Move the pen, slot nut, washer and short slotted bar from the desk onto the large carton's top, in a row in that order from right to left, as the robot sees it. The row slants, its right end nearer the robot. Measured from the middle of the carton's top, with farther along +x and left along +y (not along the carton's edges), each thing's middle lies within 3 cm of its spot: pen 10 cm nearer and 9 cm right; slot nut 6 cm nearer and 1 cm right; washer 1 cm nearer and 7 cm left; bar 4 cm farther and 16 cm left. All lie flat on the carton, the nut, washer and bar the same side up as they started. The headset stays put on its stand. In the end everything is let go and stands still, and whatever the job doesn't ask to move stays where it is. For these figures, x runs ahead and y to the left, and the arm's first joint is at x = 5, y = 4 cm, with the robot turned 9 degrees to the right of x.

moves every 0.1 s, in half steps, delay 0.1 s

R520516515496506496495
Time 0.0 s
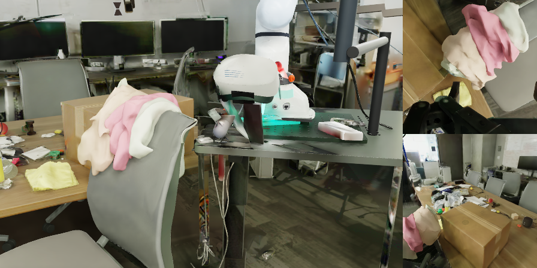C516 R446498569508599510510510401089e558413581

R543532529492512490495
R543532531492512490500
R557534538490514490494
R567534540490516488494
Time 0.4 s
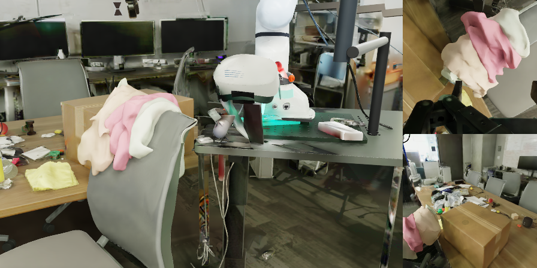C516 R449503573514599507505507400082e559413581

R577538544488516488495
R585540548488516486493
R587540548488516486493
R589540546488516484495
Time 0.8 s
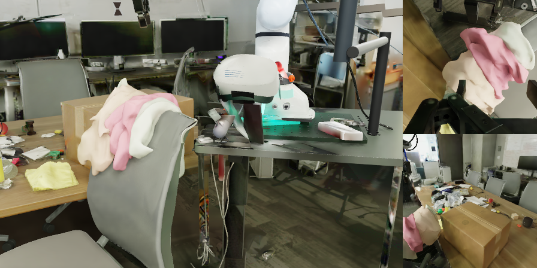C516 R458511580521598501496502400070e561413582

R589540546488514484494
R589540544488514484494
R589538544488514484494
R589538542488514484493
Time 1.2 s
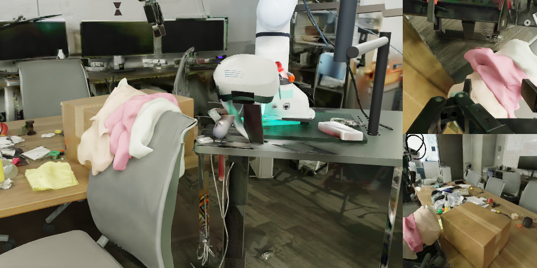C516 R469518588529595495488498401064e563413583

R589536542488514484493
R587536540488512484495
R587536540488512484494
R587536540488512484494
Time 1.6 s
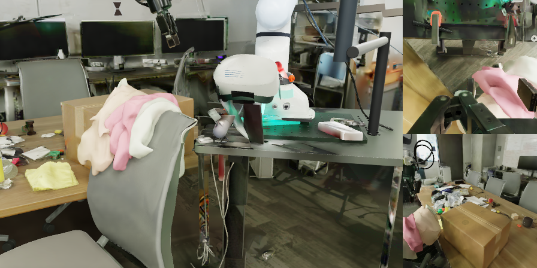C516 R481526595537592488481495402057e564413584

R583534538490510486494
R565522526492508490500
R555518525494506490494
R549514523496504492494
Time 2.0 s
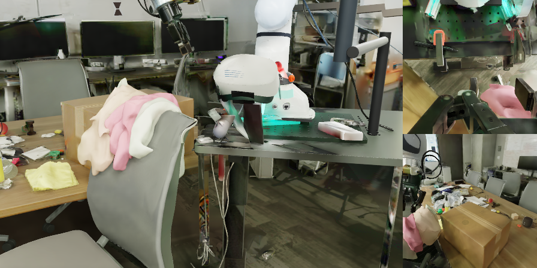C516 R490531600542589481475492404050e564413584

R545512523496502492495
R541512523496502492500
R537508521496500492500
R533508519498500492500
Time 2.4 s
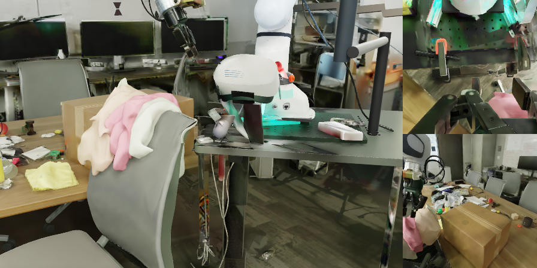C516 R495534602544587479472491404044e564413585

R528506517498500494500
R526506517498500494500
R526506517498500494500
R524506517498498494500
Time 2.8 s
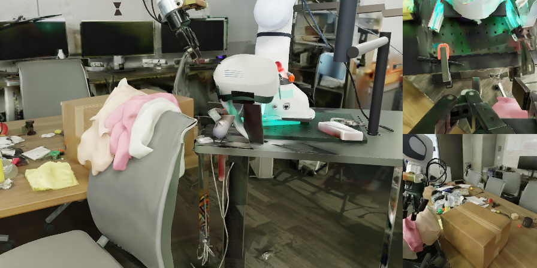C516 R497535603546586477471491405044e564413585

R520502515
R516500512
R512498510
R512496510
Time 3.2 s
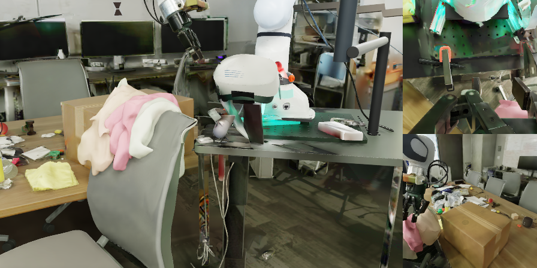C516 R498536604547585477471490405044e563413585

R510496510
R510496510
R510496508
R506496506
R504498502
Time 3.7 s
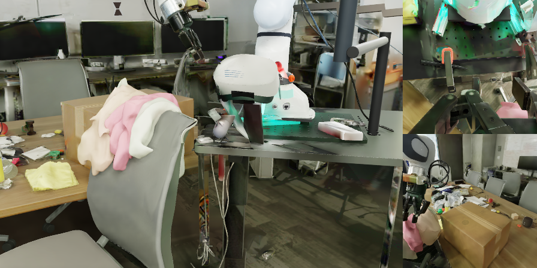C516 R500536605548585477471491405044e563413585

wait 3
R502512512504512502500
R507526524508524506500
R509544536512538508500
R511558544516548510500
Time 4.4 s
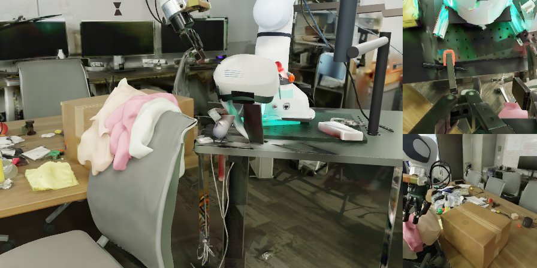C516 R501537608546585475465491407044e563413585

R513564544518552510500
R513566544518554510500
R511566542516554510500
R511566540516556510500
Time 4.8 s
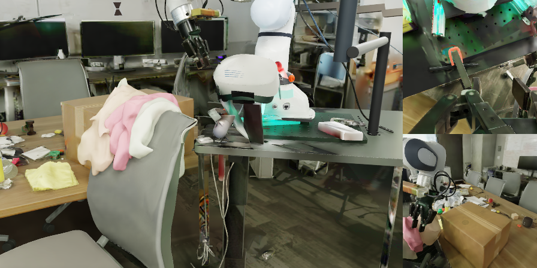C516 R504545615536589471443496418044e563413586

R513566538514556508500
R513564536512558508500
R513564532510558508495
R513564530508560508495
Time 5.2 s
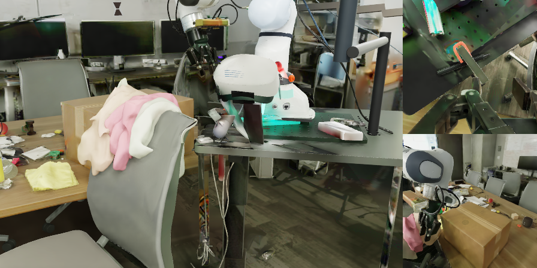C516 R507553621527591469427498432044e563413587

R517562528506560506494
R519562527506560506500
R521560527504560504495
R523558525504560504500
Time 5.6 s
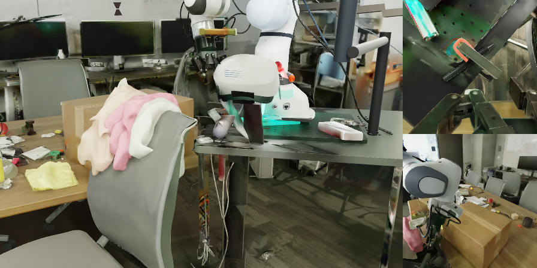C516 R511561625515592465412497453037e560413590

R525556523502560502495
R527552521502560500500
R518540516502546500500
R516536514502542498500
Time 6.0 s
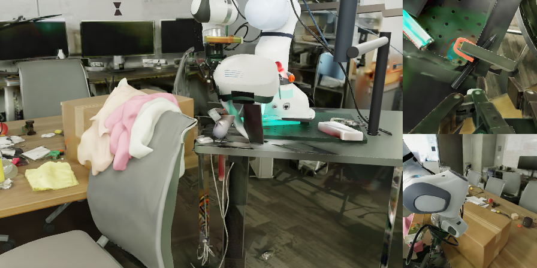C516 R516568628503592462402495480032e557413594

R514532512502540498500
R516532512502540498500
R514526510502532498500
R512524510502528498500
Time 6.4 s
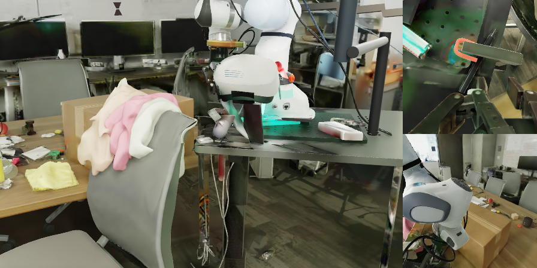C516 R518571629498592460400495495032e555414597

R512522510502526498500
R512522510502526498500
R514524510500528498500
R516524508500528498500
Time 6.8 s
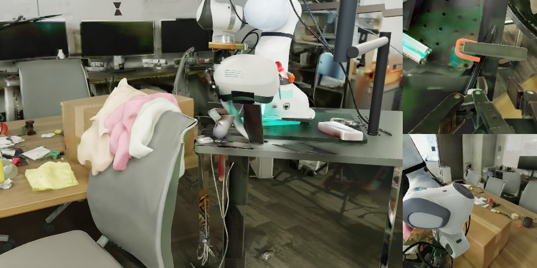C516 R519573630495591460400496504032e553414599

R514520508502522498500
R510516508504516498500
R506512508504510498500
R504510508504508500500
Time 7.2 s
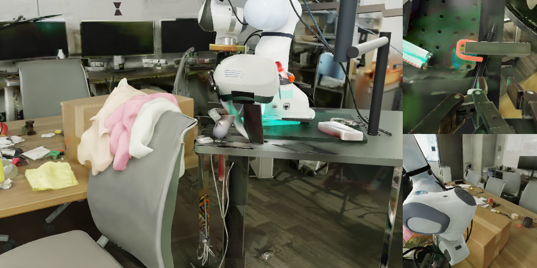C516 R521574630492591459401497512032e552414601

R502510508504508500500
R502510508504508500500
R504508504504504498500
R504506502
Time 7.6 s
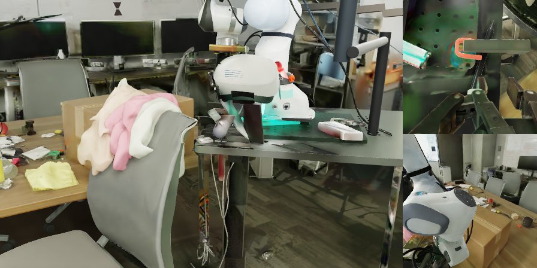C516 R521575631491591460401497514032e552414601

hold
hold
hold
hold
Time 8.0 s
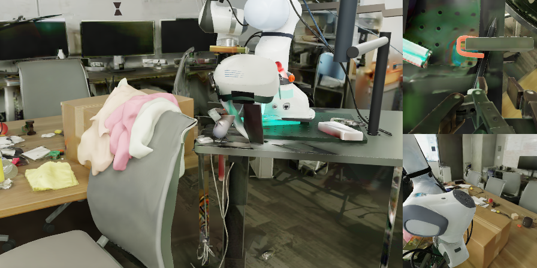C516 R522576631492592461401497514032e551415602

R504506500498510500500
R510512500496518500500
R516518502494524498500
R522522501494524498500
R524524503494522498500
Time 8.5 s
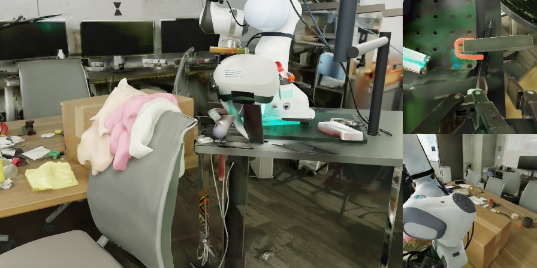C516 R523577630488591460403498525032e549415603

R524524503494520498500
R518524504496516498500
R512524504496512500500
R506518506498508500500
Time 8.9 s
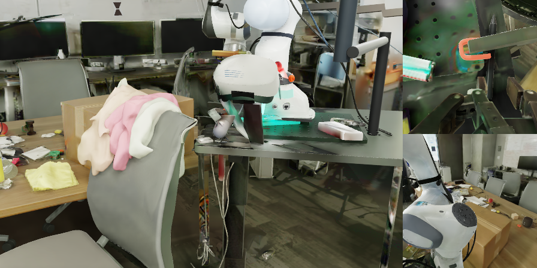C516 R525580630485590459406499535032e547416606

R502518506
R500518508498502500500
R496518506
R496518506
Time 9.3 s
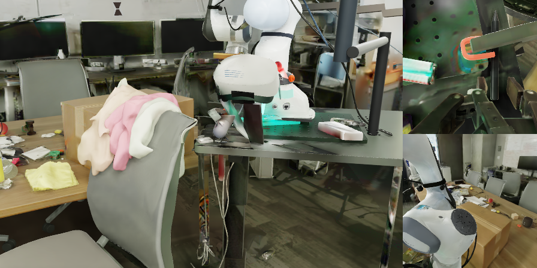C516 R526583629483590459408500539032e543417609

R494518506
R494514506
R494508506
R494506506
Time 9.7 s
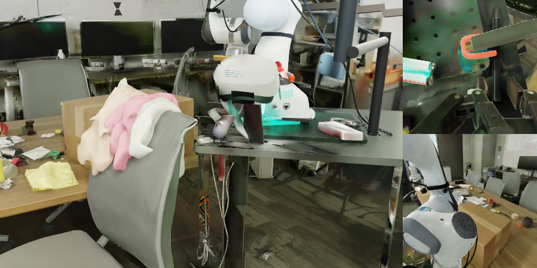C516 R527585629483590459408501539032e541418611

R492502506
R492502506500498502468
R494502506500500502468
R496502504500500500470
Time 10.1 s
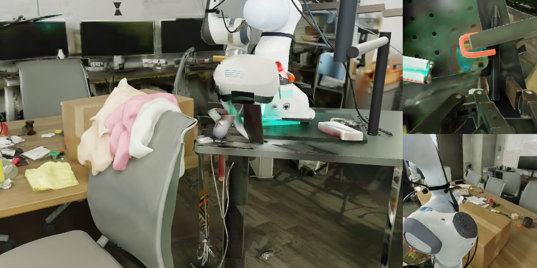C516 R526585630483590459408500538019e540419611

R498500502500500500481
R500500500498500500490
R500500500498500500491
R500500500498500500491
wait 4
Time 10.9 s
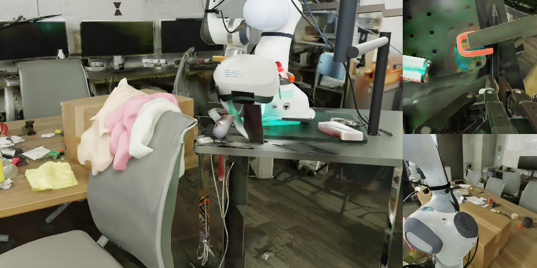C516 R526585630483590459408500538009e539419612

hold
hold
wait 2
R504498510
R509496522
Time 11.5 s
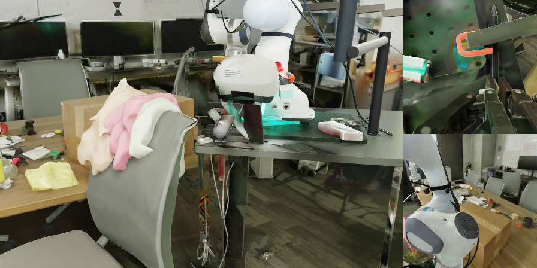C516 R526585630483589459408500538009e539419612

R513496536
R517496544
R519496545
R519496543
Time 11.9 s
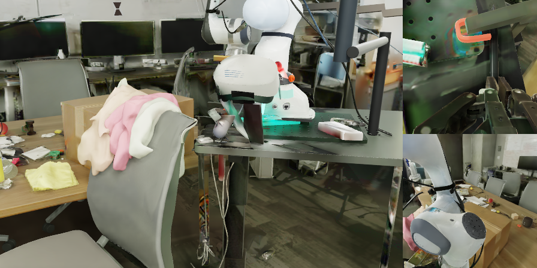C516 R527585636484590459407500537009e539420614

R519496543
R519496545
R519490553
R520486555
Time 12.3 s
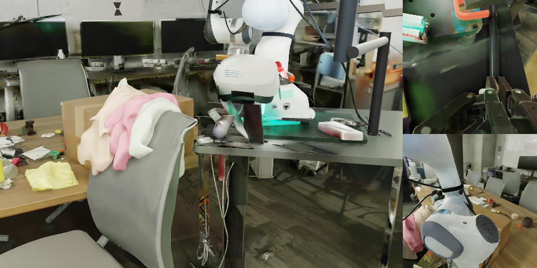C516 R530585643484590459408500538009e539421617

R515486544
R503464550500504502491
R492444558500506502491
R489446546500506500491
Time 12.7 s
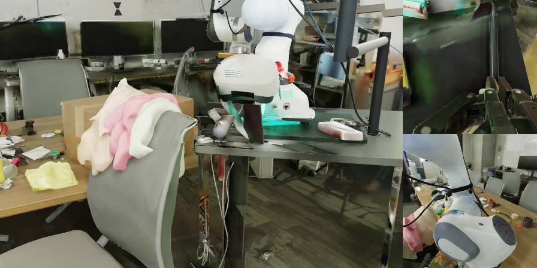C516 R532583652484590459407500538009e539422619

R487456526500506502491
R488468504
R490476492
R492478490
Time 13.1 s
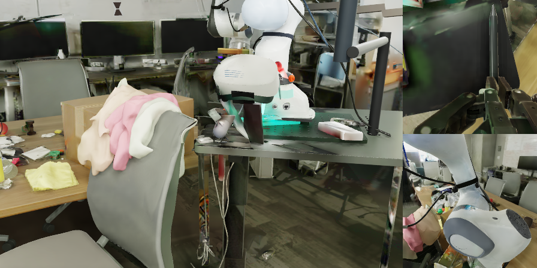C516 R532580657483590459408500538009e540421618

R492478490
R490480492
R492484492
R494490490
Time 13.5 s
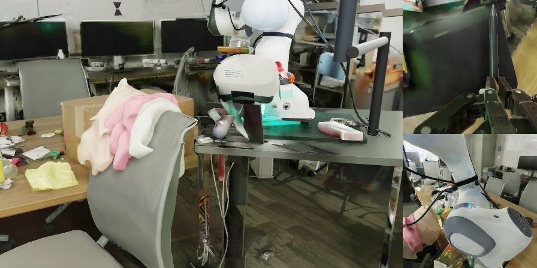C516 R531578657482590459408500540009e542420617

R498496492
R498500494
hold
R500506502
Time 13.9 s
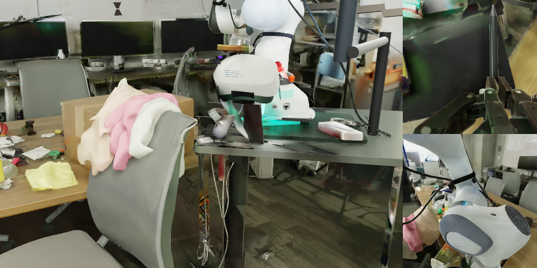C516 R530577655481589459408499540009e543419615

R502506504
R504506506
R504506506
R504506506
R502506504
R502506504
R502506504
R483492524500508498491
R461480543502514498491
R455476545502516500491
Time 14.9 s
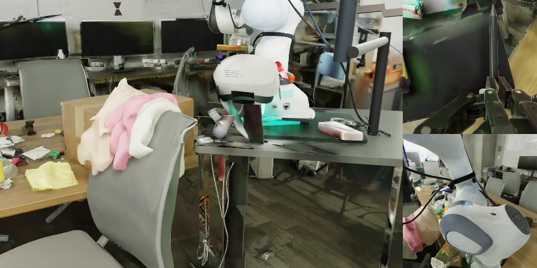C516 R529576658481590461410500543009e543420615

R439472548500520500491
R427472546498524502491
R415470548496528504491
R427476536496522504491
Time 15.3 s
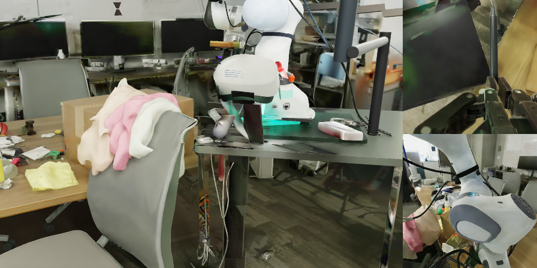C516 R522573666478591465414499552009e542420615

R425482536494524504491
R421488538494526504491
R413490544494528504491
R429494536494522502491
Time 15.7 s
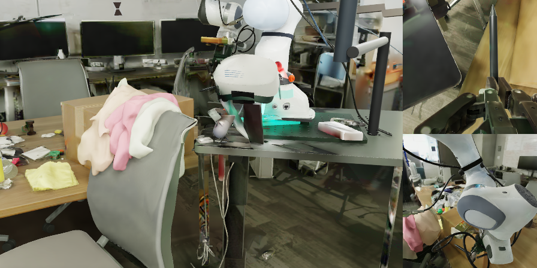C516 R513570671474591468420498561009e540420615

R425498538494524502491
R421502540494526502491
R411504546494528502491
R427504538494522502491
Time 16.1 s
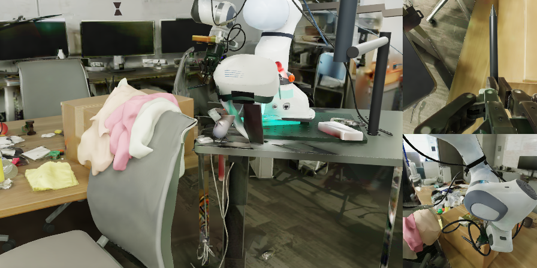C516 R502569679470591472430498571009e535422617

R425510538494524502491
R421512542494528502491
R411514548496530502491
R425514540496524502491
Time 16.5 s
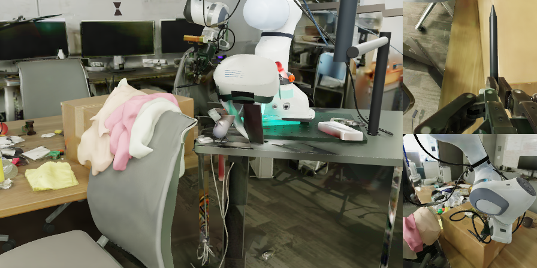C516 R493570684467591475438499578009e531425620

R423518542498526502491
R421522544498530502491
R413524550498532502491
R427522542498526502491
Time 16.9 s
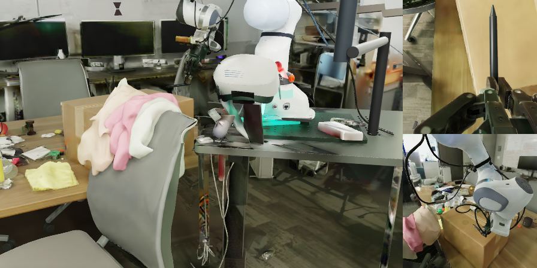C516 R482572690463591479450500587009e525429623

R425528542498526502491
R421534544498530502491
R417536546498532502491
R431532538500526502491
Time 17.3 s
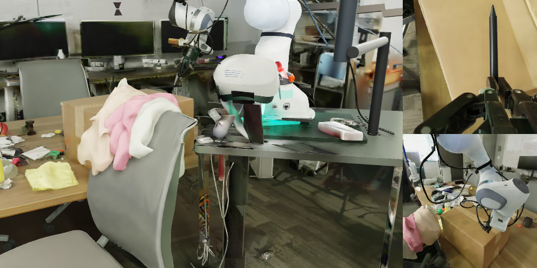C516 R473574695461591483460500592009e520433625

R439536534500522502491
R449538529498520504491
R455536525498518504491
R459534523498516504491
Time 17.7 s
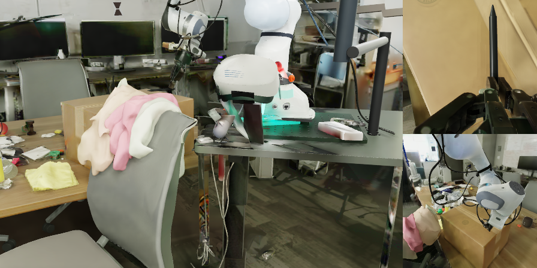C516 R465580700460591487471501596009e515439628

R465528521498514504491
R470520515500512504491
R476518511500508504491
R480518509500508504491
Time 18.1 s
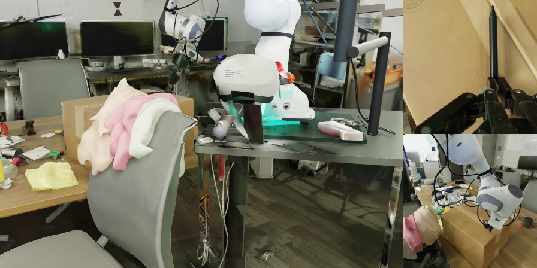C516 R462583702459591489475501597009e512442629

R482518506498506504491
R484520506498506504491
R484522506498506504491
R484518506500506506491
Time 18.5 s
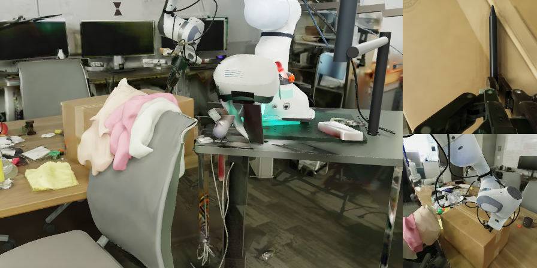C516 R461586702459591489476501597009e511444630

R486512506500506506491
R486506504500504506491
R488502504500504506491
R488502504500502506491
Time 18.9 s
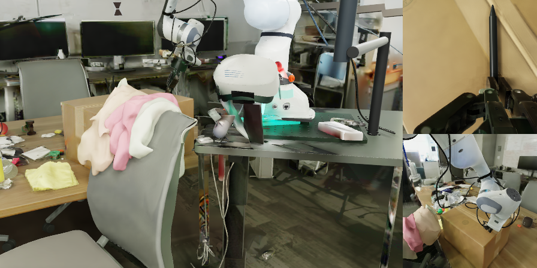C516 R461587702459591490477501597009e511445631

R490502504
R492502504
R496502504
hold
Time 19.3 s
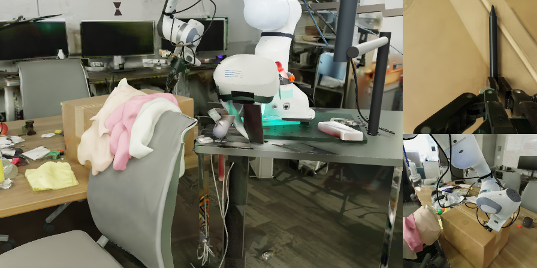C516 R459587703457590490478501598009e511445631

hold
hold
hold
hold
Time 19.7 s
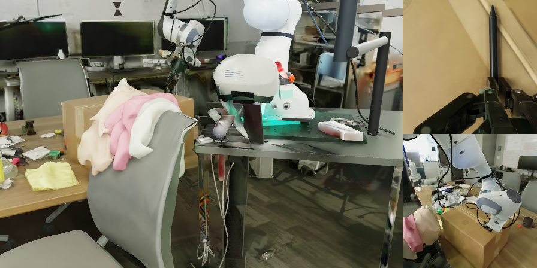C516 R459587703457590490478500598009e511445632

R500500498500500498522
R500500498500500498522
R500500498500500498522
R502500498500500498512
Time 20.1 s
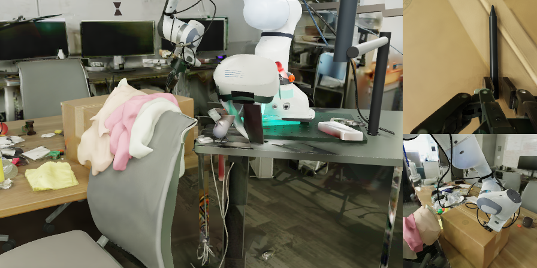C516 R459587703457590490478500597028e511445632

hold
hold
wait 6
R514472486502494496500
R523444473504486494500
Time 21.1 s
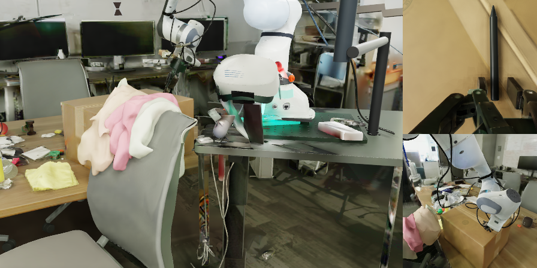C516 R459587703458590490476500597031e511444630

R531430447508474492500
R534424423510464492500
R528436427506470494500
R534448417508464494500
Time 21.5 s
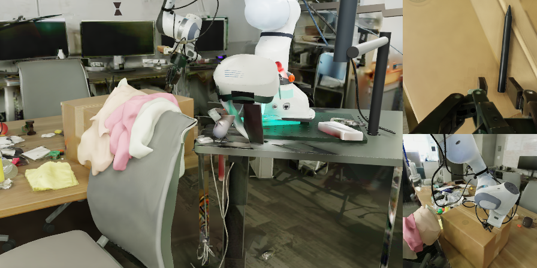C516 R462580697465593488463498593031e513439626

R540458413510458494500
R543466405510450492500
R543468397510446492500
R543468397510446492500
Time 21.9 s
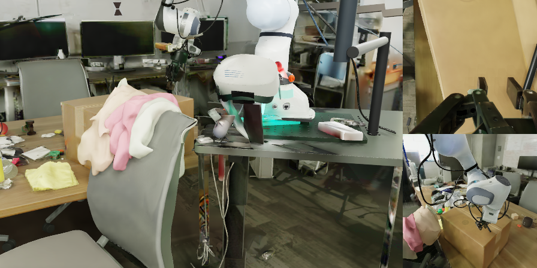C516 R466578688472595486447497585031e516433620

R543470397510444494500
R543470397508444494500
R545472399506444494500
R545474401504444494500
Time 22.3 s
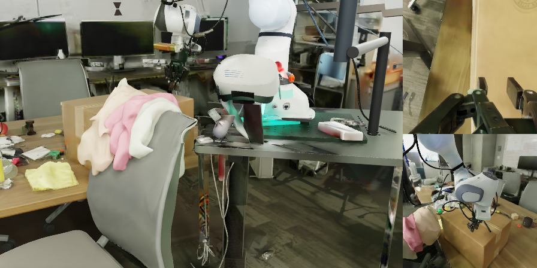C516 R471576674483597484426498567031e519428614

R543474401504442496500
R543476403502442496500
R543476403502442496500
R543476403500444498500
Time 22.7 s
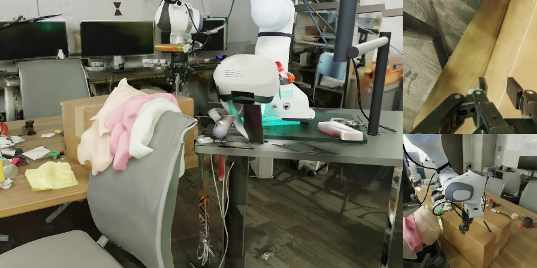C516 R476575660494598482410502544031e524424608

R543476405498444498500
R545476405498442498500
R545478405496442498500
R543478403494442498500
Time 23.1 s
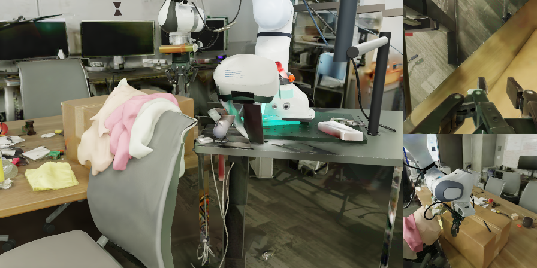C516 R482574648504598482402507517031e529420604

R543478403492442498500
R543478401492442496500
R545476399490444496500
R547476397488444494500
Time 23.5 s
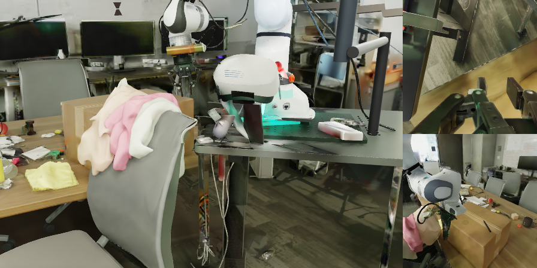C516 R488574633514598483402511486031e535417600

R549474397488444494500
R549474399486442492495
R551474401486442492495
R551474401486444490500
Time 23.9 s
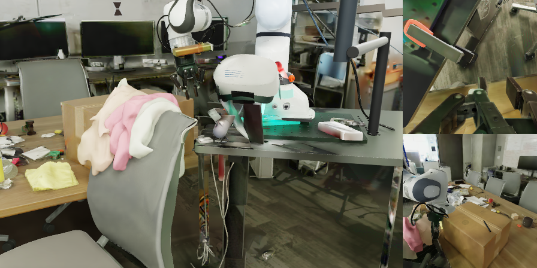C516 R493573621522596484408514462028e539416597

R553476403486444490500
R555476402486444490500
R555478404486444488500
R555480406484444488500
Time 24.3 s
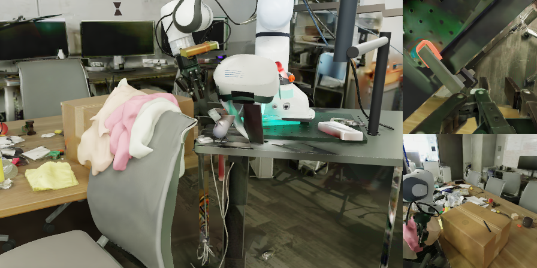C516 R500572605533594486425517436026e544414593

R556482410484444486500
R556486412482446484500
R556488412482446484500
R540488435484462488500
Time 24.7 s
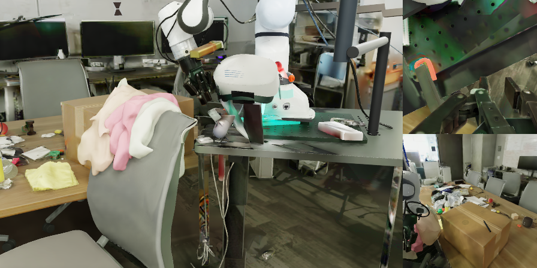C516 R507572592542590492447517417026e545414590

R536492439484466488500
R534494443484470488500
R534496443484470486500
R529496455488478488500
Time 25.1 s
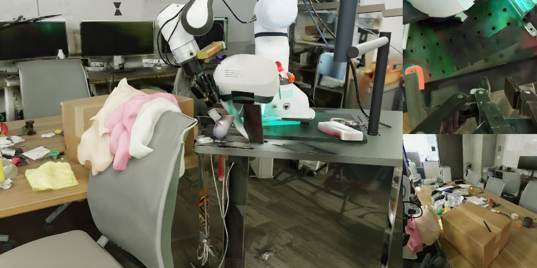C516 R511572585547588495462515409026e544414588

R525500461488482488500
R523500465488484488500
R523502467488484488500
R521500467488486488500
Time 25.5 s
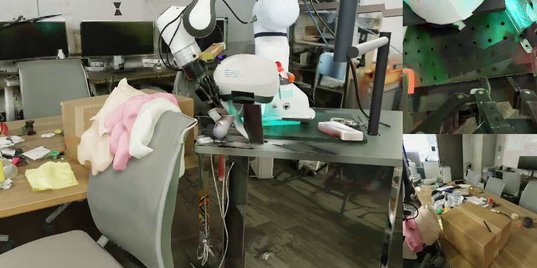C516 R514573581550586497471513405026e543414586

R517500470490486488500
R515498472490488490500
R513498472490488490500
R513498472490490490500
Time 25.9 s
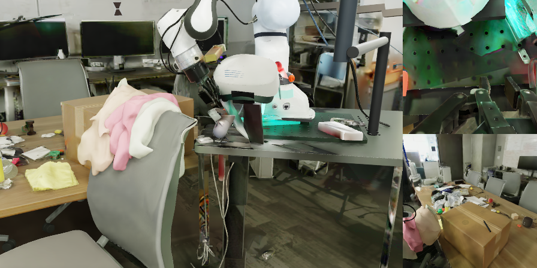C516 R516574578553585498477512404026e541415585

R509496476490492490500
R505494480492496492500
R504492484492498492500
R504492486494498492500
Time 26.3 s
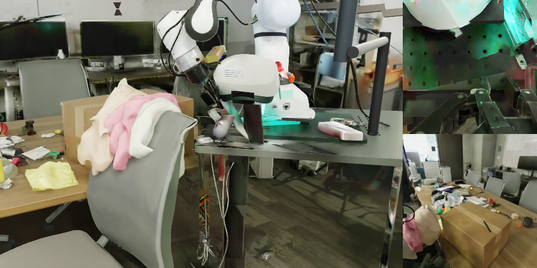C516 R517575577554584498479511403026e540415584

R504492486494498494500
R504492486494498494500
R502494490494498494500
R500496494
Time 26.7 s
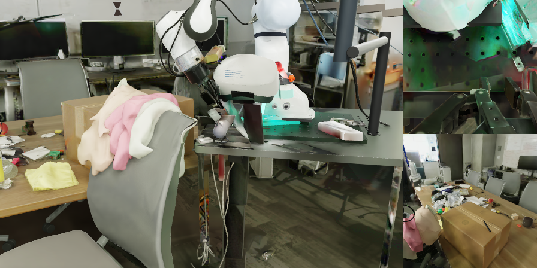C516 R517574576555583497480510402026e539415584

hold
hold
hold
hold
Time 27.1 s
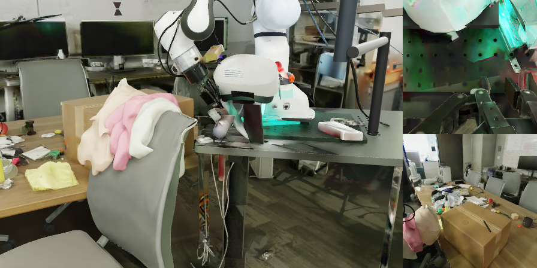C516 R517574575556582497481509402026e538415584

hold
hold
R510506486496496498500
R521512469492490492500
R529520461490488490500
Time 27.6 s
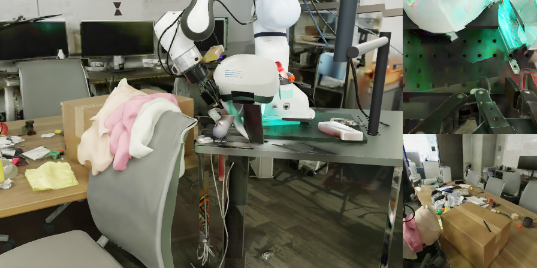C516 R518574573557582496482507402026e537415583

R531524461490488488500
R523522467492490492500
R517522474494492494500
R511520478496492496500
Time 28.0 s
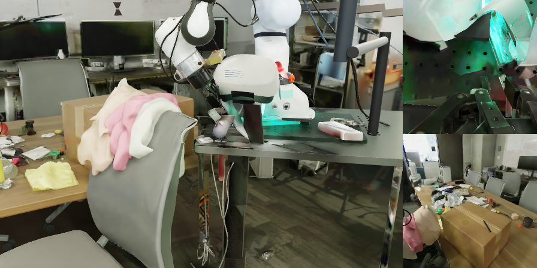C516 R523577568562578494488503401026e533417581

R509518480496492498500
R506516486
R506516490
R506518492500494502500
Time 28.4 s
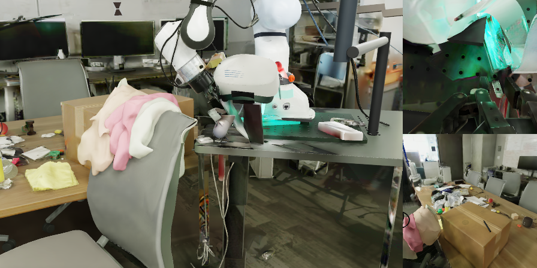C516 R524578566564576495490501400026e530418580

R504518494
R504520494
R504522496500496504500
R502518498
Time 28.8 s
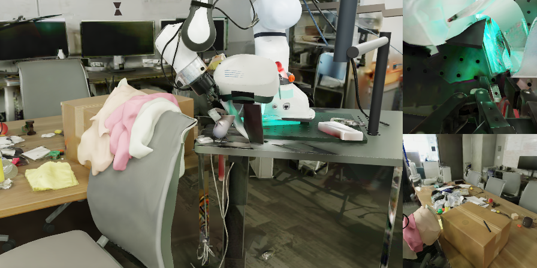C516 R526579565566575495492501400026e528419579

R498516500
R496514500
R494512498
R494510500
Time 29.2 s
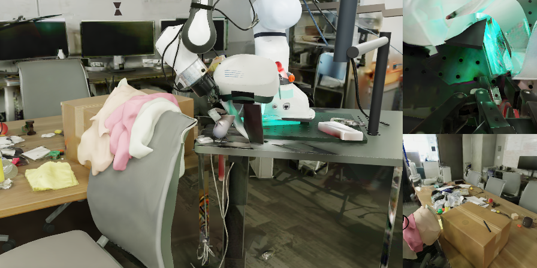C516 R526580565566575496493500400026e527419579

R494510500
R498508500
R500506502
R502504502
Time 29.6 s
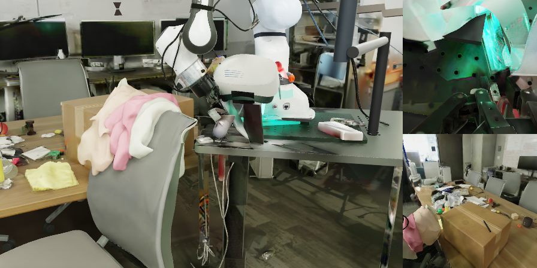C516 R525581564564577496494500400026e526419579

R504500504
R504500504
R502498504
hold
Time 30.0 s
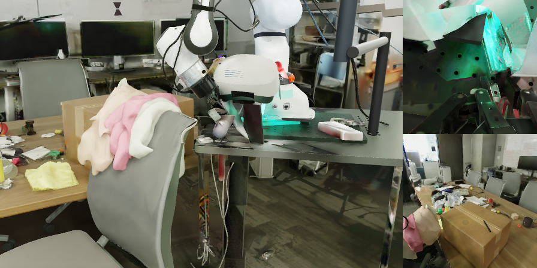C516 R526581565564577496494500400026e526420578

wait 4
R498500500
R498500498
R498504498
R498506498
R498508498
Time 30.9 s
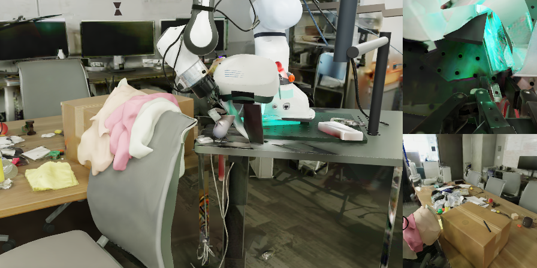C516 R526581565564577496494500400026e526420578

R500510500
R500510500
R502510500
R502510500
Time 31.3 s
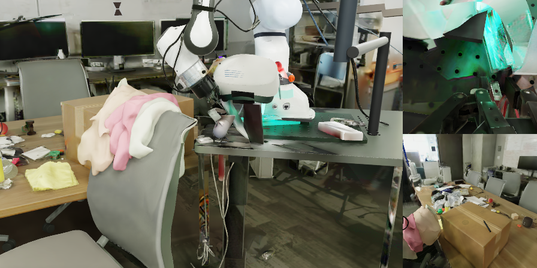C516 R525582565563577496494500400026e526420578

R502508498
R502508498
R502508498
R500506498
R500504498
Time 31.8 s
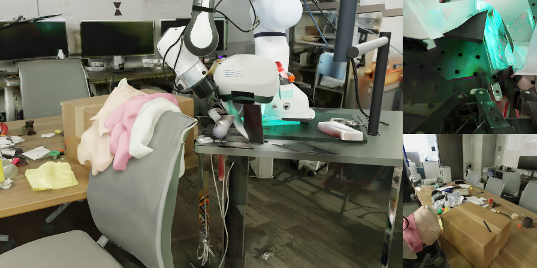C516 R526582565564577496493501400026e525420578

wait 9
R500500500
R500498502
hold
hold
R500498502500500498473
R500498502500500498473
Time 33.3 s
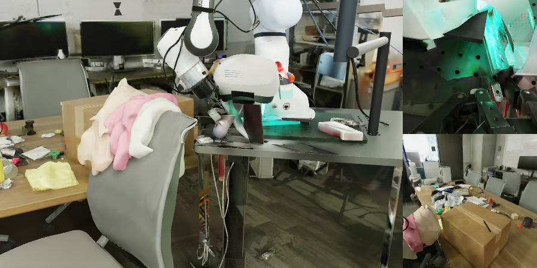C516 R526582565564577496493501400025e525420578

R500498502500500498476
R502498504500500498487
R502498504500500498491
R502498504500500498491
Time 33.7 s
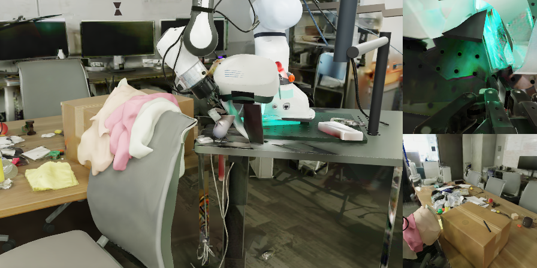C516 R525582565564577496493501400009e525420578

R502498504500500498491
R502498504
R502498504
R502498504
R502498502
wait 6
R498490506
R498482512500500502491
R485466524504506506491
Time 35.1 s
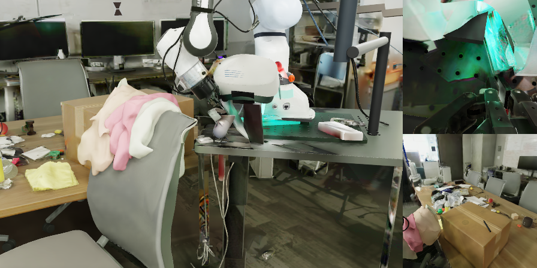C516 R526582566565576496493501400009e525420579

R469452537508510512491
R451444551512516516491
R442440560515518520491
R449448551514518518491
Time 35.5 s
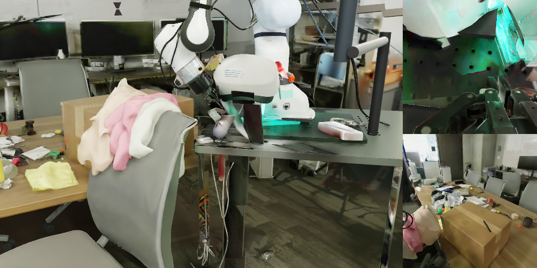C516 R521578573562578496488505401009e530418582

R451450553508510514491
R452450557504502508491
R446450564502496504491
R455460547
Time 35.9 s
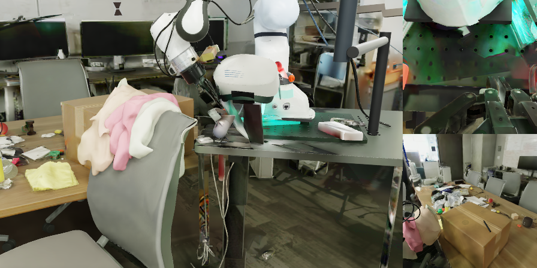C516 R515573581559581497485508401009e535416585

R453462549498494502491
R451462553496492500491
R446460562496490500491
R455468547496492500491
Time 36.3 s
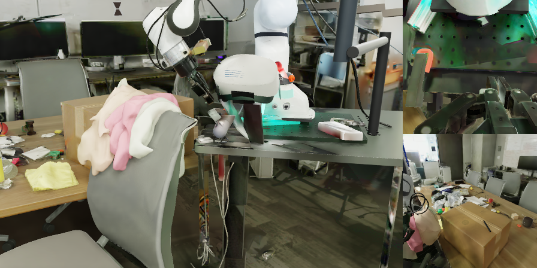C516 R507568591560580499488508401009e536416588

R453472549496490500491
R449476553496488498491
R442478564496486498491
R451484549496490498491
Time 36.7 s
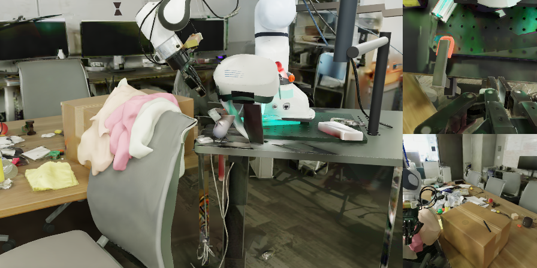C516 R501564600560580501492508401009e535416590

R449490551496490498491
R447494555496490496491
R440496564496488496491
R449498549496490498491
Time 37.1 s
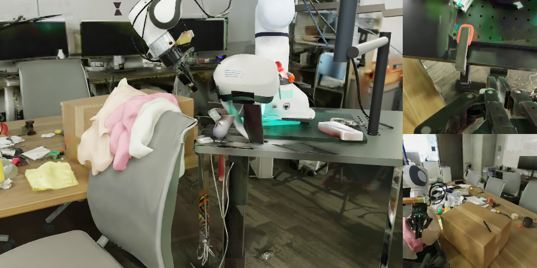C516 R495563608561579502495507400009e531417591

R447502551496490498491
R443504556496488498491
R438506564496488498491
R447504547496490498491
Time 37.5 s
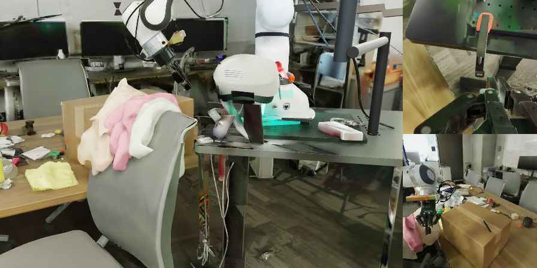C516 R488563617561579504499506400009e525420593

R445508550496490498491
R441510552496490500491
R434512562496488500491
R445510546496490500491
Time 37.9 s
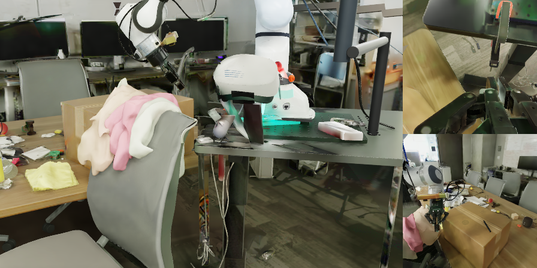C516 R482565627561579505502505400009e518424595

R443510550496490498491
R439512552496488498491
R432512562496488500491
R443510546498490500491
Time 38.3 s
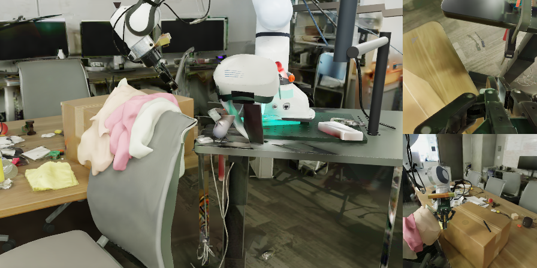C516 R474567637562578507507504400009e511428598

R441512548498490500491
R439512552498488498491
R432512560496486498491
R441510546496488500491
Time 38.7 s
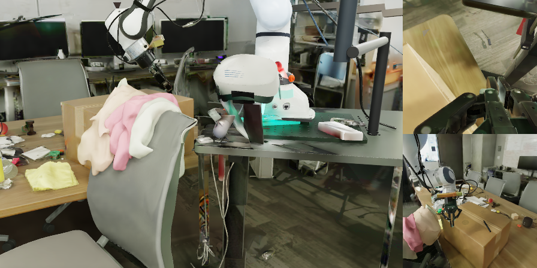C516 R468569647562578510511504401009e506433601

R439512550496488500491
R435512552496488500491
R430512560498486498491
R439510546498488500491
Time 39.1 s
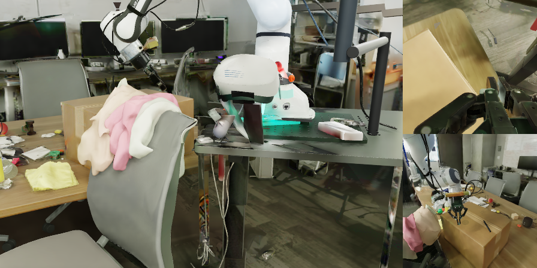C516 R461571656562578512515503401009e501439604

R437514548498486498491
R435514552496486498491
R428516562496484498491
R437512546496486500491
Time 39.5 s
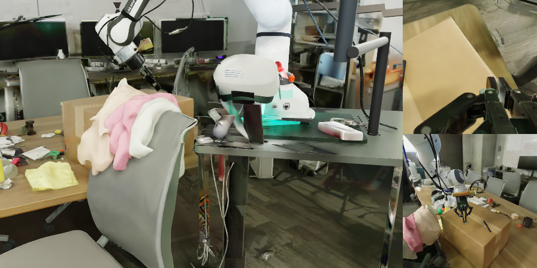C516 R455573665562577515520502402009e496446608

R437518548496486500491
R435522550498486500491
R431524554498484500491
R439520540498486500491
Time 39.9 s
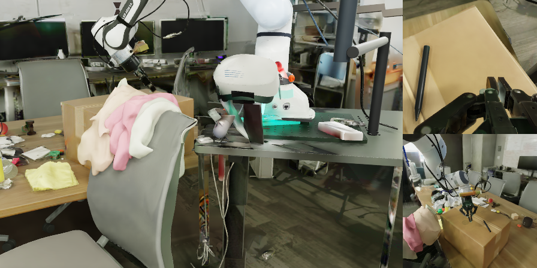C516 R449576675562577518525502403009e492454611

R445524532496488500491
R451526523496490500491
R455526519496490500491
R456524513498490500491
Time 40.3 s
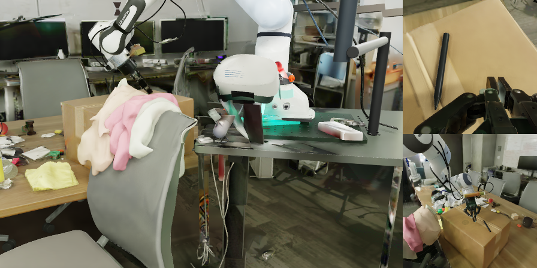C516 R445581681562576520529501404009e489461614

R460518509498492500491
R464510501498494502491
R468508495498494502491
R470508493496494502491
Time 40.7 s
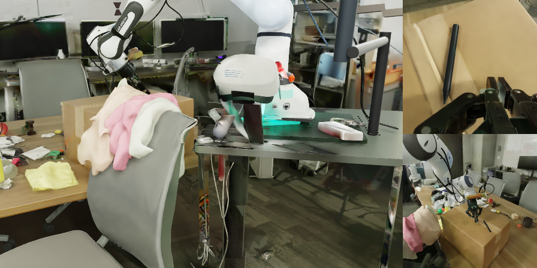C516 R443584684562576521530501405009e487466615

R474510491496494502491
R474512491496494502491
R474514491496496502491
R474510489498496504491
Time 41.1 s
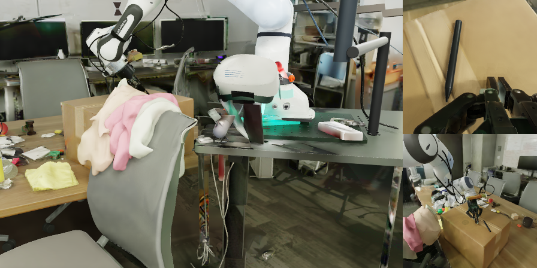C516 R443586684562575521531501405009e487468616

R474504487498496504491
R474500487498496504491
R474498485498496504491
R476498485496496504491
R476498485496496504491
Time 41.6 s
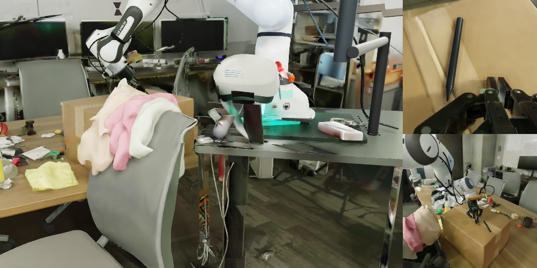C516 R443587685562575521531501405009e486469616

R478500485
R484500486
R492500492
R498500496
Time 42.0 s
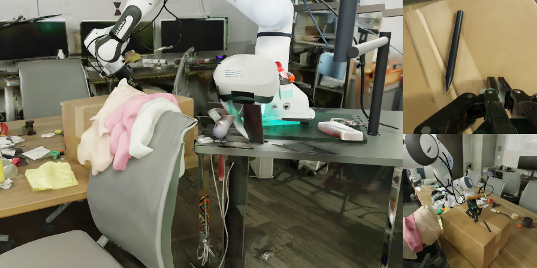C516 R440586683561576522533500406009e486469616

hold
hold
R500500498500502500521
R500500498500502500521
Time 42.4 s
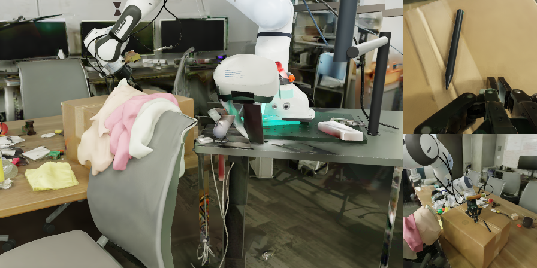C516 R440586683561576522533500406009e486469616

R500500498500502500521
R500500498500500500511
hold
hold
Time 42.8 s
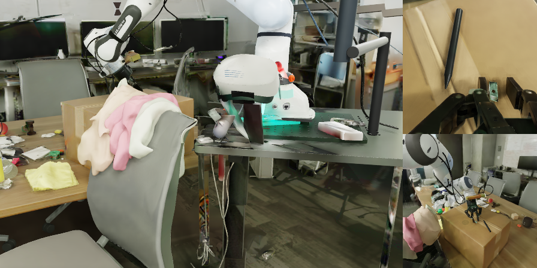C516 R440587683561577521533500406030e486468615

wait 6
R498476492500498510500
R494452482498494518500
R497442468497488532500
R507436454493484542500
R522442441491480548500
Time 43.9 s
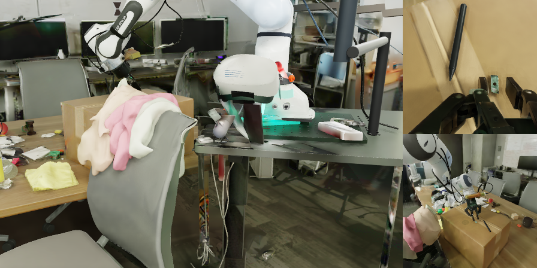C516 R436583682551583524537504407029e490461614

R536450431489478550500
R544460423489474550500
R548466421489472550500
R550468419491470550500
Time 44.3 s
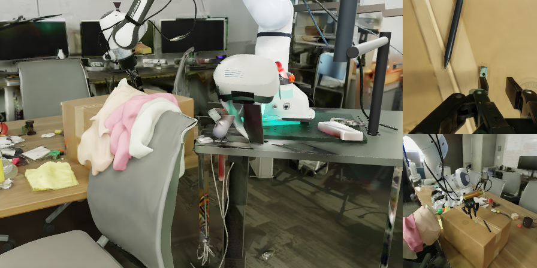C516 R436579677530592525543510410029e498445612

R550468417491470550500
R550468413491468550500
R548466409491466550500
R549464405491464548500
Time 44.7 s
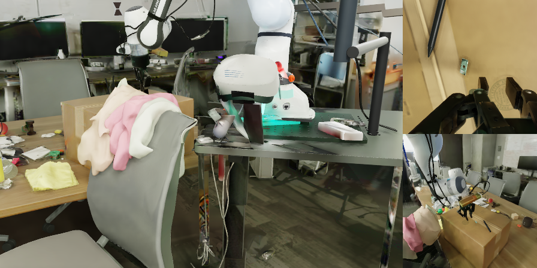C516 R442578668500597523552520417029e510433611

R551464403491464546500
R553462399489462544500
R557460394489460542500
R559456396491458538500
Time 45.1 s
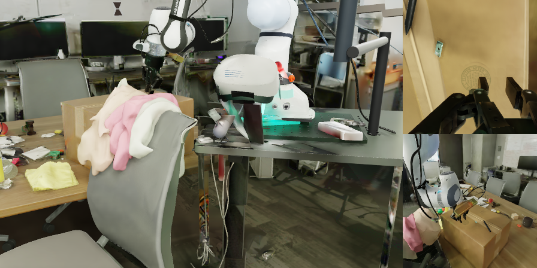C516 R448577655476596515560527425029e520428615

R561454400493458534500
R550458417495466528500
R546460415495468524500
R544460411493466522500
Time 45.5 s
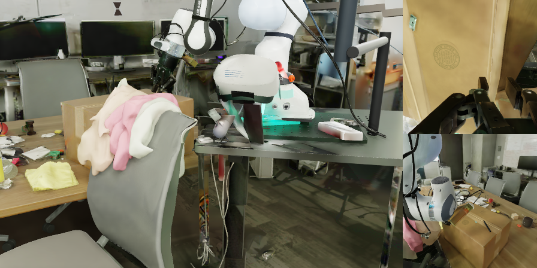C516 R456575644461592505568532434029e530426622

R544460409493466520500
R547460407490468518500
R547462405488470516500
R547460399488470514500
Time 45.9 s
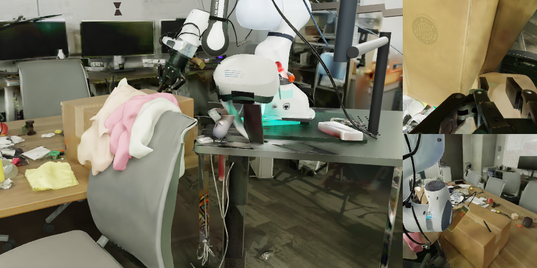C516 R462573634455589495575535444029e536426625

R534464421490480512500
R534464421490480510500
R536464413488478508500
R541462403486474508500e540488495
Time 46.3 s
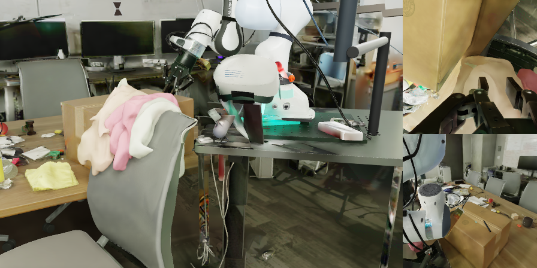C516 R469571622453587484581535453029e541426627

R534464425490480506500e538488493
R536466425490480504500
R542468417488478502500
R547470405488476500500
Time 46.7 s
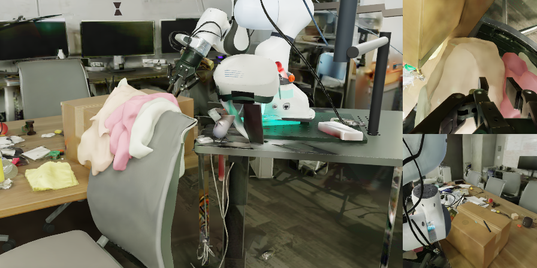C516 R474568613454585475585534460029e544426628

R534472425490482500500
R534470423490480500500
R538468415488478498500e505488480
R543468403486474496500e501488478
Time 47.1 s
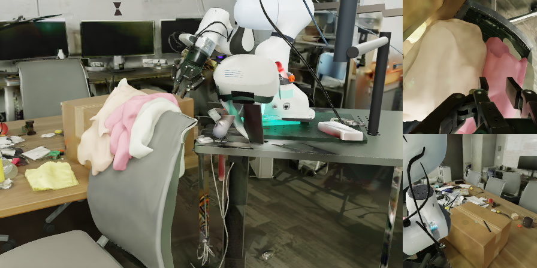C516 R480567601459584465590531469029e544426628

R532470425490480498500
R532474427490480496500
R536476421490476496500
R543478405488472494500
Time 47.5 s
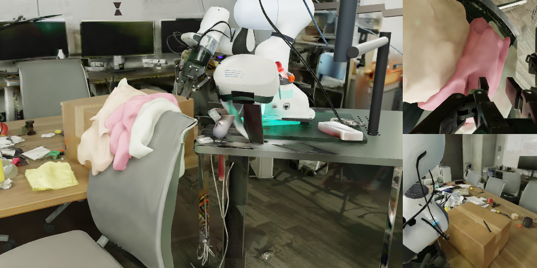C516 R485566591465584457594527477029e543426628

R532480421490476494500
R534484415488474494500e484502498
R536488409488472492500e480510507
R535492407488470492500
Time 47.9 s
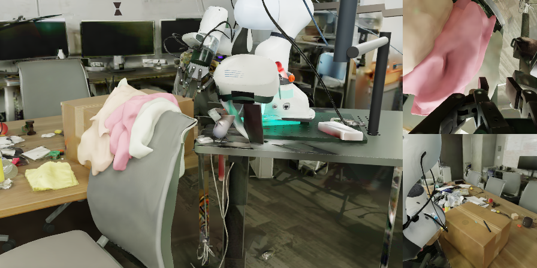C516 R490565579474583450597523488029e540426627

R526498425490476494500
R522504433492476494500
R518508441494478496500
R519510447496480496500e475524525
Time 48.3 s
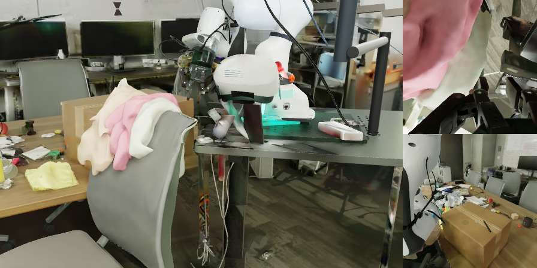C516 R493566570482581445598520497029e537428629

R517510454496482496500
R513506460496484498500
R509504466496486498500
R509502468496488498500
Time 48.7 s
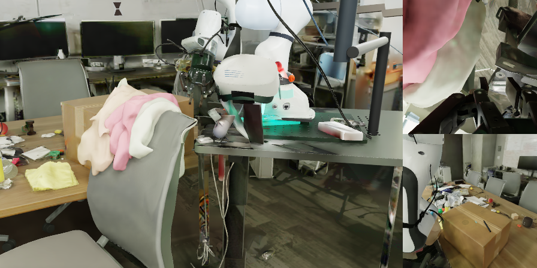C516 R495568565487581443598519504029e533431631

R511502470498488498500
R513502472498488498500
R513502474498490498500e488514510
R511500480498492498500e492510510
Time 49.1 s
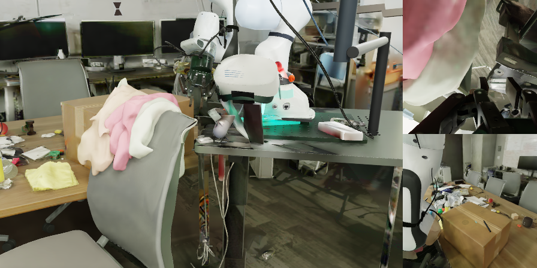C516 R495569562489581442598518507029e531433632

R508498484498494500500
R506496488
R506494490
R508494492
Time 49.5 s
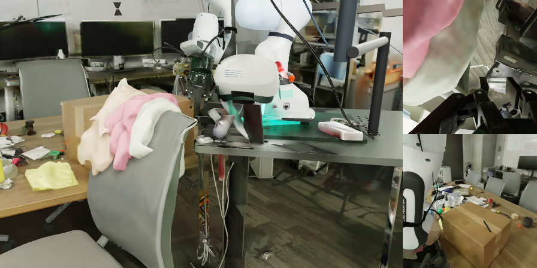C516 R496569561490580441598518508029e530434633

R508494494
R506494496
R504496500
hold
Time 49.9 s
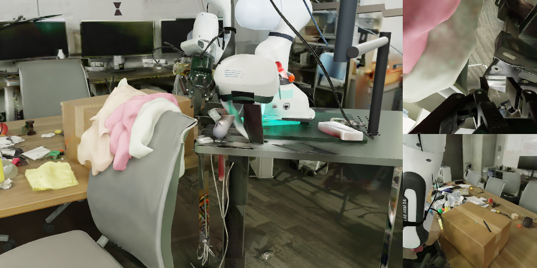C516 R496569560491580441598518510029e530434634

hold
hold
hold
hold
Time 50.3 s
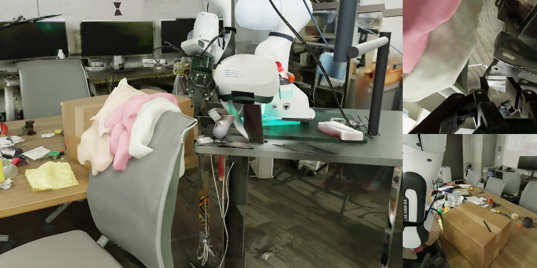C516 R496568560491580441598518510029e531434634

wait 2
R505516476502498498500
R509532454502494496500
R512550438504494494500
R512558432502494494500
R508548440500496494500
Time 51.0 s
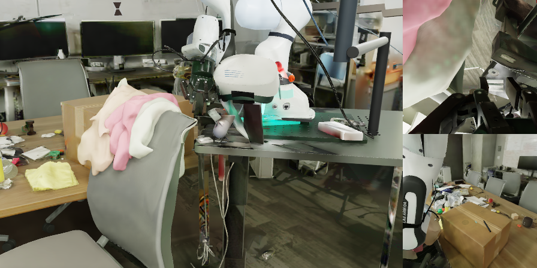C516 R498573557493582443598517513029e528438637

R500540442500498494500
R495532448502498494500
R489526454504498494500
R489520462506502494500
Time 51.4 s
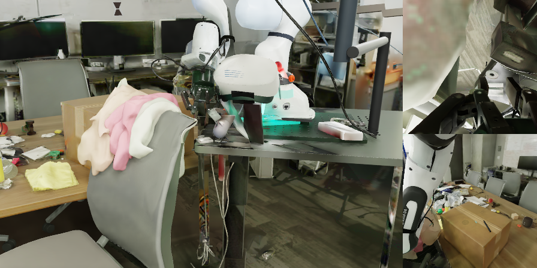C516 R499579549496583444598515514029e524445642

R491518470506506492500
R493514480508510492500
R498512486506510490500
R502508490506510490500
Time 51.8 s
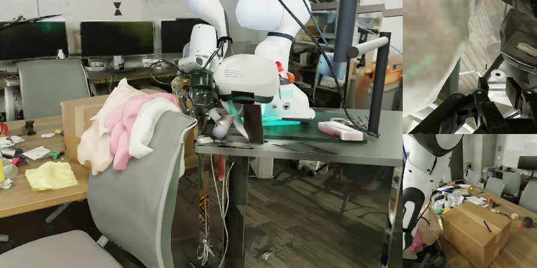C516 R498581545496584447599511511029e520448642

R506508492506510490500
R508506492508510492500
R510506492508510492500
R510504492506510492500e492492488
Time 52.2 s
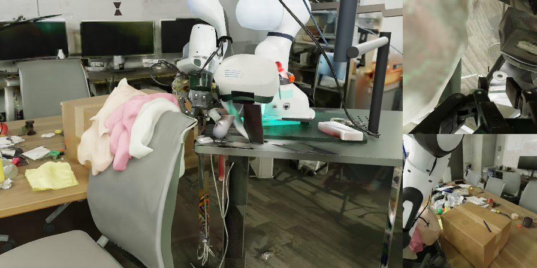C516 R498582544496586449599508507029e520448642

R510504496506510492500e494492488
R508504498506510492500
R510506500506508494500
R510506500506508494500
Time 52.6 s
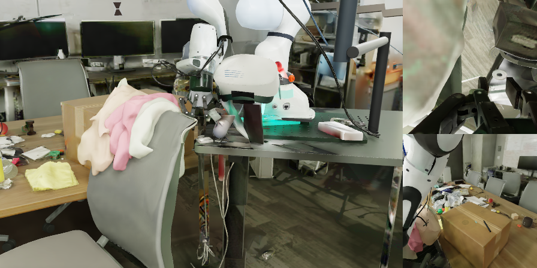C516 R498583544496587450600506502029e520448641

R510504500506508494500
R510504498506508494500
R510504498506508494500
R510504500504508494500
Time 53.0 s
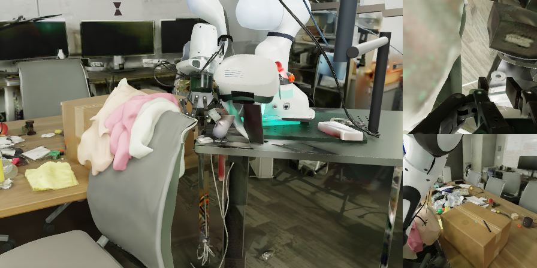C516 R498583544496588453600504498029e519448641

R508502500504508494500
R508502500504510494500e496494492
R508502498504510494500e496494490
R510504498504508496500
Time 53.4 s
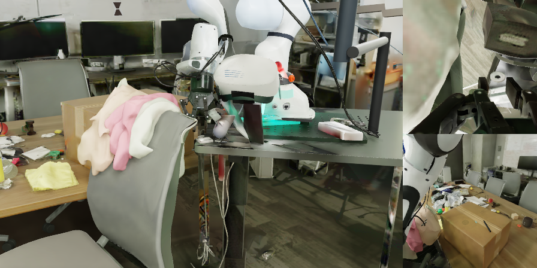C516 R498584543496589454600502494029e519448641

R510506498504506496500
R510506498504504496500
R510506496504504496500
R508506496
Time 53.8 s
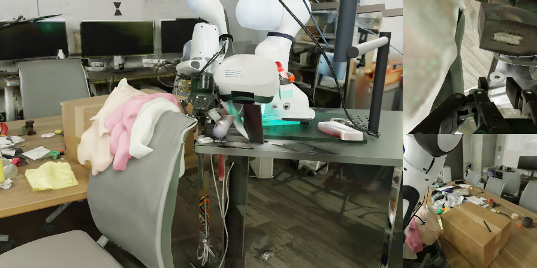C516 R499584543495589455600501491029e519448641

R508504496
R508504496
R508504498
R508504498
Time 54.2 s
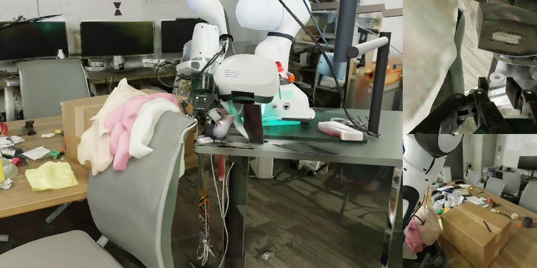C516 R499584543495589456600500490029e519448641

R508502498
R506502498
R504502498
hold
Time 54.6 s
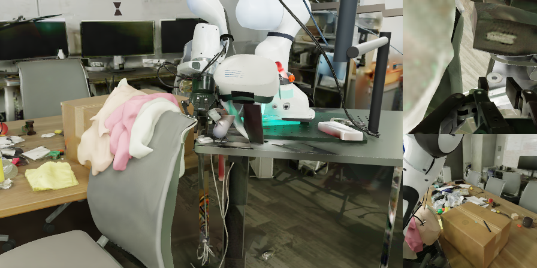C516 R500585543496590456600500490029e519448641

hold
hold
hold
hold
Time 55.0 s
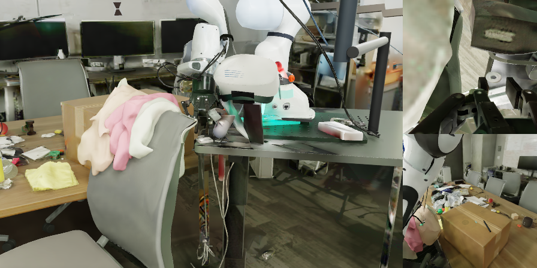C516 R500585542496590456600499490029e518448641

hold
R498502502
R496502502
R496504500
R496508500
R496510498
R496512498
R498512496
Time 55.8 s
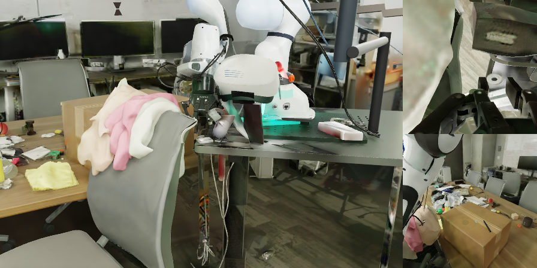C516 R500585543496590457600500490029e518449641

R498512496
R498510496e488516504
R498508496e488514502
R498506496
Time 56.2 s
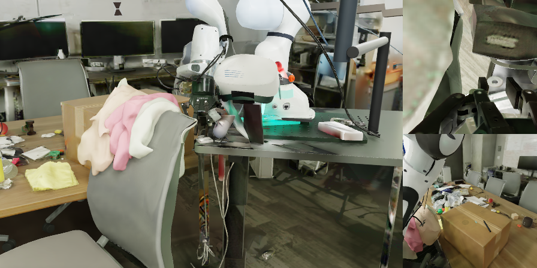C516 R500586543497590457599499490029e518449641

R498504496
R498504498
R498504498
R498504498
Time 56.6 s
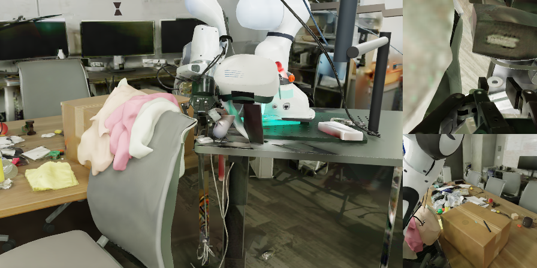C516 R500586543496590457599499490029e517450641

R498504498
R498504498
R498504498
R498504498
R498504498
R498504498
R498502496
R500498496
R500498496
R500498496
R500498496
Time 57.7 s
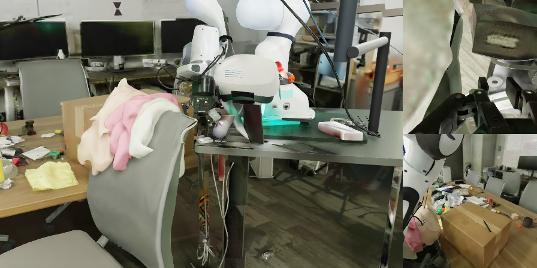C516 R500586543496590457599499490029e517450641

R500498496
R500498496498498500471
R500498496498500500471
R500498498498500500473
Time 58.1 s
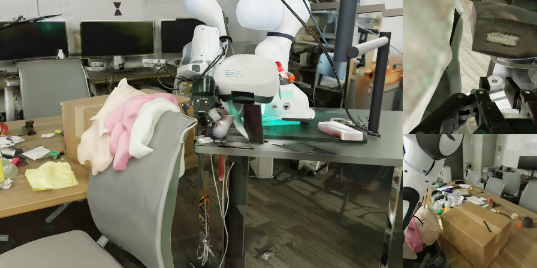C516 R500586542496590457600499490022e517450641

R498498500498500500482
R498498502498500500482
R498498502500500500482
hold
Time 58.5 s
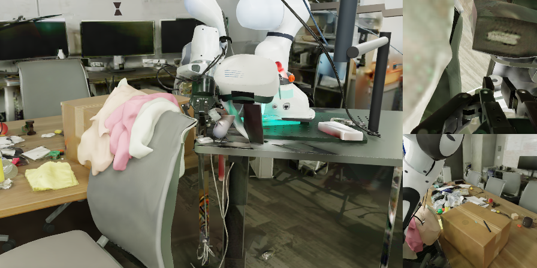C516 R500586542496590456600499490018e517450641

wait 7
R500494502498496502490
R498488504498492504490
R496486504496488506490
R494486508496484508490
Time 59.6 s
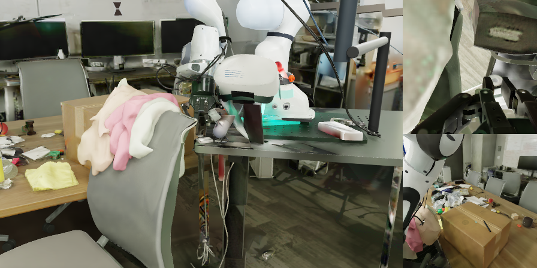C516 R499585541497589454600500492018e517450640

R492486512498482510490
R494488514498480512490
R494490516498478512490
R496492516498478512490
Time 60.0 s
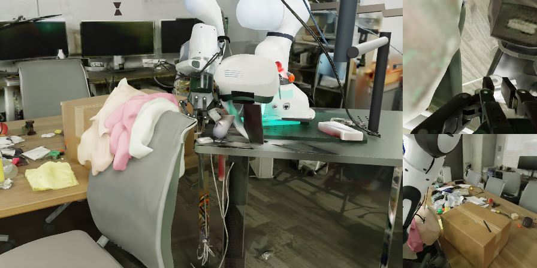C516 R498583541496587451600505500018e517448639

R496492516496478512490
R496492516496478512490
R497492524494478514490
R499490532492480516490
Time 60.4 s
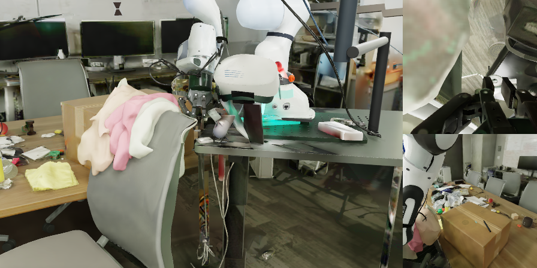C516 R497581542496585448599510509018e517447639

R499478552492488512490
R500466568490496508490e554466507
R500444588492502504490
R501426600494506504490
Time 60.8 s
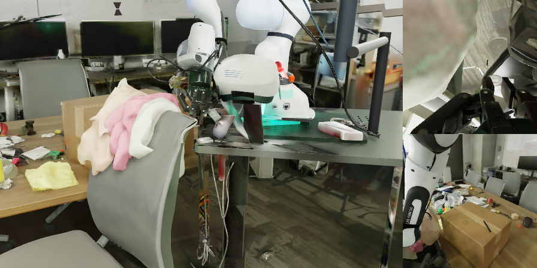C516 R496578547495582442598515514018e521446640

R497432608502512500490e574406444
R495446612512516496490e562406428
R495458612516520492490
R496472582516516492490
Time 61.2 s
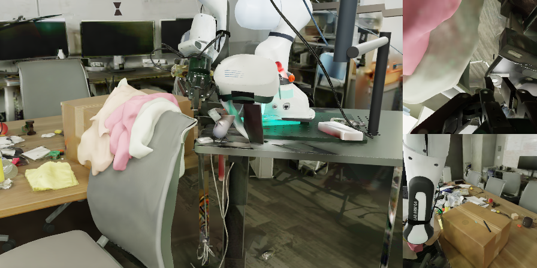C516 R495568562491580440599515506018e530435635

R490480580516518490490
R484486586516524488490
R479488599516528488490
R484492578514522490490
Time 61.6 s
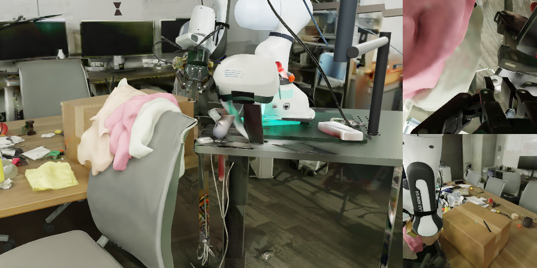C516 R492565572490583445599511498018e533429629

R478494577514524490490
R472496579514528490490
R464498589514532490490
R459500593514534492490
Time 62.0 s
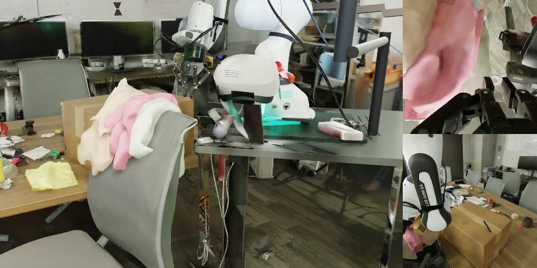C516 R488564583486586450599507485018e534427625

R453502595512534492490
R450504591512534492490
R466504567508524494490
R462506563508526494490
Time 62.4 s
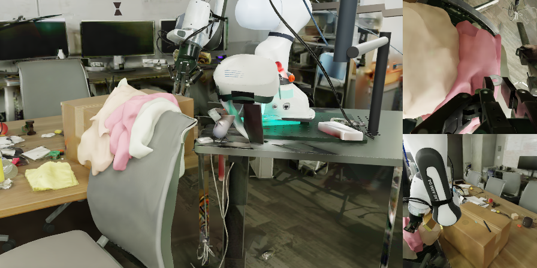C516 R479564597480589458595506468018e534426624

R458510567506528494490
R450514577508534494490
R462514563506526496490
R460518563506526496490
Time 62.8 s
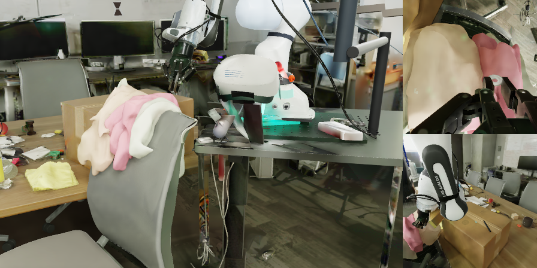C516 R473563606476590464589506456018e532427624

R456524567504530496490
R448530577506534494490
R460532561504528496490
R456536563504528496490
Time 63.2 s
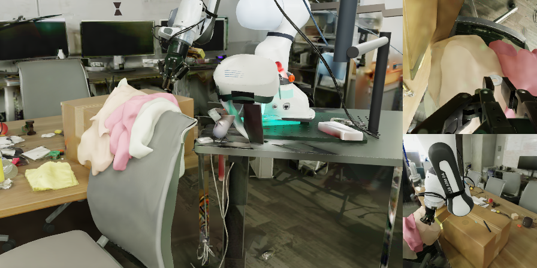C516 R466563615473591468583506444018e531428625

R452538569504530494490
R444540582506536494490
R454538565506528496490
R452540565504528496490
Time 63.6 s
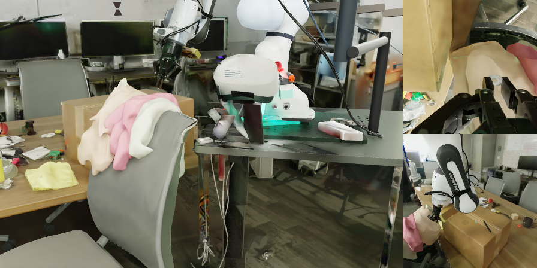C516 R459564624470592473574505433018e527430626

R450544571504530496490
R444546584504536496490
R454544567504528496490
R450546567502530496490
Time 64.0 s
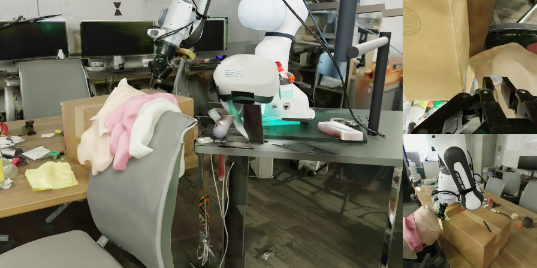C516 R452566632467592478565506424018e524433628

R446548570500532498490
R438548580500536498490
R450546565500530498490
R448550565498530498490
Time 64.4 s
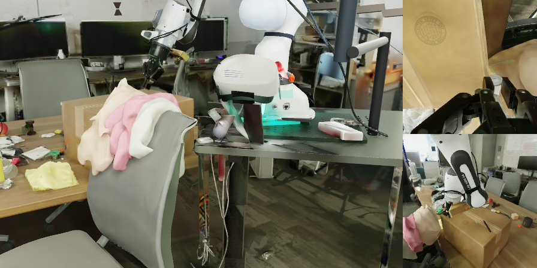C516 R444568641465592483554505416018e519438630

R442552568496532500490
R436554574494534500490
R452552561496528500490
R452558559494528500490
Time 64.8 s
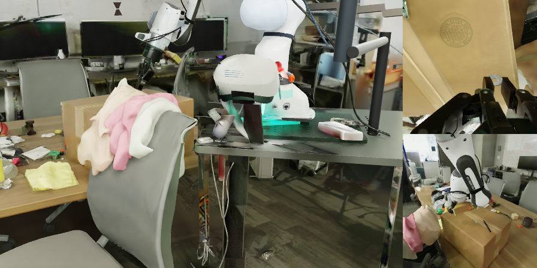C516 R435571649461591487543505410018e514443632

R450560559492528500490
R455558555492526498490
R459562551492524498490
R465562545492520498490
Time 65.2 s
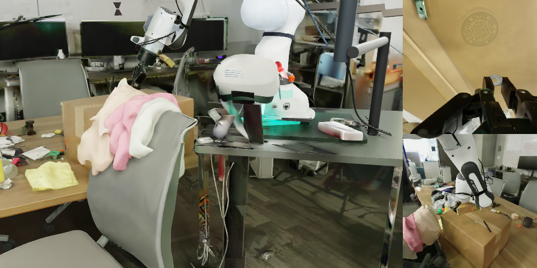C516 R427574656458590489532503405018e510450635

R473558537494518498490
R481560533494516498490
R487558528494514498490e487556528
R493554524496512498490e491552526
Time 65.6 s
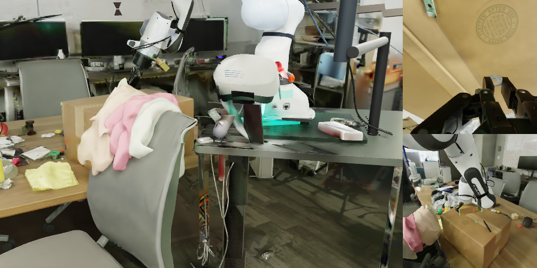C516 R423578660457590490527502404018e507455636

R499548520496508498490
R501546520498508498490
R505546520498508498490
R507546520498508498490
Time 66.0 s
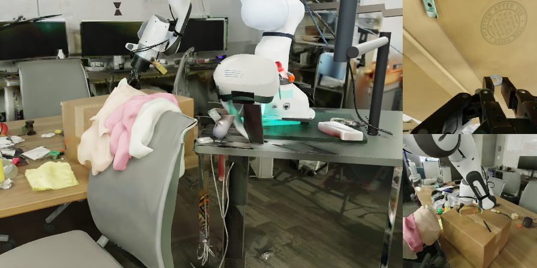C516 R421581660457590490525501403018e506458638

R508548518498506498490
R508550518498506498490
R510544516498506498490
R510540516
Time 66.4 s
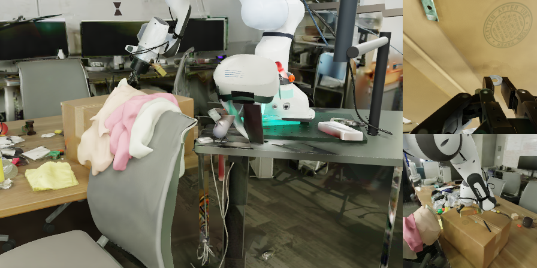C516 R420583661457590489524500403018e505461638

R510534514
R510532514
R512530514
R512532514
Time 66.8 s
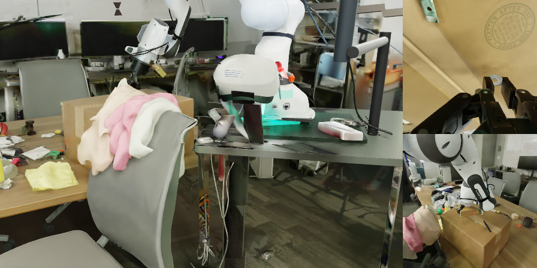C516 R420584661457590489524500403018e505462639

R510530514
R506522510
R500512506
R496502502
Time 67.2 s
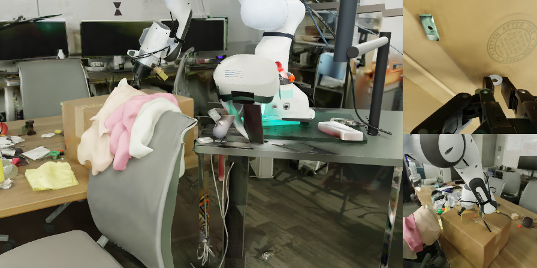C516 R422588662457590489522498402018e506464641

R496500502
hold
hold
hold
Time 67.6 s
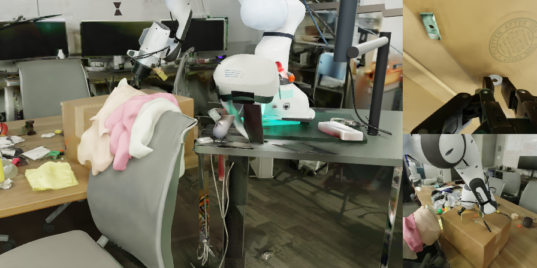C516 R421588663457590489522499402018e506464641

hold
hold
R502500498502500498535
R504500498502500498535
R504500498502500498535
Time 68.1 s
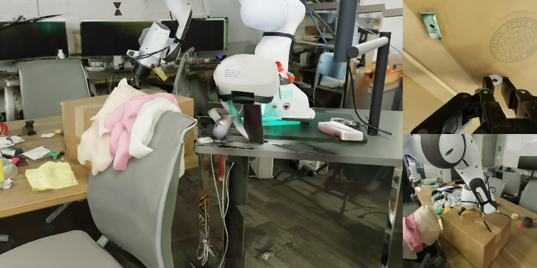C516 R421588662457590490522499402027e505464641

R506502502502500498526
R506500502500500500516
R506498502500500500506
R504496500
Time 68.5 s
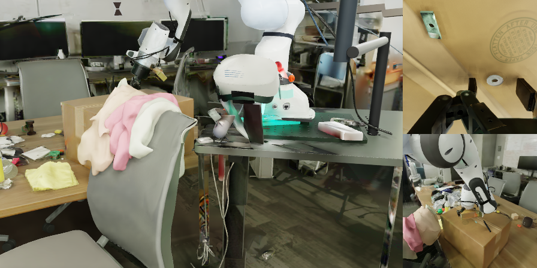C516 R421588663457590491522500402053e505464640

R504496500
R502496498
R502496498
R502496500
R502496500
R502494500
R516466490500496500500
R529436481502490498500
R547426463504482498500
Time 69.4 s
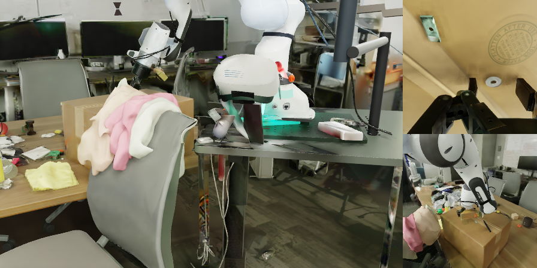C516 R423587662458590490522500402053e506462640

R561424448506474496500
R570432436506470496500
R559452446504476496500
R558464442502476496500
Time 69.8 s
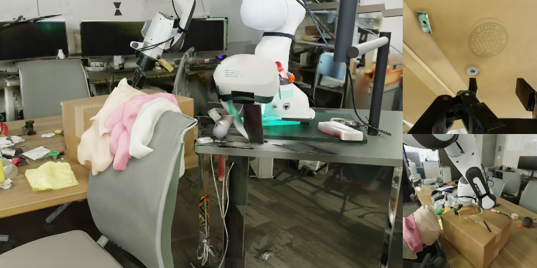C516 R431577656461591489533502406053e510451636

R562470440502472496500
R566472432504468496500
R551476449504476498500
R551474447504474500500
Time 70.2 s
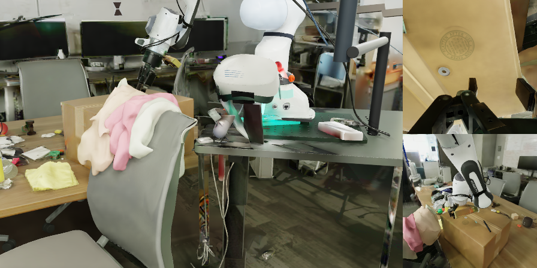C516 R439575648465592485544502410053e514445634

R553472447504472500500
R560472440504468500500
R545476457504476500500
R547474453502476502500
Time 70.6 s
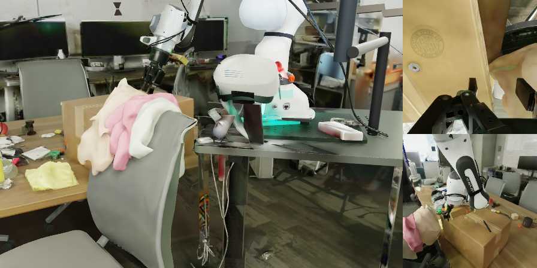C516 R448572637469593480557501418053e519439632

R549472449502474504500
R554470440502470504500e531460473
R543476459502476502500e523468475
R541472455500476504500
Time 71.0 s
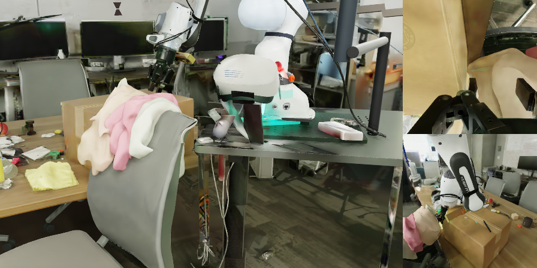C516 R456571630472593476566501425053e522435630

R541468449498476506500
R546466439496472506500
R535468453496480506500
R537468451496478508500
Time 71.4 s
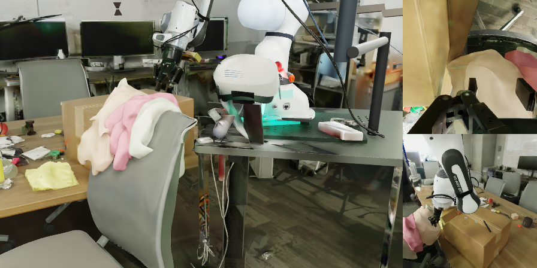C516 R464569621475593473575501434053e526432627

R537468445494476508500
R542468435492474510500
R531470451494480508500
R531472449494480510500
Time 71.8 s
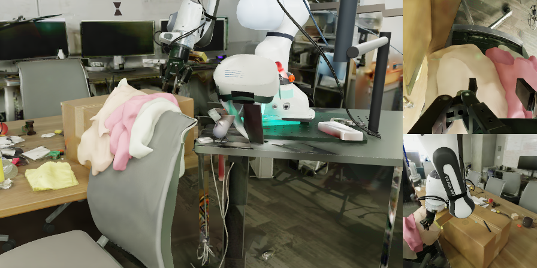C516 R472567612477592468583501444053e530429626

R533472445494478512500
R536472435492474512500
R527476453494480510500
R527480453492480512500
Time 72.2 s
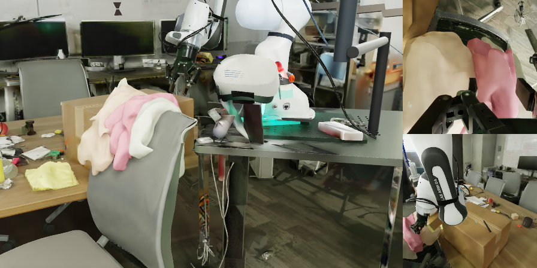C516 R481566601480590461590501456053e534427625

R525480449492478512500
R530482439490476514500
R517482456492482512500
R517484452490480512500
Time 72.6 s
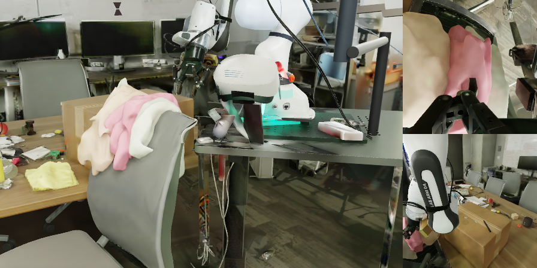C516 R488565591482587454594502467053e536426625

R517488448486476512500
R518488441484474512500e513520538
R518490431478472513500e506536556
R516494432474472511500
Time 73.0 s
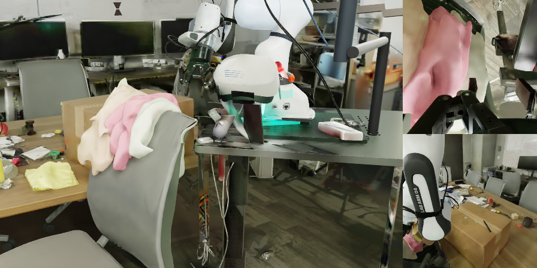C516 R495564582486585448598503479053e537427627

R508498438472474511500
R500500442474480511500
R491502448476484509500
R487504454480486509500
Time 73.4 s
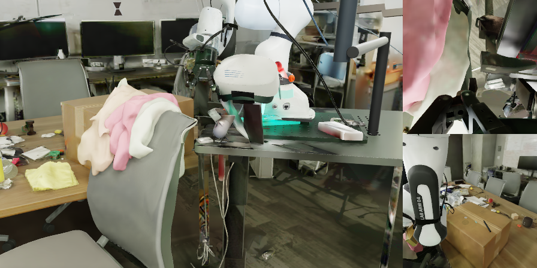C516 R500565573491579439599503489053e537431633

R483504464484488508500
R479504471486490508500
R477504477488492506500
R477504481490494506500
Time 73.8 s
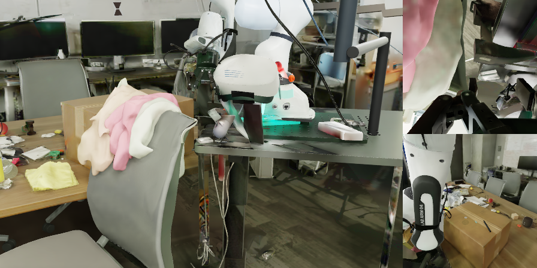C516 R502565568493576435600503493053e536435637

R478504483490494506500
R478504483492494506500
R478504485492494506500
R478504491492494506500
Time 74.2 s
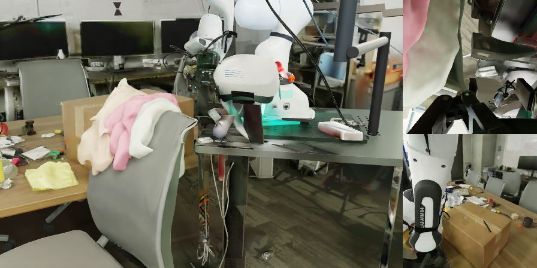C516 R503566565494574433600503495053e535437639

R476504495494496506500
R474502501494496506500
R472502503496498506500
R472502505496498506500
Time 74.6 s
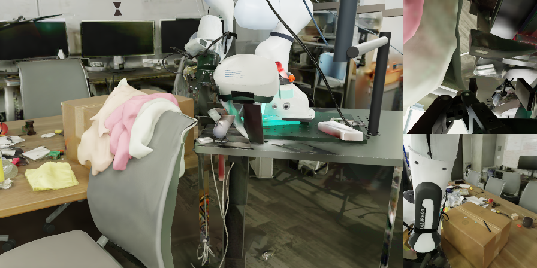C516 R503566563495573432600503496053e534438640

R472502505496498506500
R474502503496498506500
R480500501
R488498500
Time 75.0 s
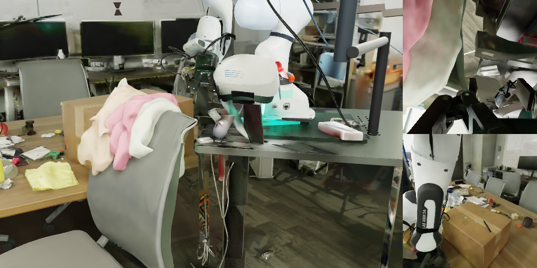C516 R500566564493573432600506497053e534440641

R494496500
R500496500
R502496500
R504494500
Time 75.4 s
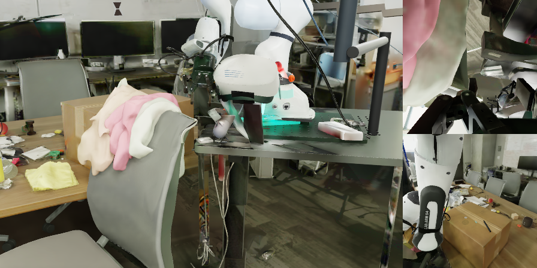C516 R499567564493572431600507497053e533441643

R504494500
R504496502
R502498502
R502498502
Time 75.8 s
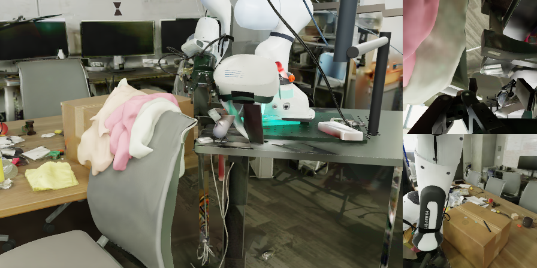C516 R499566564493571430600507497053e533441643

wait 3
R501514476492502500500
R499528450482504500500
R499528450482504500500
R500544434480506501500
R502558424480506501500
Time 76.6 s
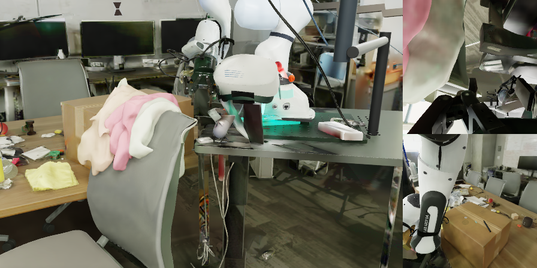C516 R500568559493568427600506496053e532447647

R500554432484506500500
R502556428486506498500
R502556430488506496500
R502548444492504496500
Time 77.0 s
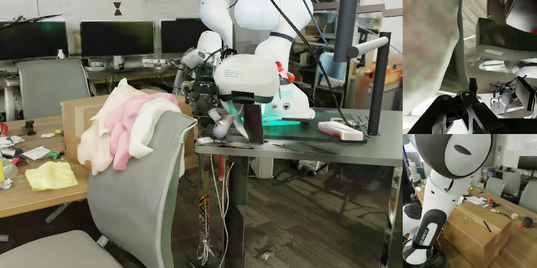C516 R501574550492564423600505493053e531460655

R505544446494502496500
R505542450496502494500
R505538458498502494500
R503536460498502494500
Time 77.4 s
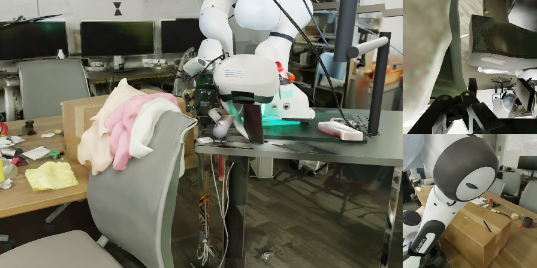C516 R501577544493562422600503493053e530469658

R503532464498502494500
R501530466500502494500
R503526470500502494500
R501526470500504492500
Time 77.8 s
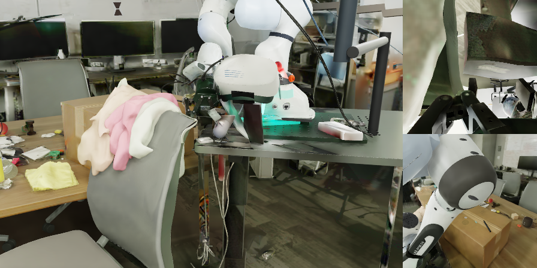C516 R502580541494561421600502493053e528473659

R501524470500504492500
R501524470500504490500
R501522472500504490500
R501520478500504492500
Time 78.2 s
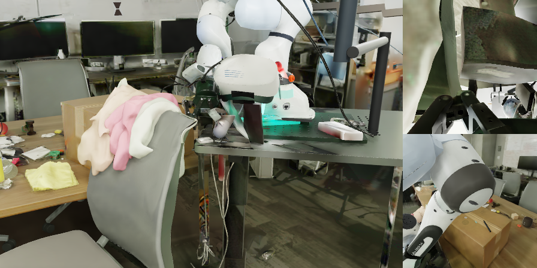C516 R502580539494561421600501493053e527475659

R502518482500504492500
R502518486500504492500
R502518488500504492500
R502516488500504494500
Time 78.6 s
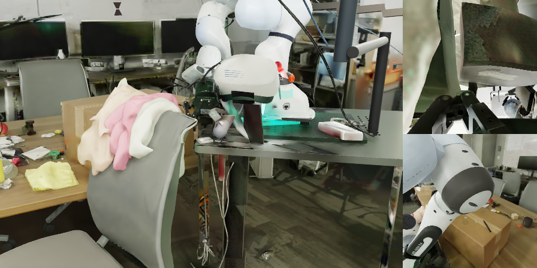C516 R502581538495561421600500493053e525477659

R502514488500504494500
R502508490
R500504494
hold
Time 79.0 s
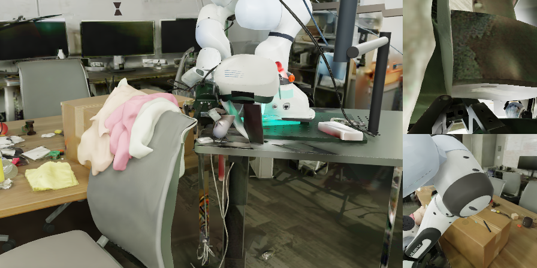C516 R502583536495561421600497491053e525479659

hold
R500500504
R500498504
R500498504
R500498504
R500498504
R500498504
R500498504
R500498504
R500500500
R500504496
R498506490
R498508486
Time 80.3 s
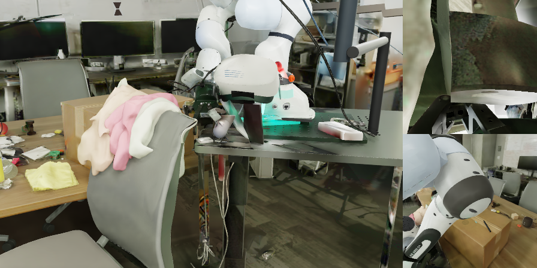C516 R502583536495561421600497491053e525480659

R498510482
R497508478
R495508474
R495508470
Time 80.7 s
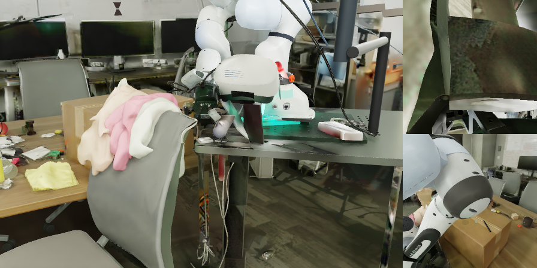C516 R502584535495562422600497492053e524480659

R493506474
R491504476
R491502480
R492502484
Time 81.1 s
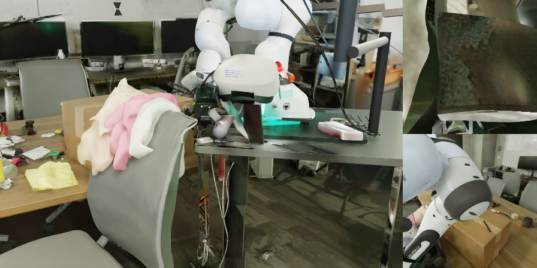C516 R502585534496562422600496492053e524482659

R492500484
R492500486
R494500486
R496500490
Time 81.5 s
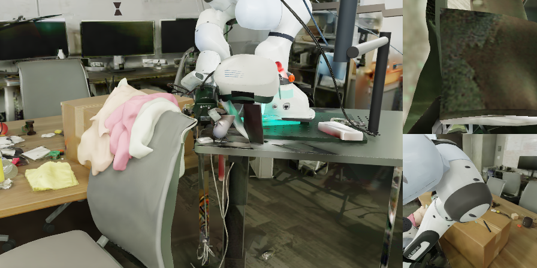C516 R502585533495561421600497491053e524484659

R498500494
hold
hold
hold
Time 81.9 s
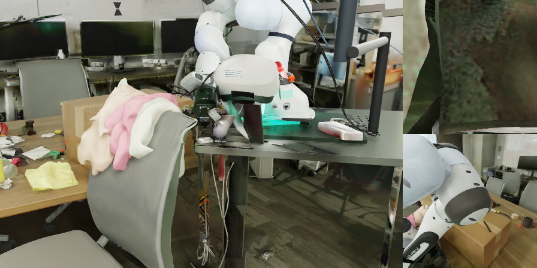C516 R501585532495561421600496491053e524485659

hold
hold
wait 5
R500500502502500502460
R500500502502500502460
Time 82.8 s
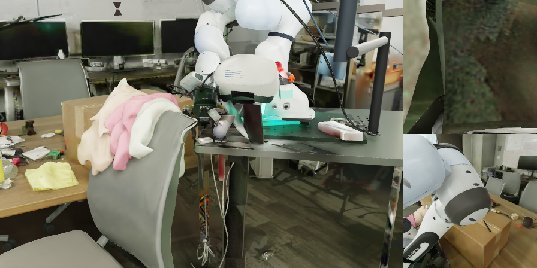C516 R501586532495561421600497491050e524485659

R500498502502500502460
R502500504502500500460
R502500504502500500460
R502500504502500500460
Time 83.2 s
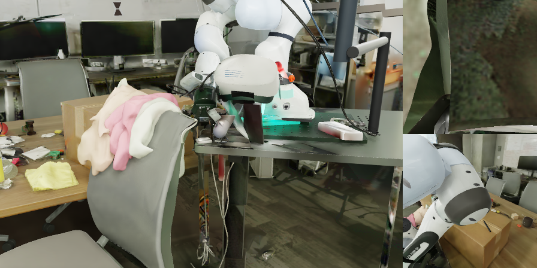C516 R501585532495561421600497492046e524485659

R502500504
R502500504
R502500504
R502500504
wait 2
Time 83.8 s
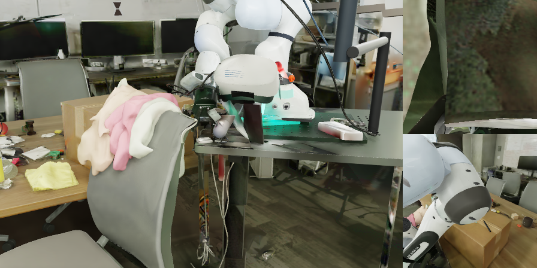C516 R501585532495561421600498492046e524485659

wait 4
R500494506
R500490514498500502490
R501482524498498504490
R501474532498498506490
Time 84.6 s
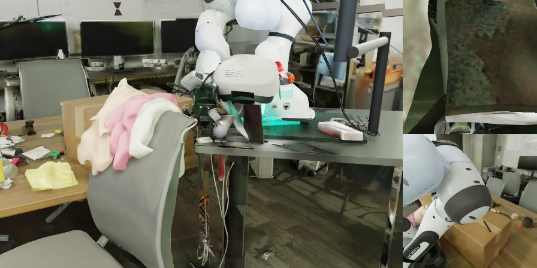C516 R501585533494562422600498491046e525483660

R499464542496496508490
R499454548494496510490
R496446556492494512490
R494442562492494514490
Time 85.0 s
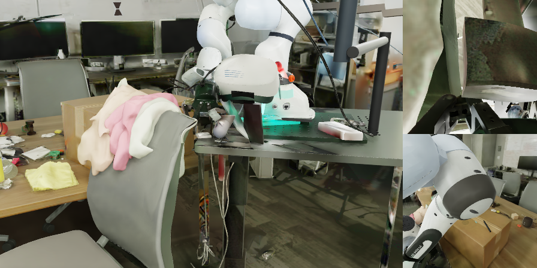C516 R501583539492562422600502492046e527478660

R490432574494494516490
R486422586494494516490e525390469
R485424592500496514490e523378455
R485432594506498510490
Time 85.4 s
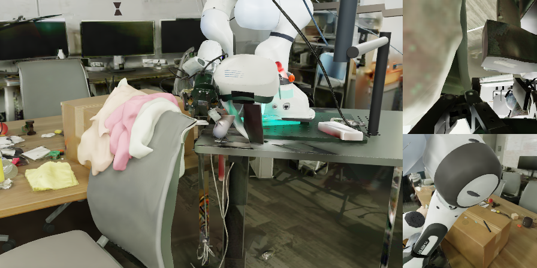C516 R498573551488559420599510493046e533465658

R488440590510500506490
R489450592516504504490
R485456594520508501490
R483460597524512501490
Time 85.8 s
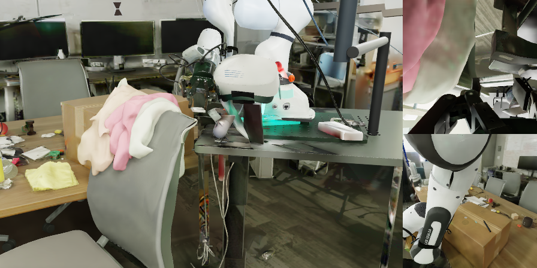C516 R496568565486565425599513493046e536450651

R484464574518510500490
R482466575518512500490
R476468577518516500490
R470468585520520499490
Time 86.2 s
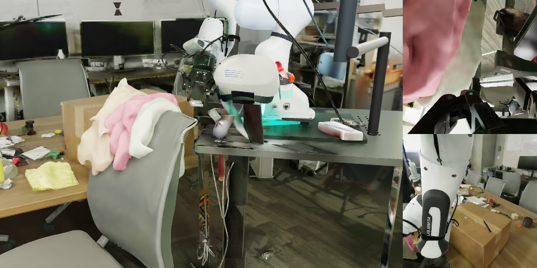C516 R494567578481574435598515489046e540439643

R474468569514516500490
R468468571512518500490
R460468573512522500490
R452470581510524500490e519470467
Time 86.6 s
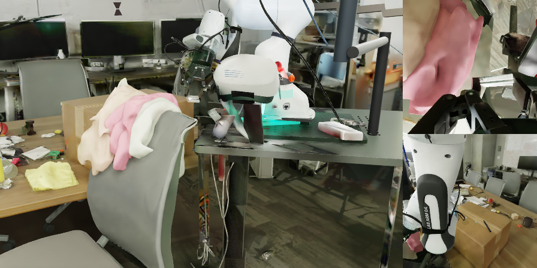C516 R491565589476580445597516482046e543432637

R456472567508520502490e517480478
R448474569504522502490
R444478572502524502490
R434480580502526502490
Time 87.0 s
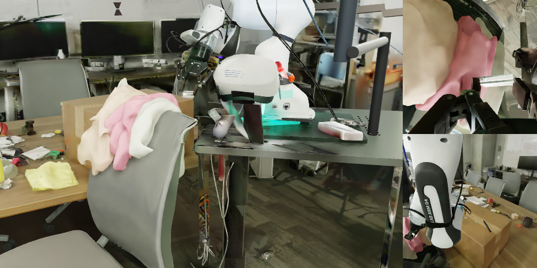C516 R487564598471583452595517474046e545429634

R440482564500522502490
R434484564496524504490
R428486564494526504490e499520526
R420490570492530504490
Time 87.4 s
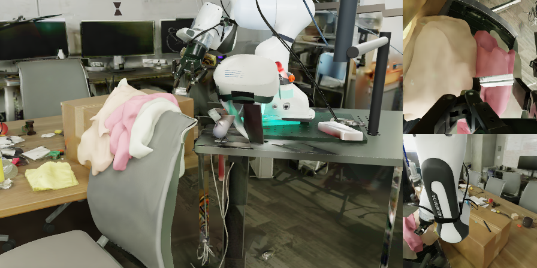C516 R480563610466584459591519463046e546429634

R430494558490526504490
R421500554488526506490
R415506552484526506490
R406512557482530506490
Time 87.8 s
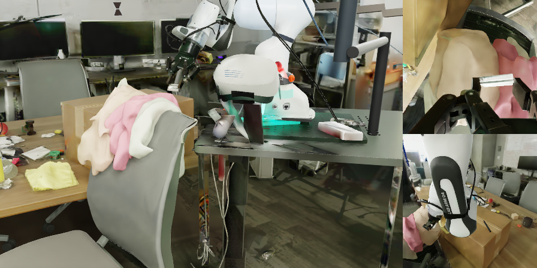C516 R473562618461584463586520453046e546430635

R417512544482524506490
R411518540482522506490
R407522539480524507490
R397524545480526507490e472576567
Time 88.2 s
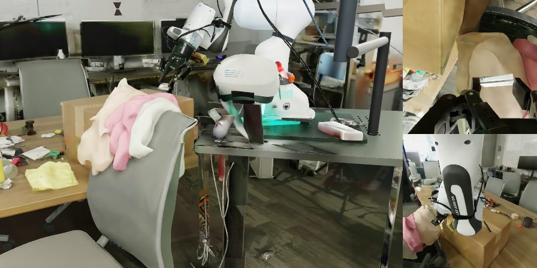C516 R463563628454582466578519441046e545436641

R411522534482522504490
R407526531480520507490
R401528529478520507490
R393532531476524507490
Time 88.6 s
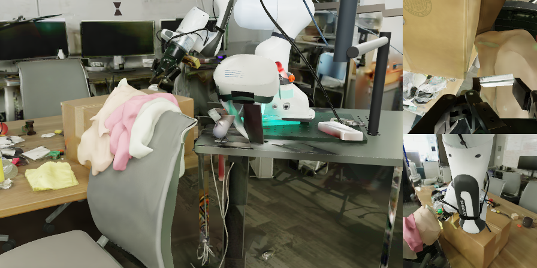C516 R454564633449580467572518433046e543441646

R407530523478520507490
R404536519478520507490
R400538517476520507490
R392542519474522507490
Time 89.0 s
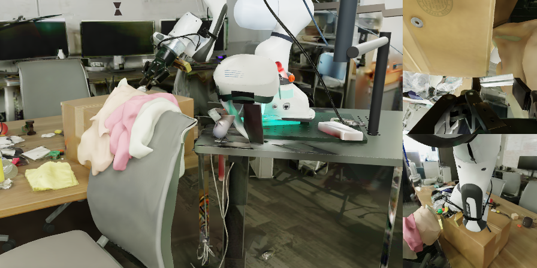C516 R442567638444576468564515425045e539449651

R408538513476518507490e461592541
R406544509476518507490e459598539
R402546507474518507490
R392548507472520507490
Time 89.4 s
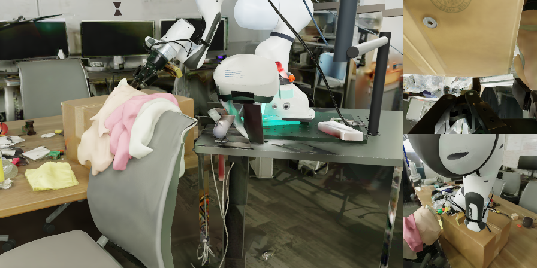C516 R431570641439572468557511418045e535457655

R410540500478514507490
R414546498478514507490
R422550498478514505490
R430548500480512505490
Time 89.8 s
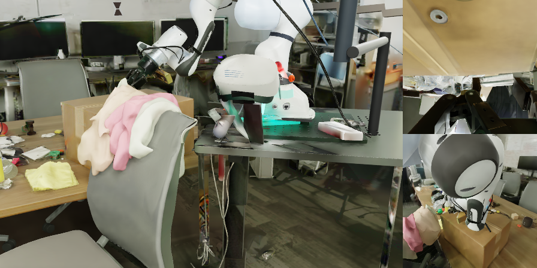C516 R419574642434567467549506413045e530468658

R438552498480510505490
R448554495482508502490e468588509
R456552493484508502490
R466542491486504502490
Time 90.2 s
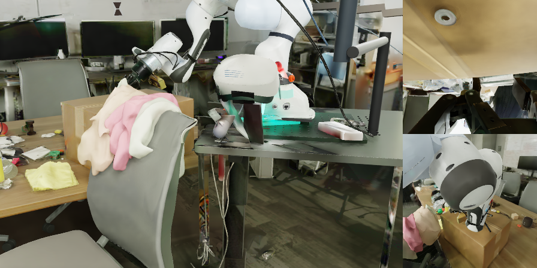C516 R413579643432565467545502411045e527475659

R470538491488504502490
R476538489490502502490
R478538487490502500490
R480536485492500500490
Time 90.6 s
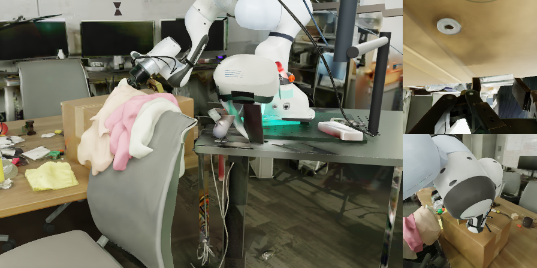C516 R411581644430564467544501410045e526480660

R482536482492500500490
R484538482492500500490
R488536484492500500490
R490534484494500500490
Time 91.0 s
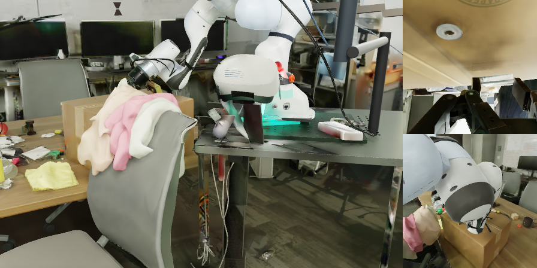C516 R409583644430563466543500410045e525482660

R490530484494498500490
R490526484
R490524484
R492522482
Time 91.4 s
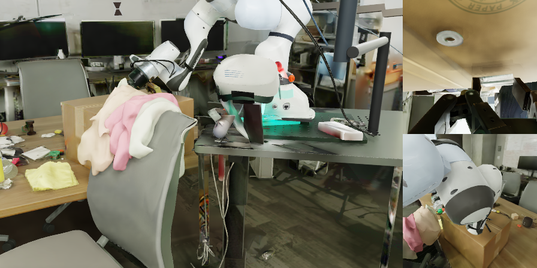C516 R409584644430563466543500410045e525484660

R494520484
R496516488
R500508494
hold
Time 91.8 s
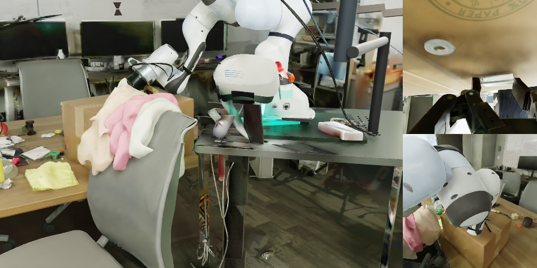C516 R407587642430562465544498410045e523487660

R506498502
R506498502
R504498502
R504498500
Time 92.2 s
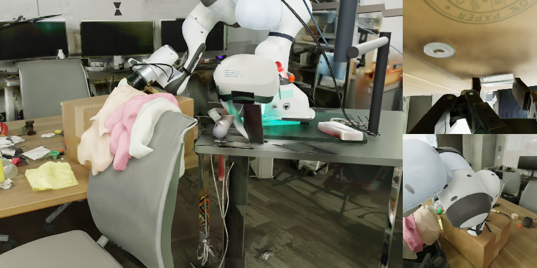C516 R408587642430561464544497410045e523488660

hold
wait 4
R502498500502500498518
R502498500502500498518
R502498500502500498518
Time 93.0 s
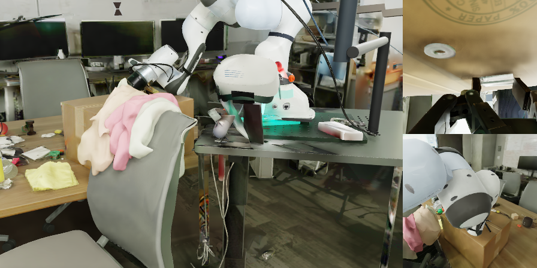C516 R408587642430562464544497410051e523488659

R504500500500500498512
hold
hold
hold
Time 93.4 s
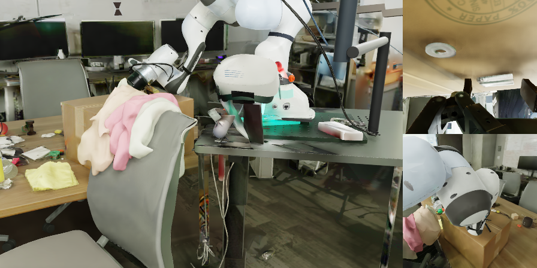C516 R408587642431562464544497410063e523486659

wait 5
R510474508500504498500
R522448515500506496500
R549426533498514488500
R571410548498522482500
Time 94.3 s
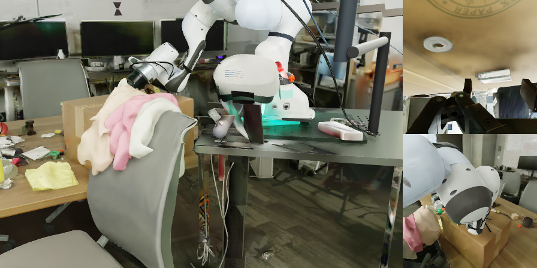C516 R410583643431563465542496409063e525481659

R592408560497530476500
R606414563497534472500
R606428559497536472500
R593442547499534474500
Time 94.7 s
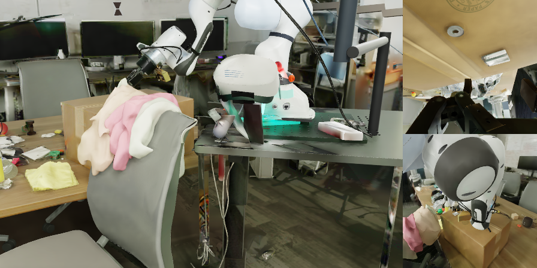C516 R422571653434570473528489405063e530464656

R579454536499528478500
R553470521500520484500
R540478515500518488500
R530484511498516492500e515464480
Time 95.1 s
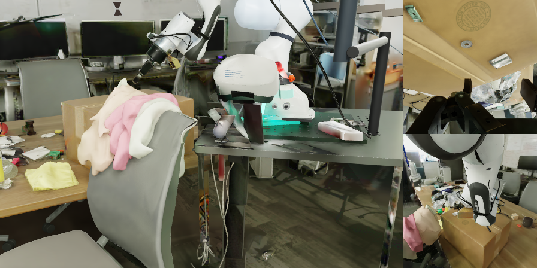C516 R432565659438576480515487402063e534451651

R526488509498514492500
R522490511500512494500
R520492511502510494500
R518492512502508496500
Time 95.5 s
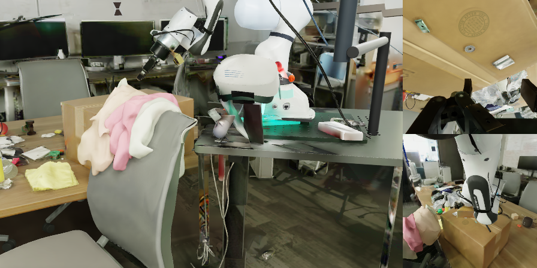C516 R435563660440578483509485402063e535446648

R516492510502508496500e514486494
R514494508500508496500
R514494510502506496500
R508496508
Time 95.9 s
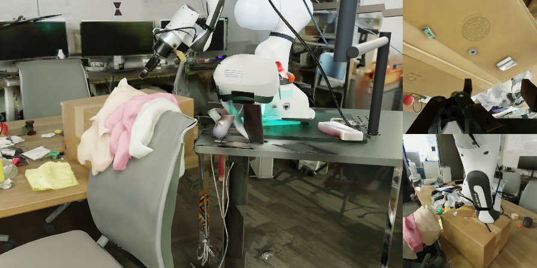C516 R438561662441579485505485401063e535444646

R504498504
hold
R502504500
R502506500
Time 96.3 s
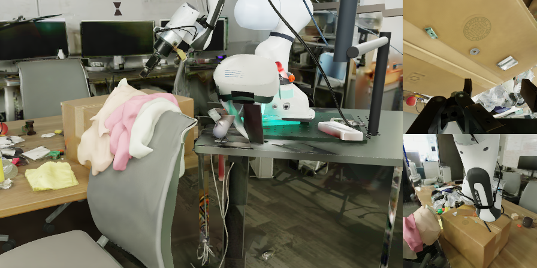C516 R439561662442580486504485401063e536443645

R502506502
R500504502
R498502502
R496502500
R496502500
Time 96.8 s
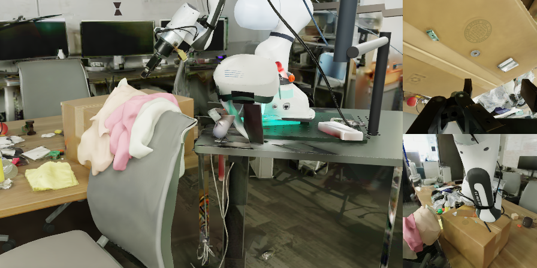C516 R439561663442580486503486401063e536443645

hold
hold
hold
hold
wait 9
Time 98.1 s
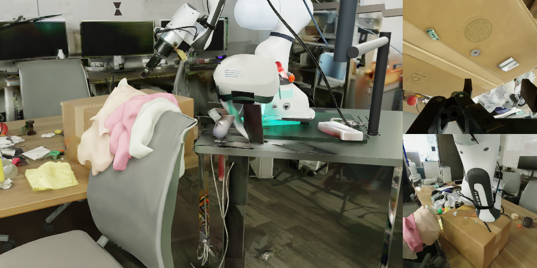C516 R439561662442580487503486401063e537443646

hold
hold
hold
hold
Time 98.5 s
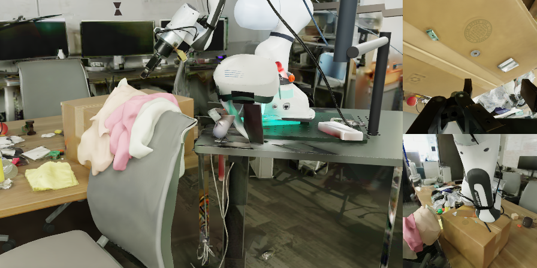C516 R439561662442580486504486401063e537443646

done
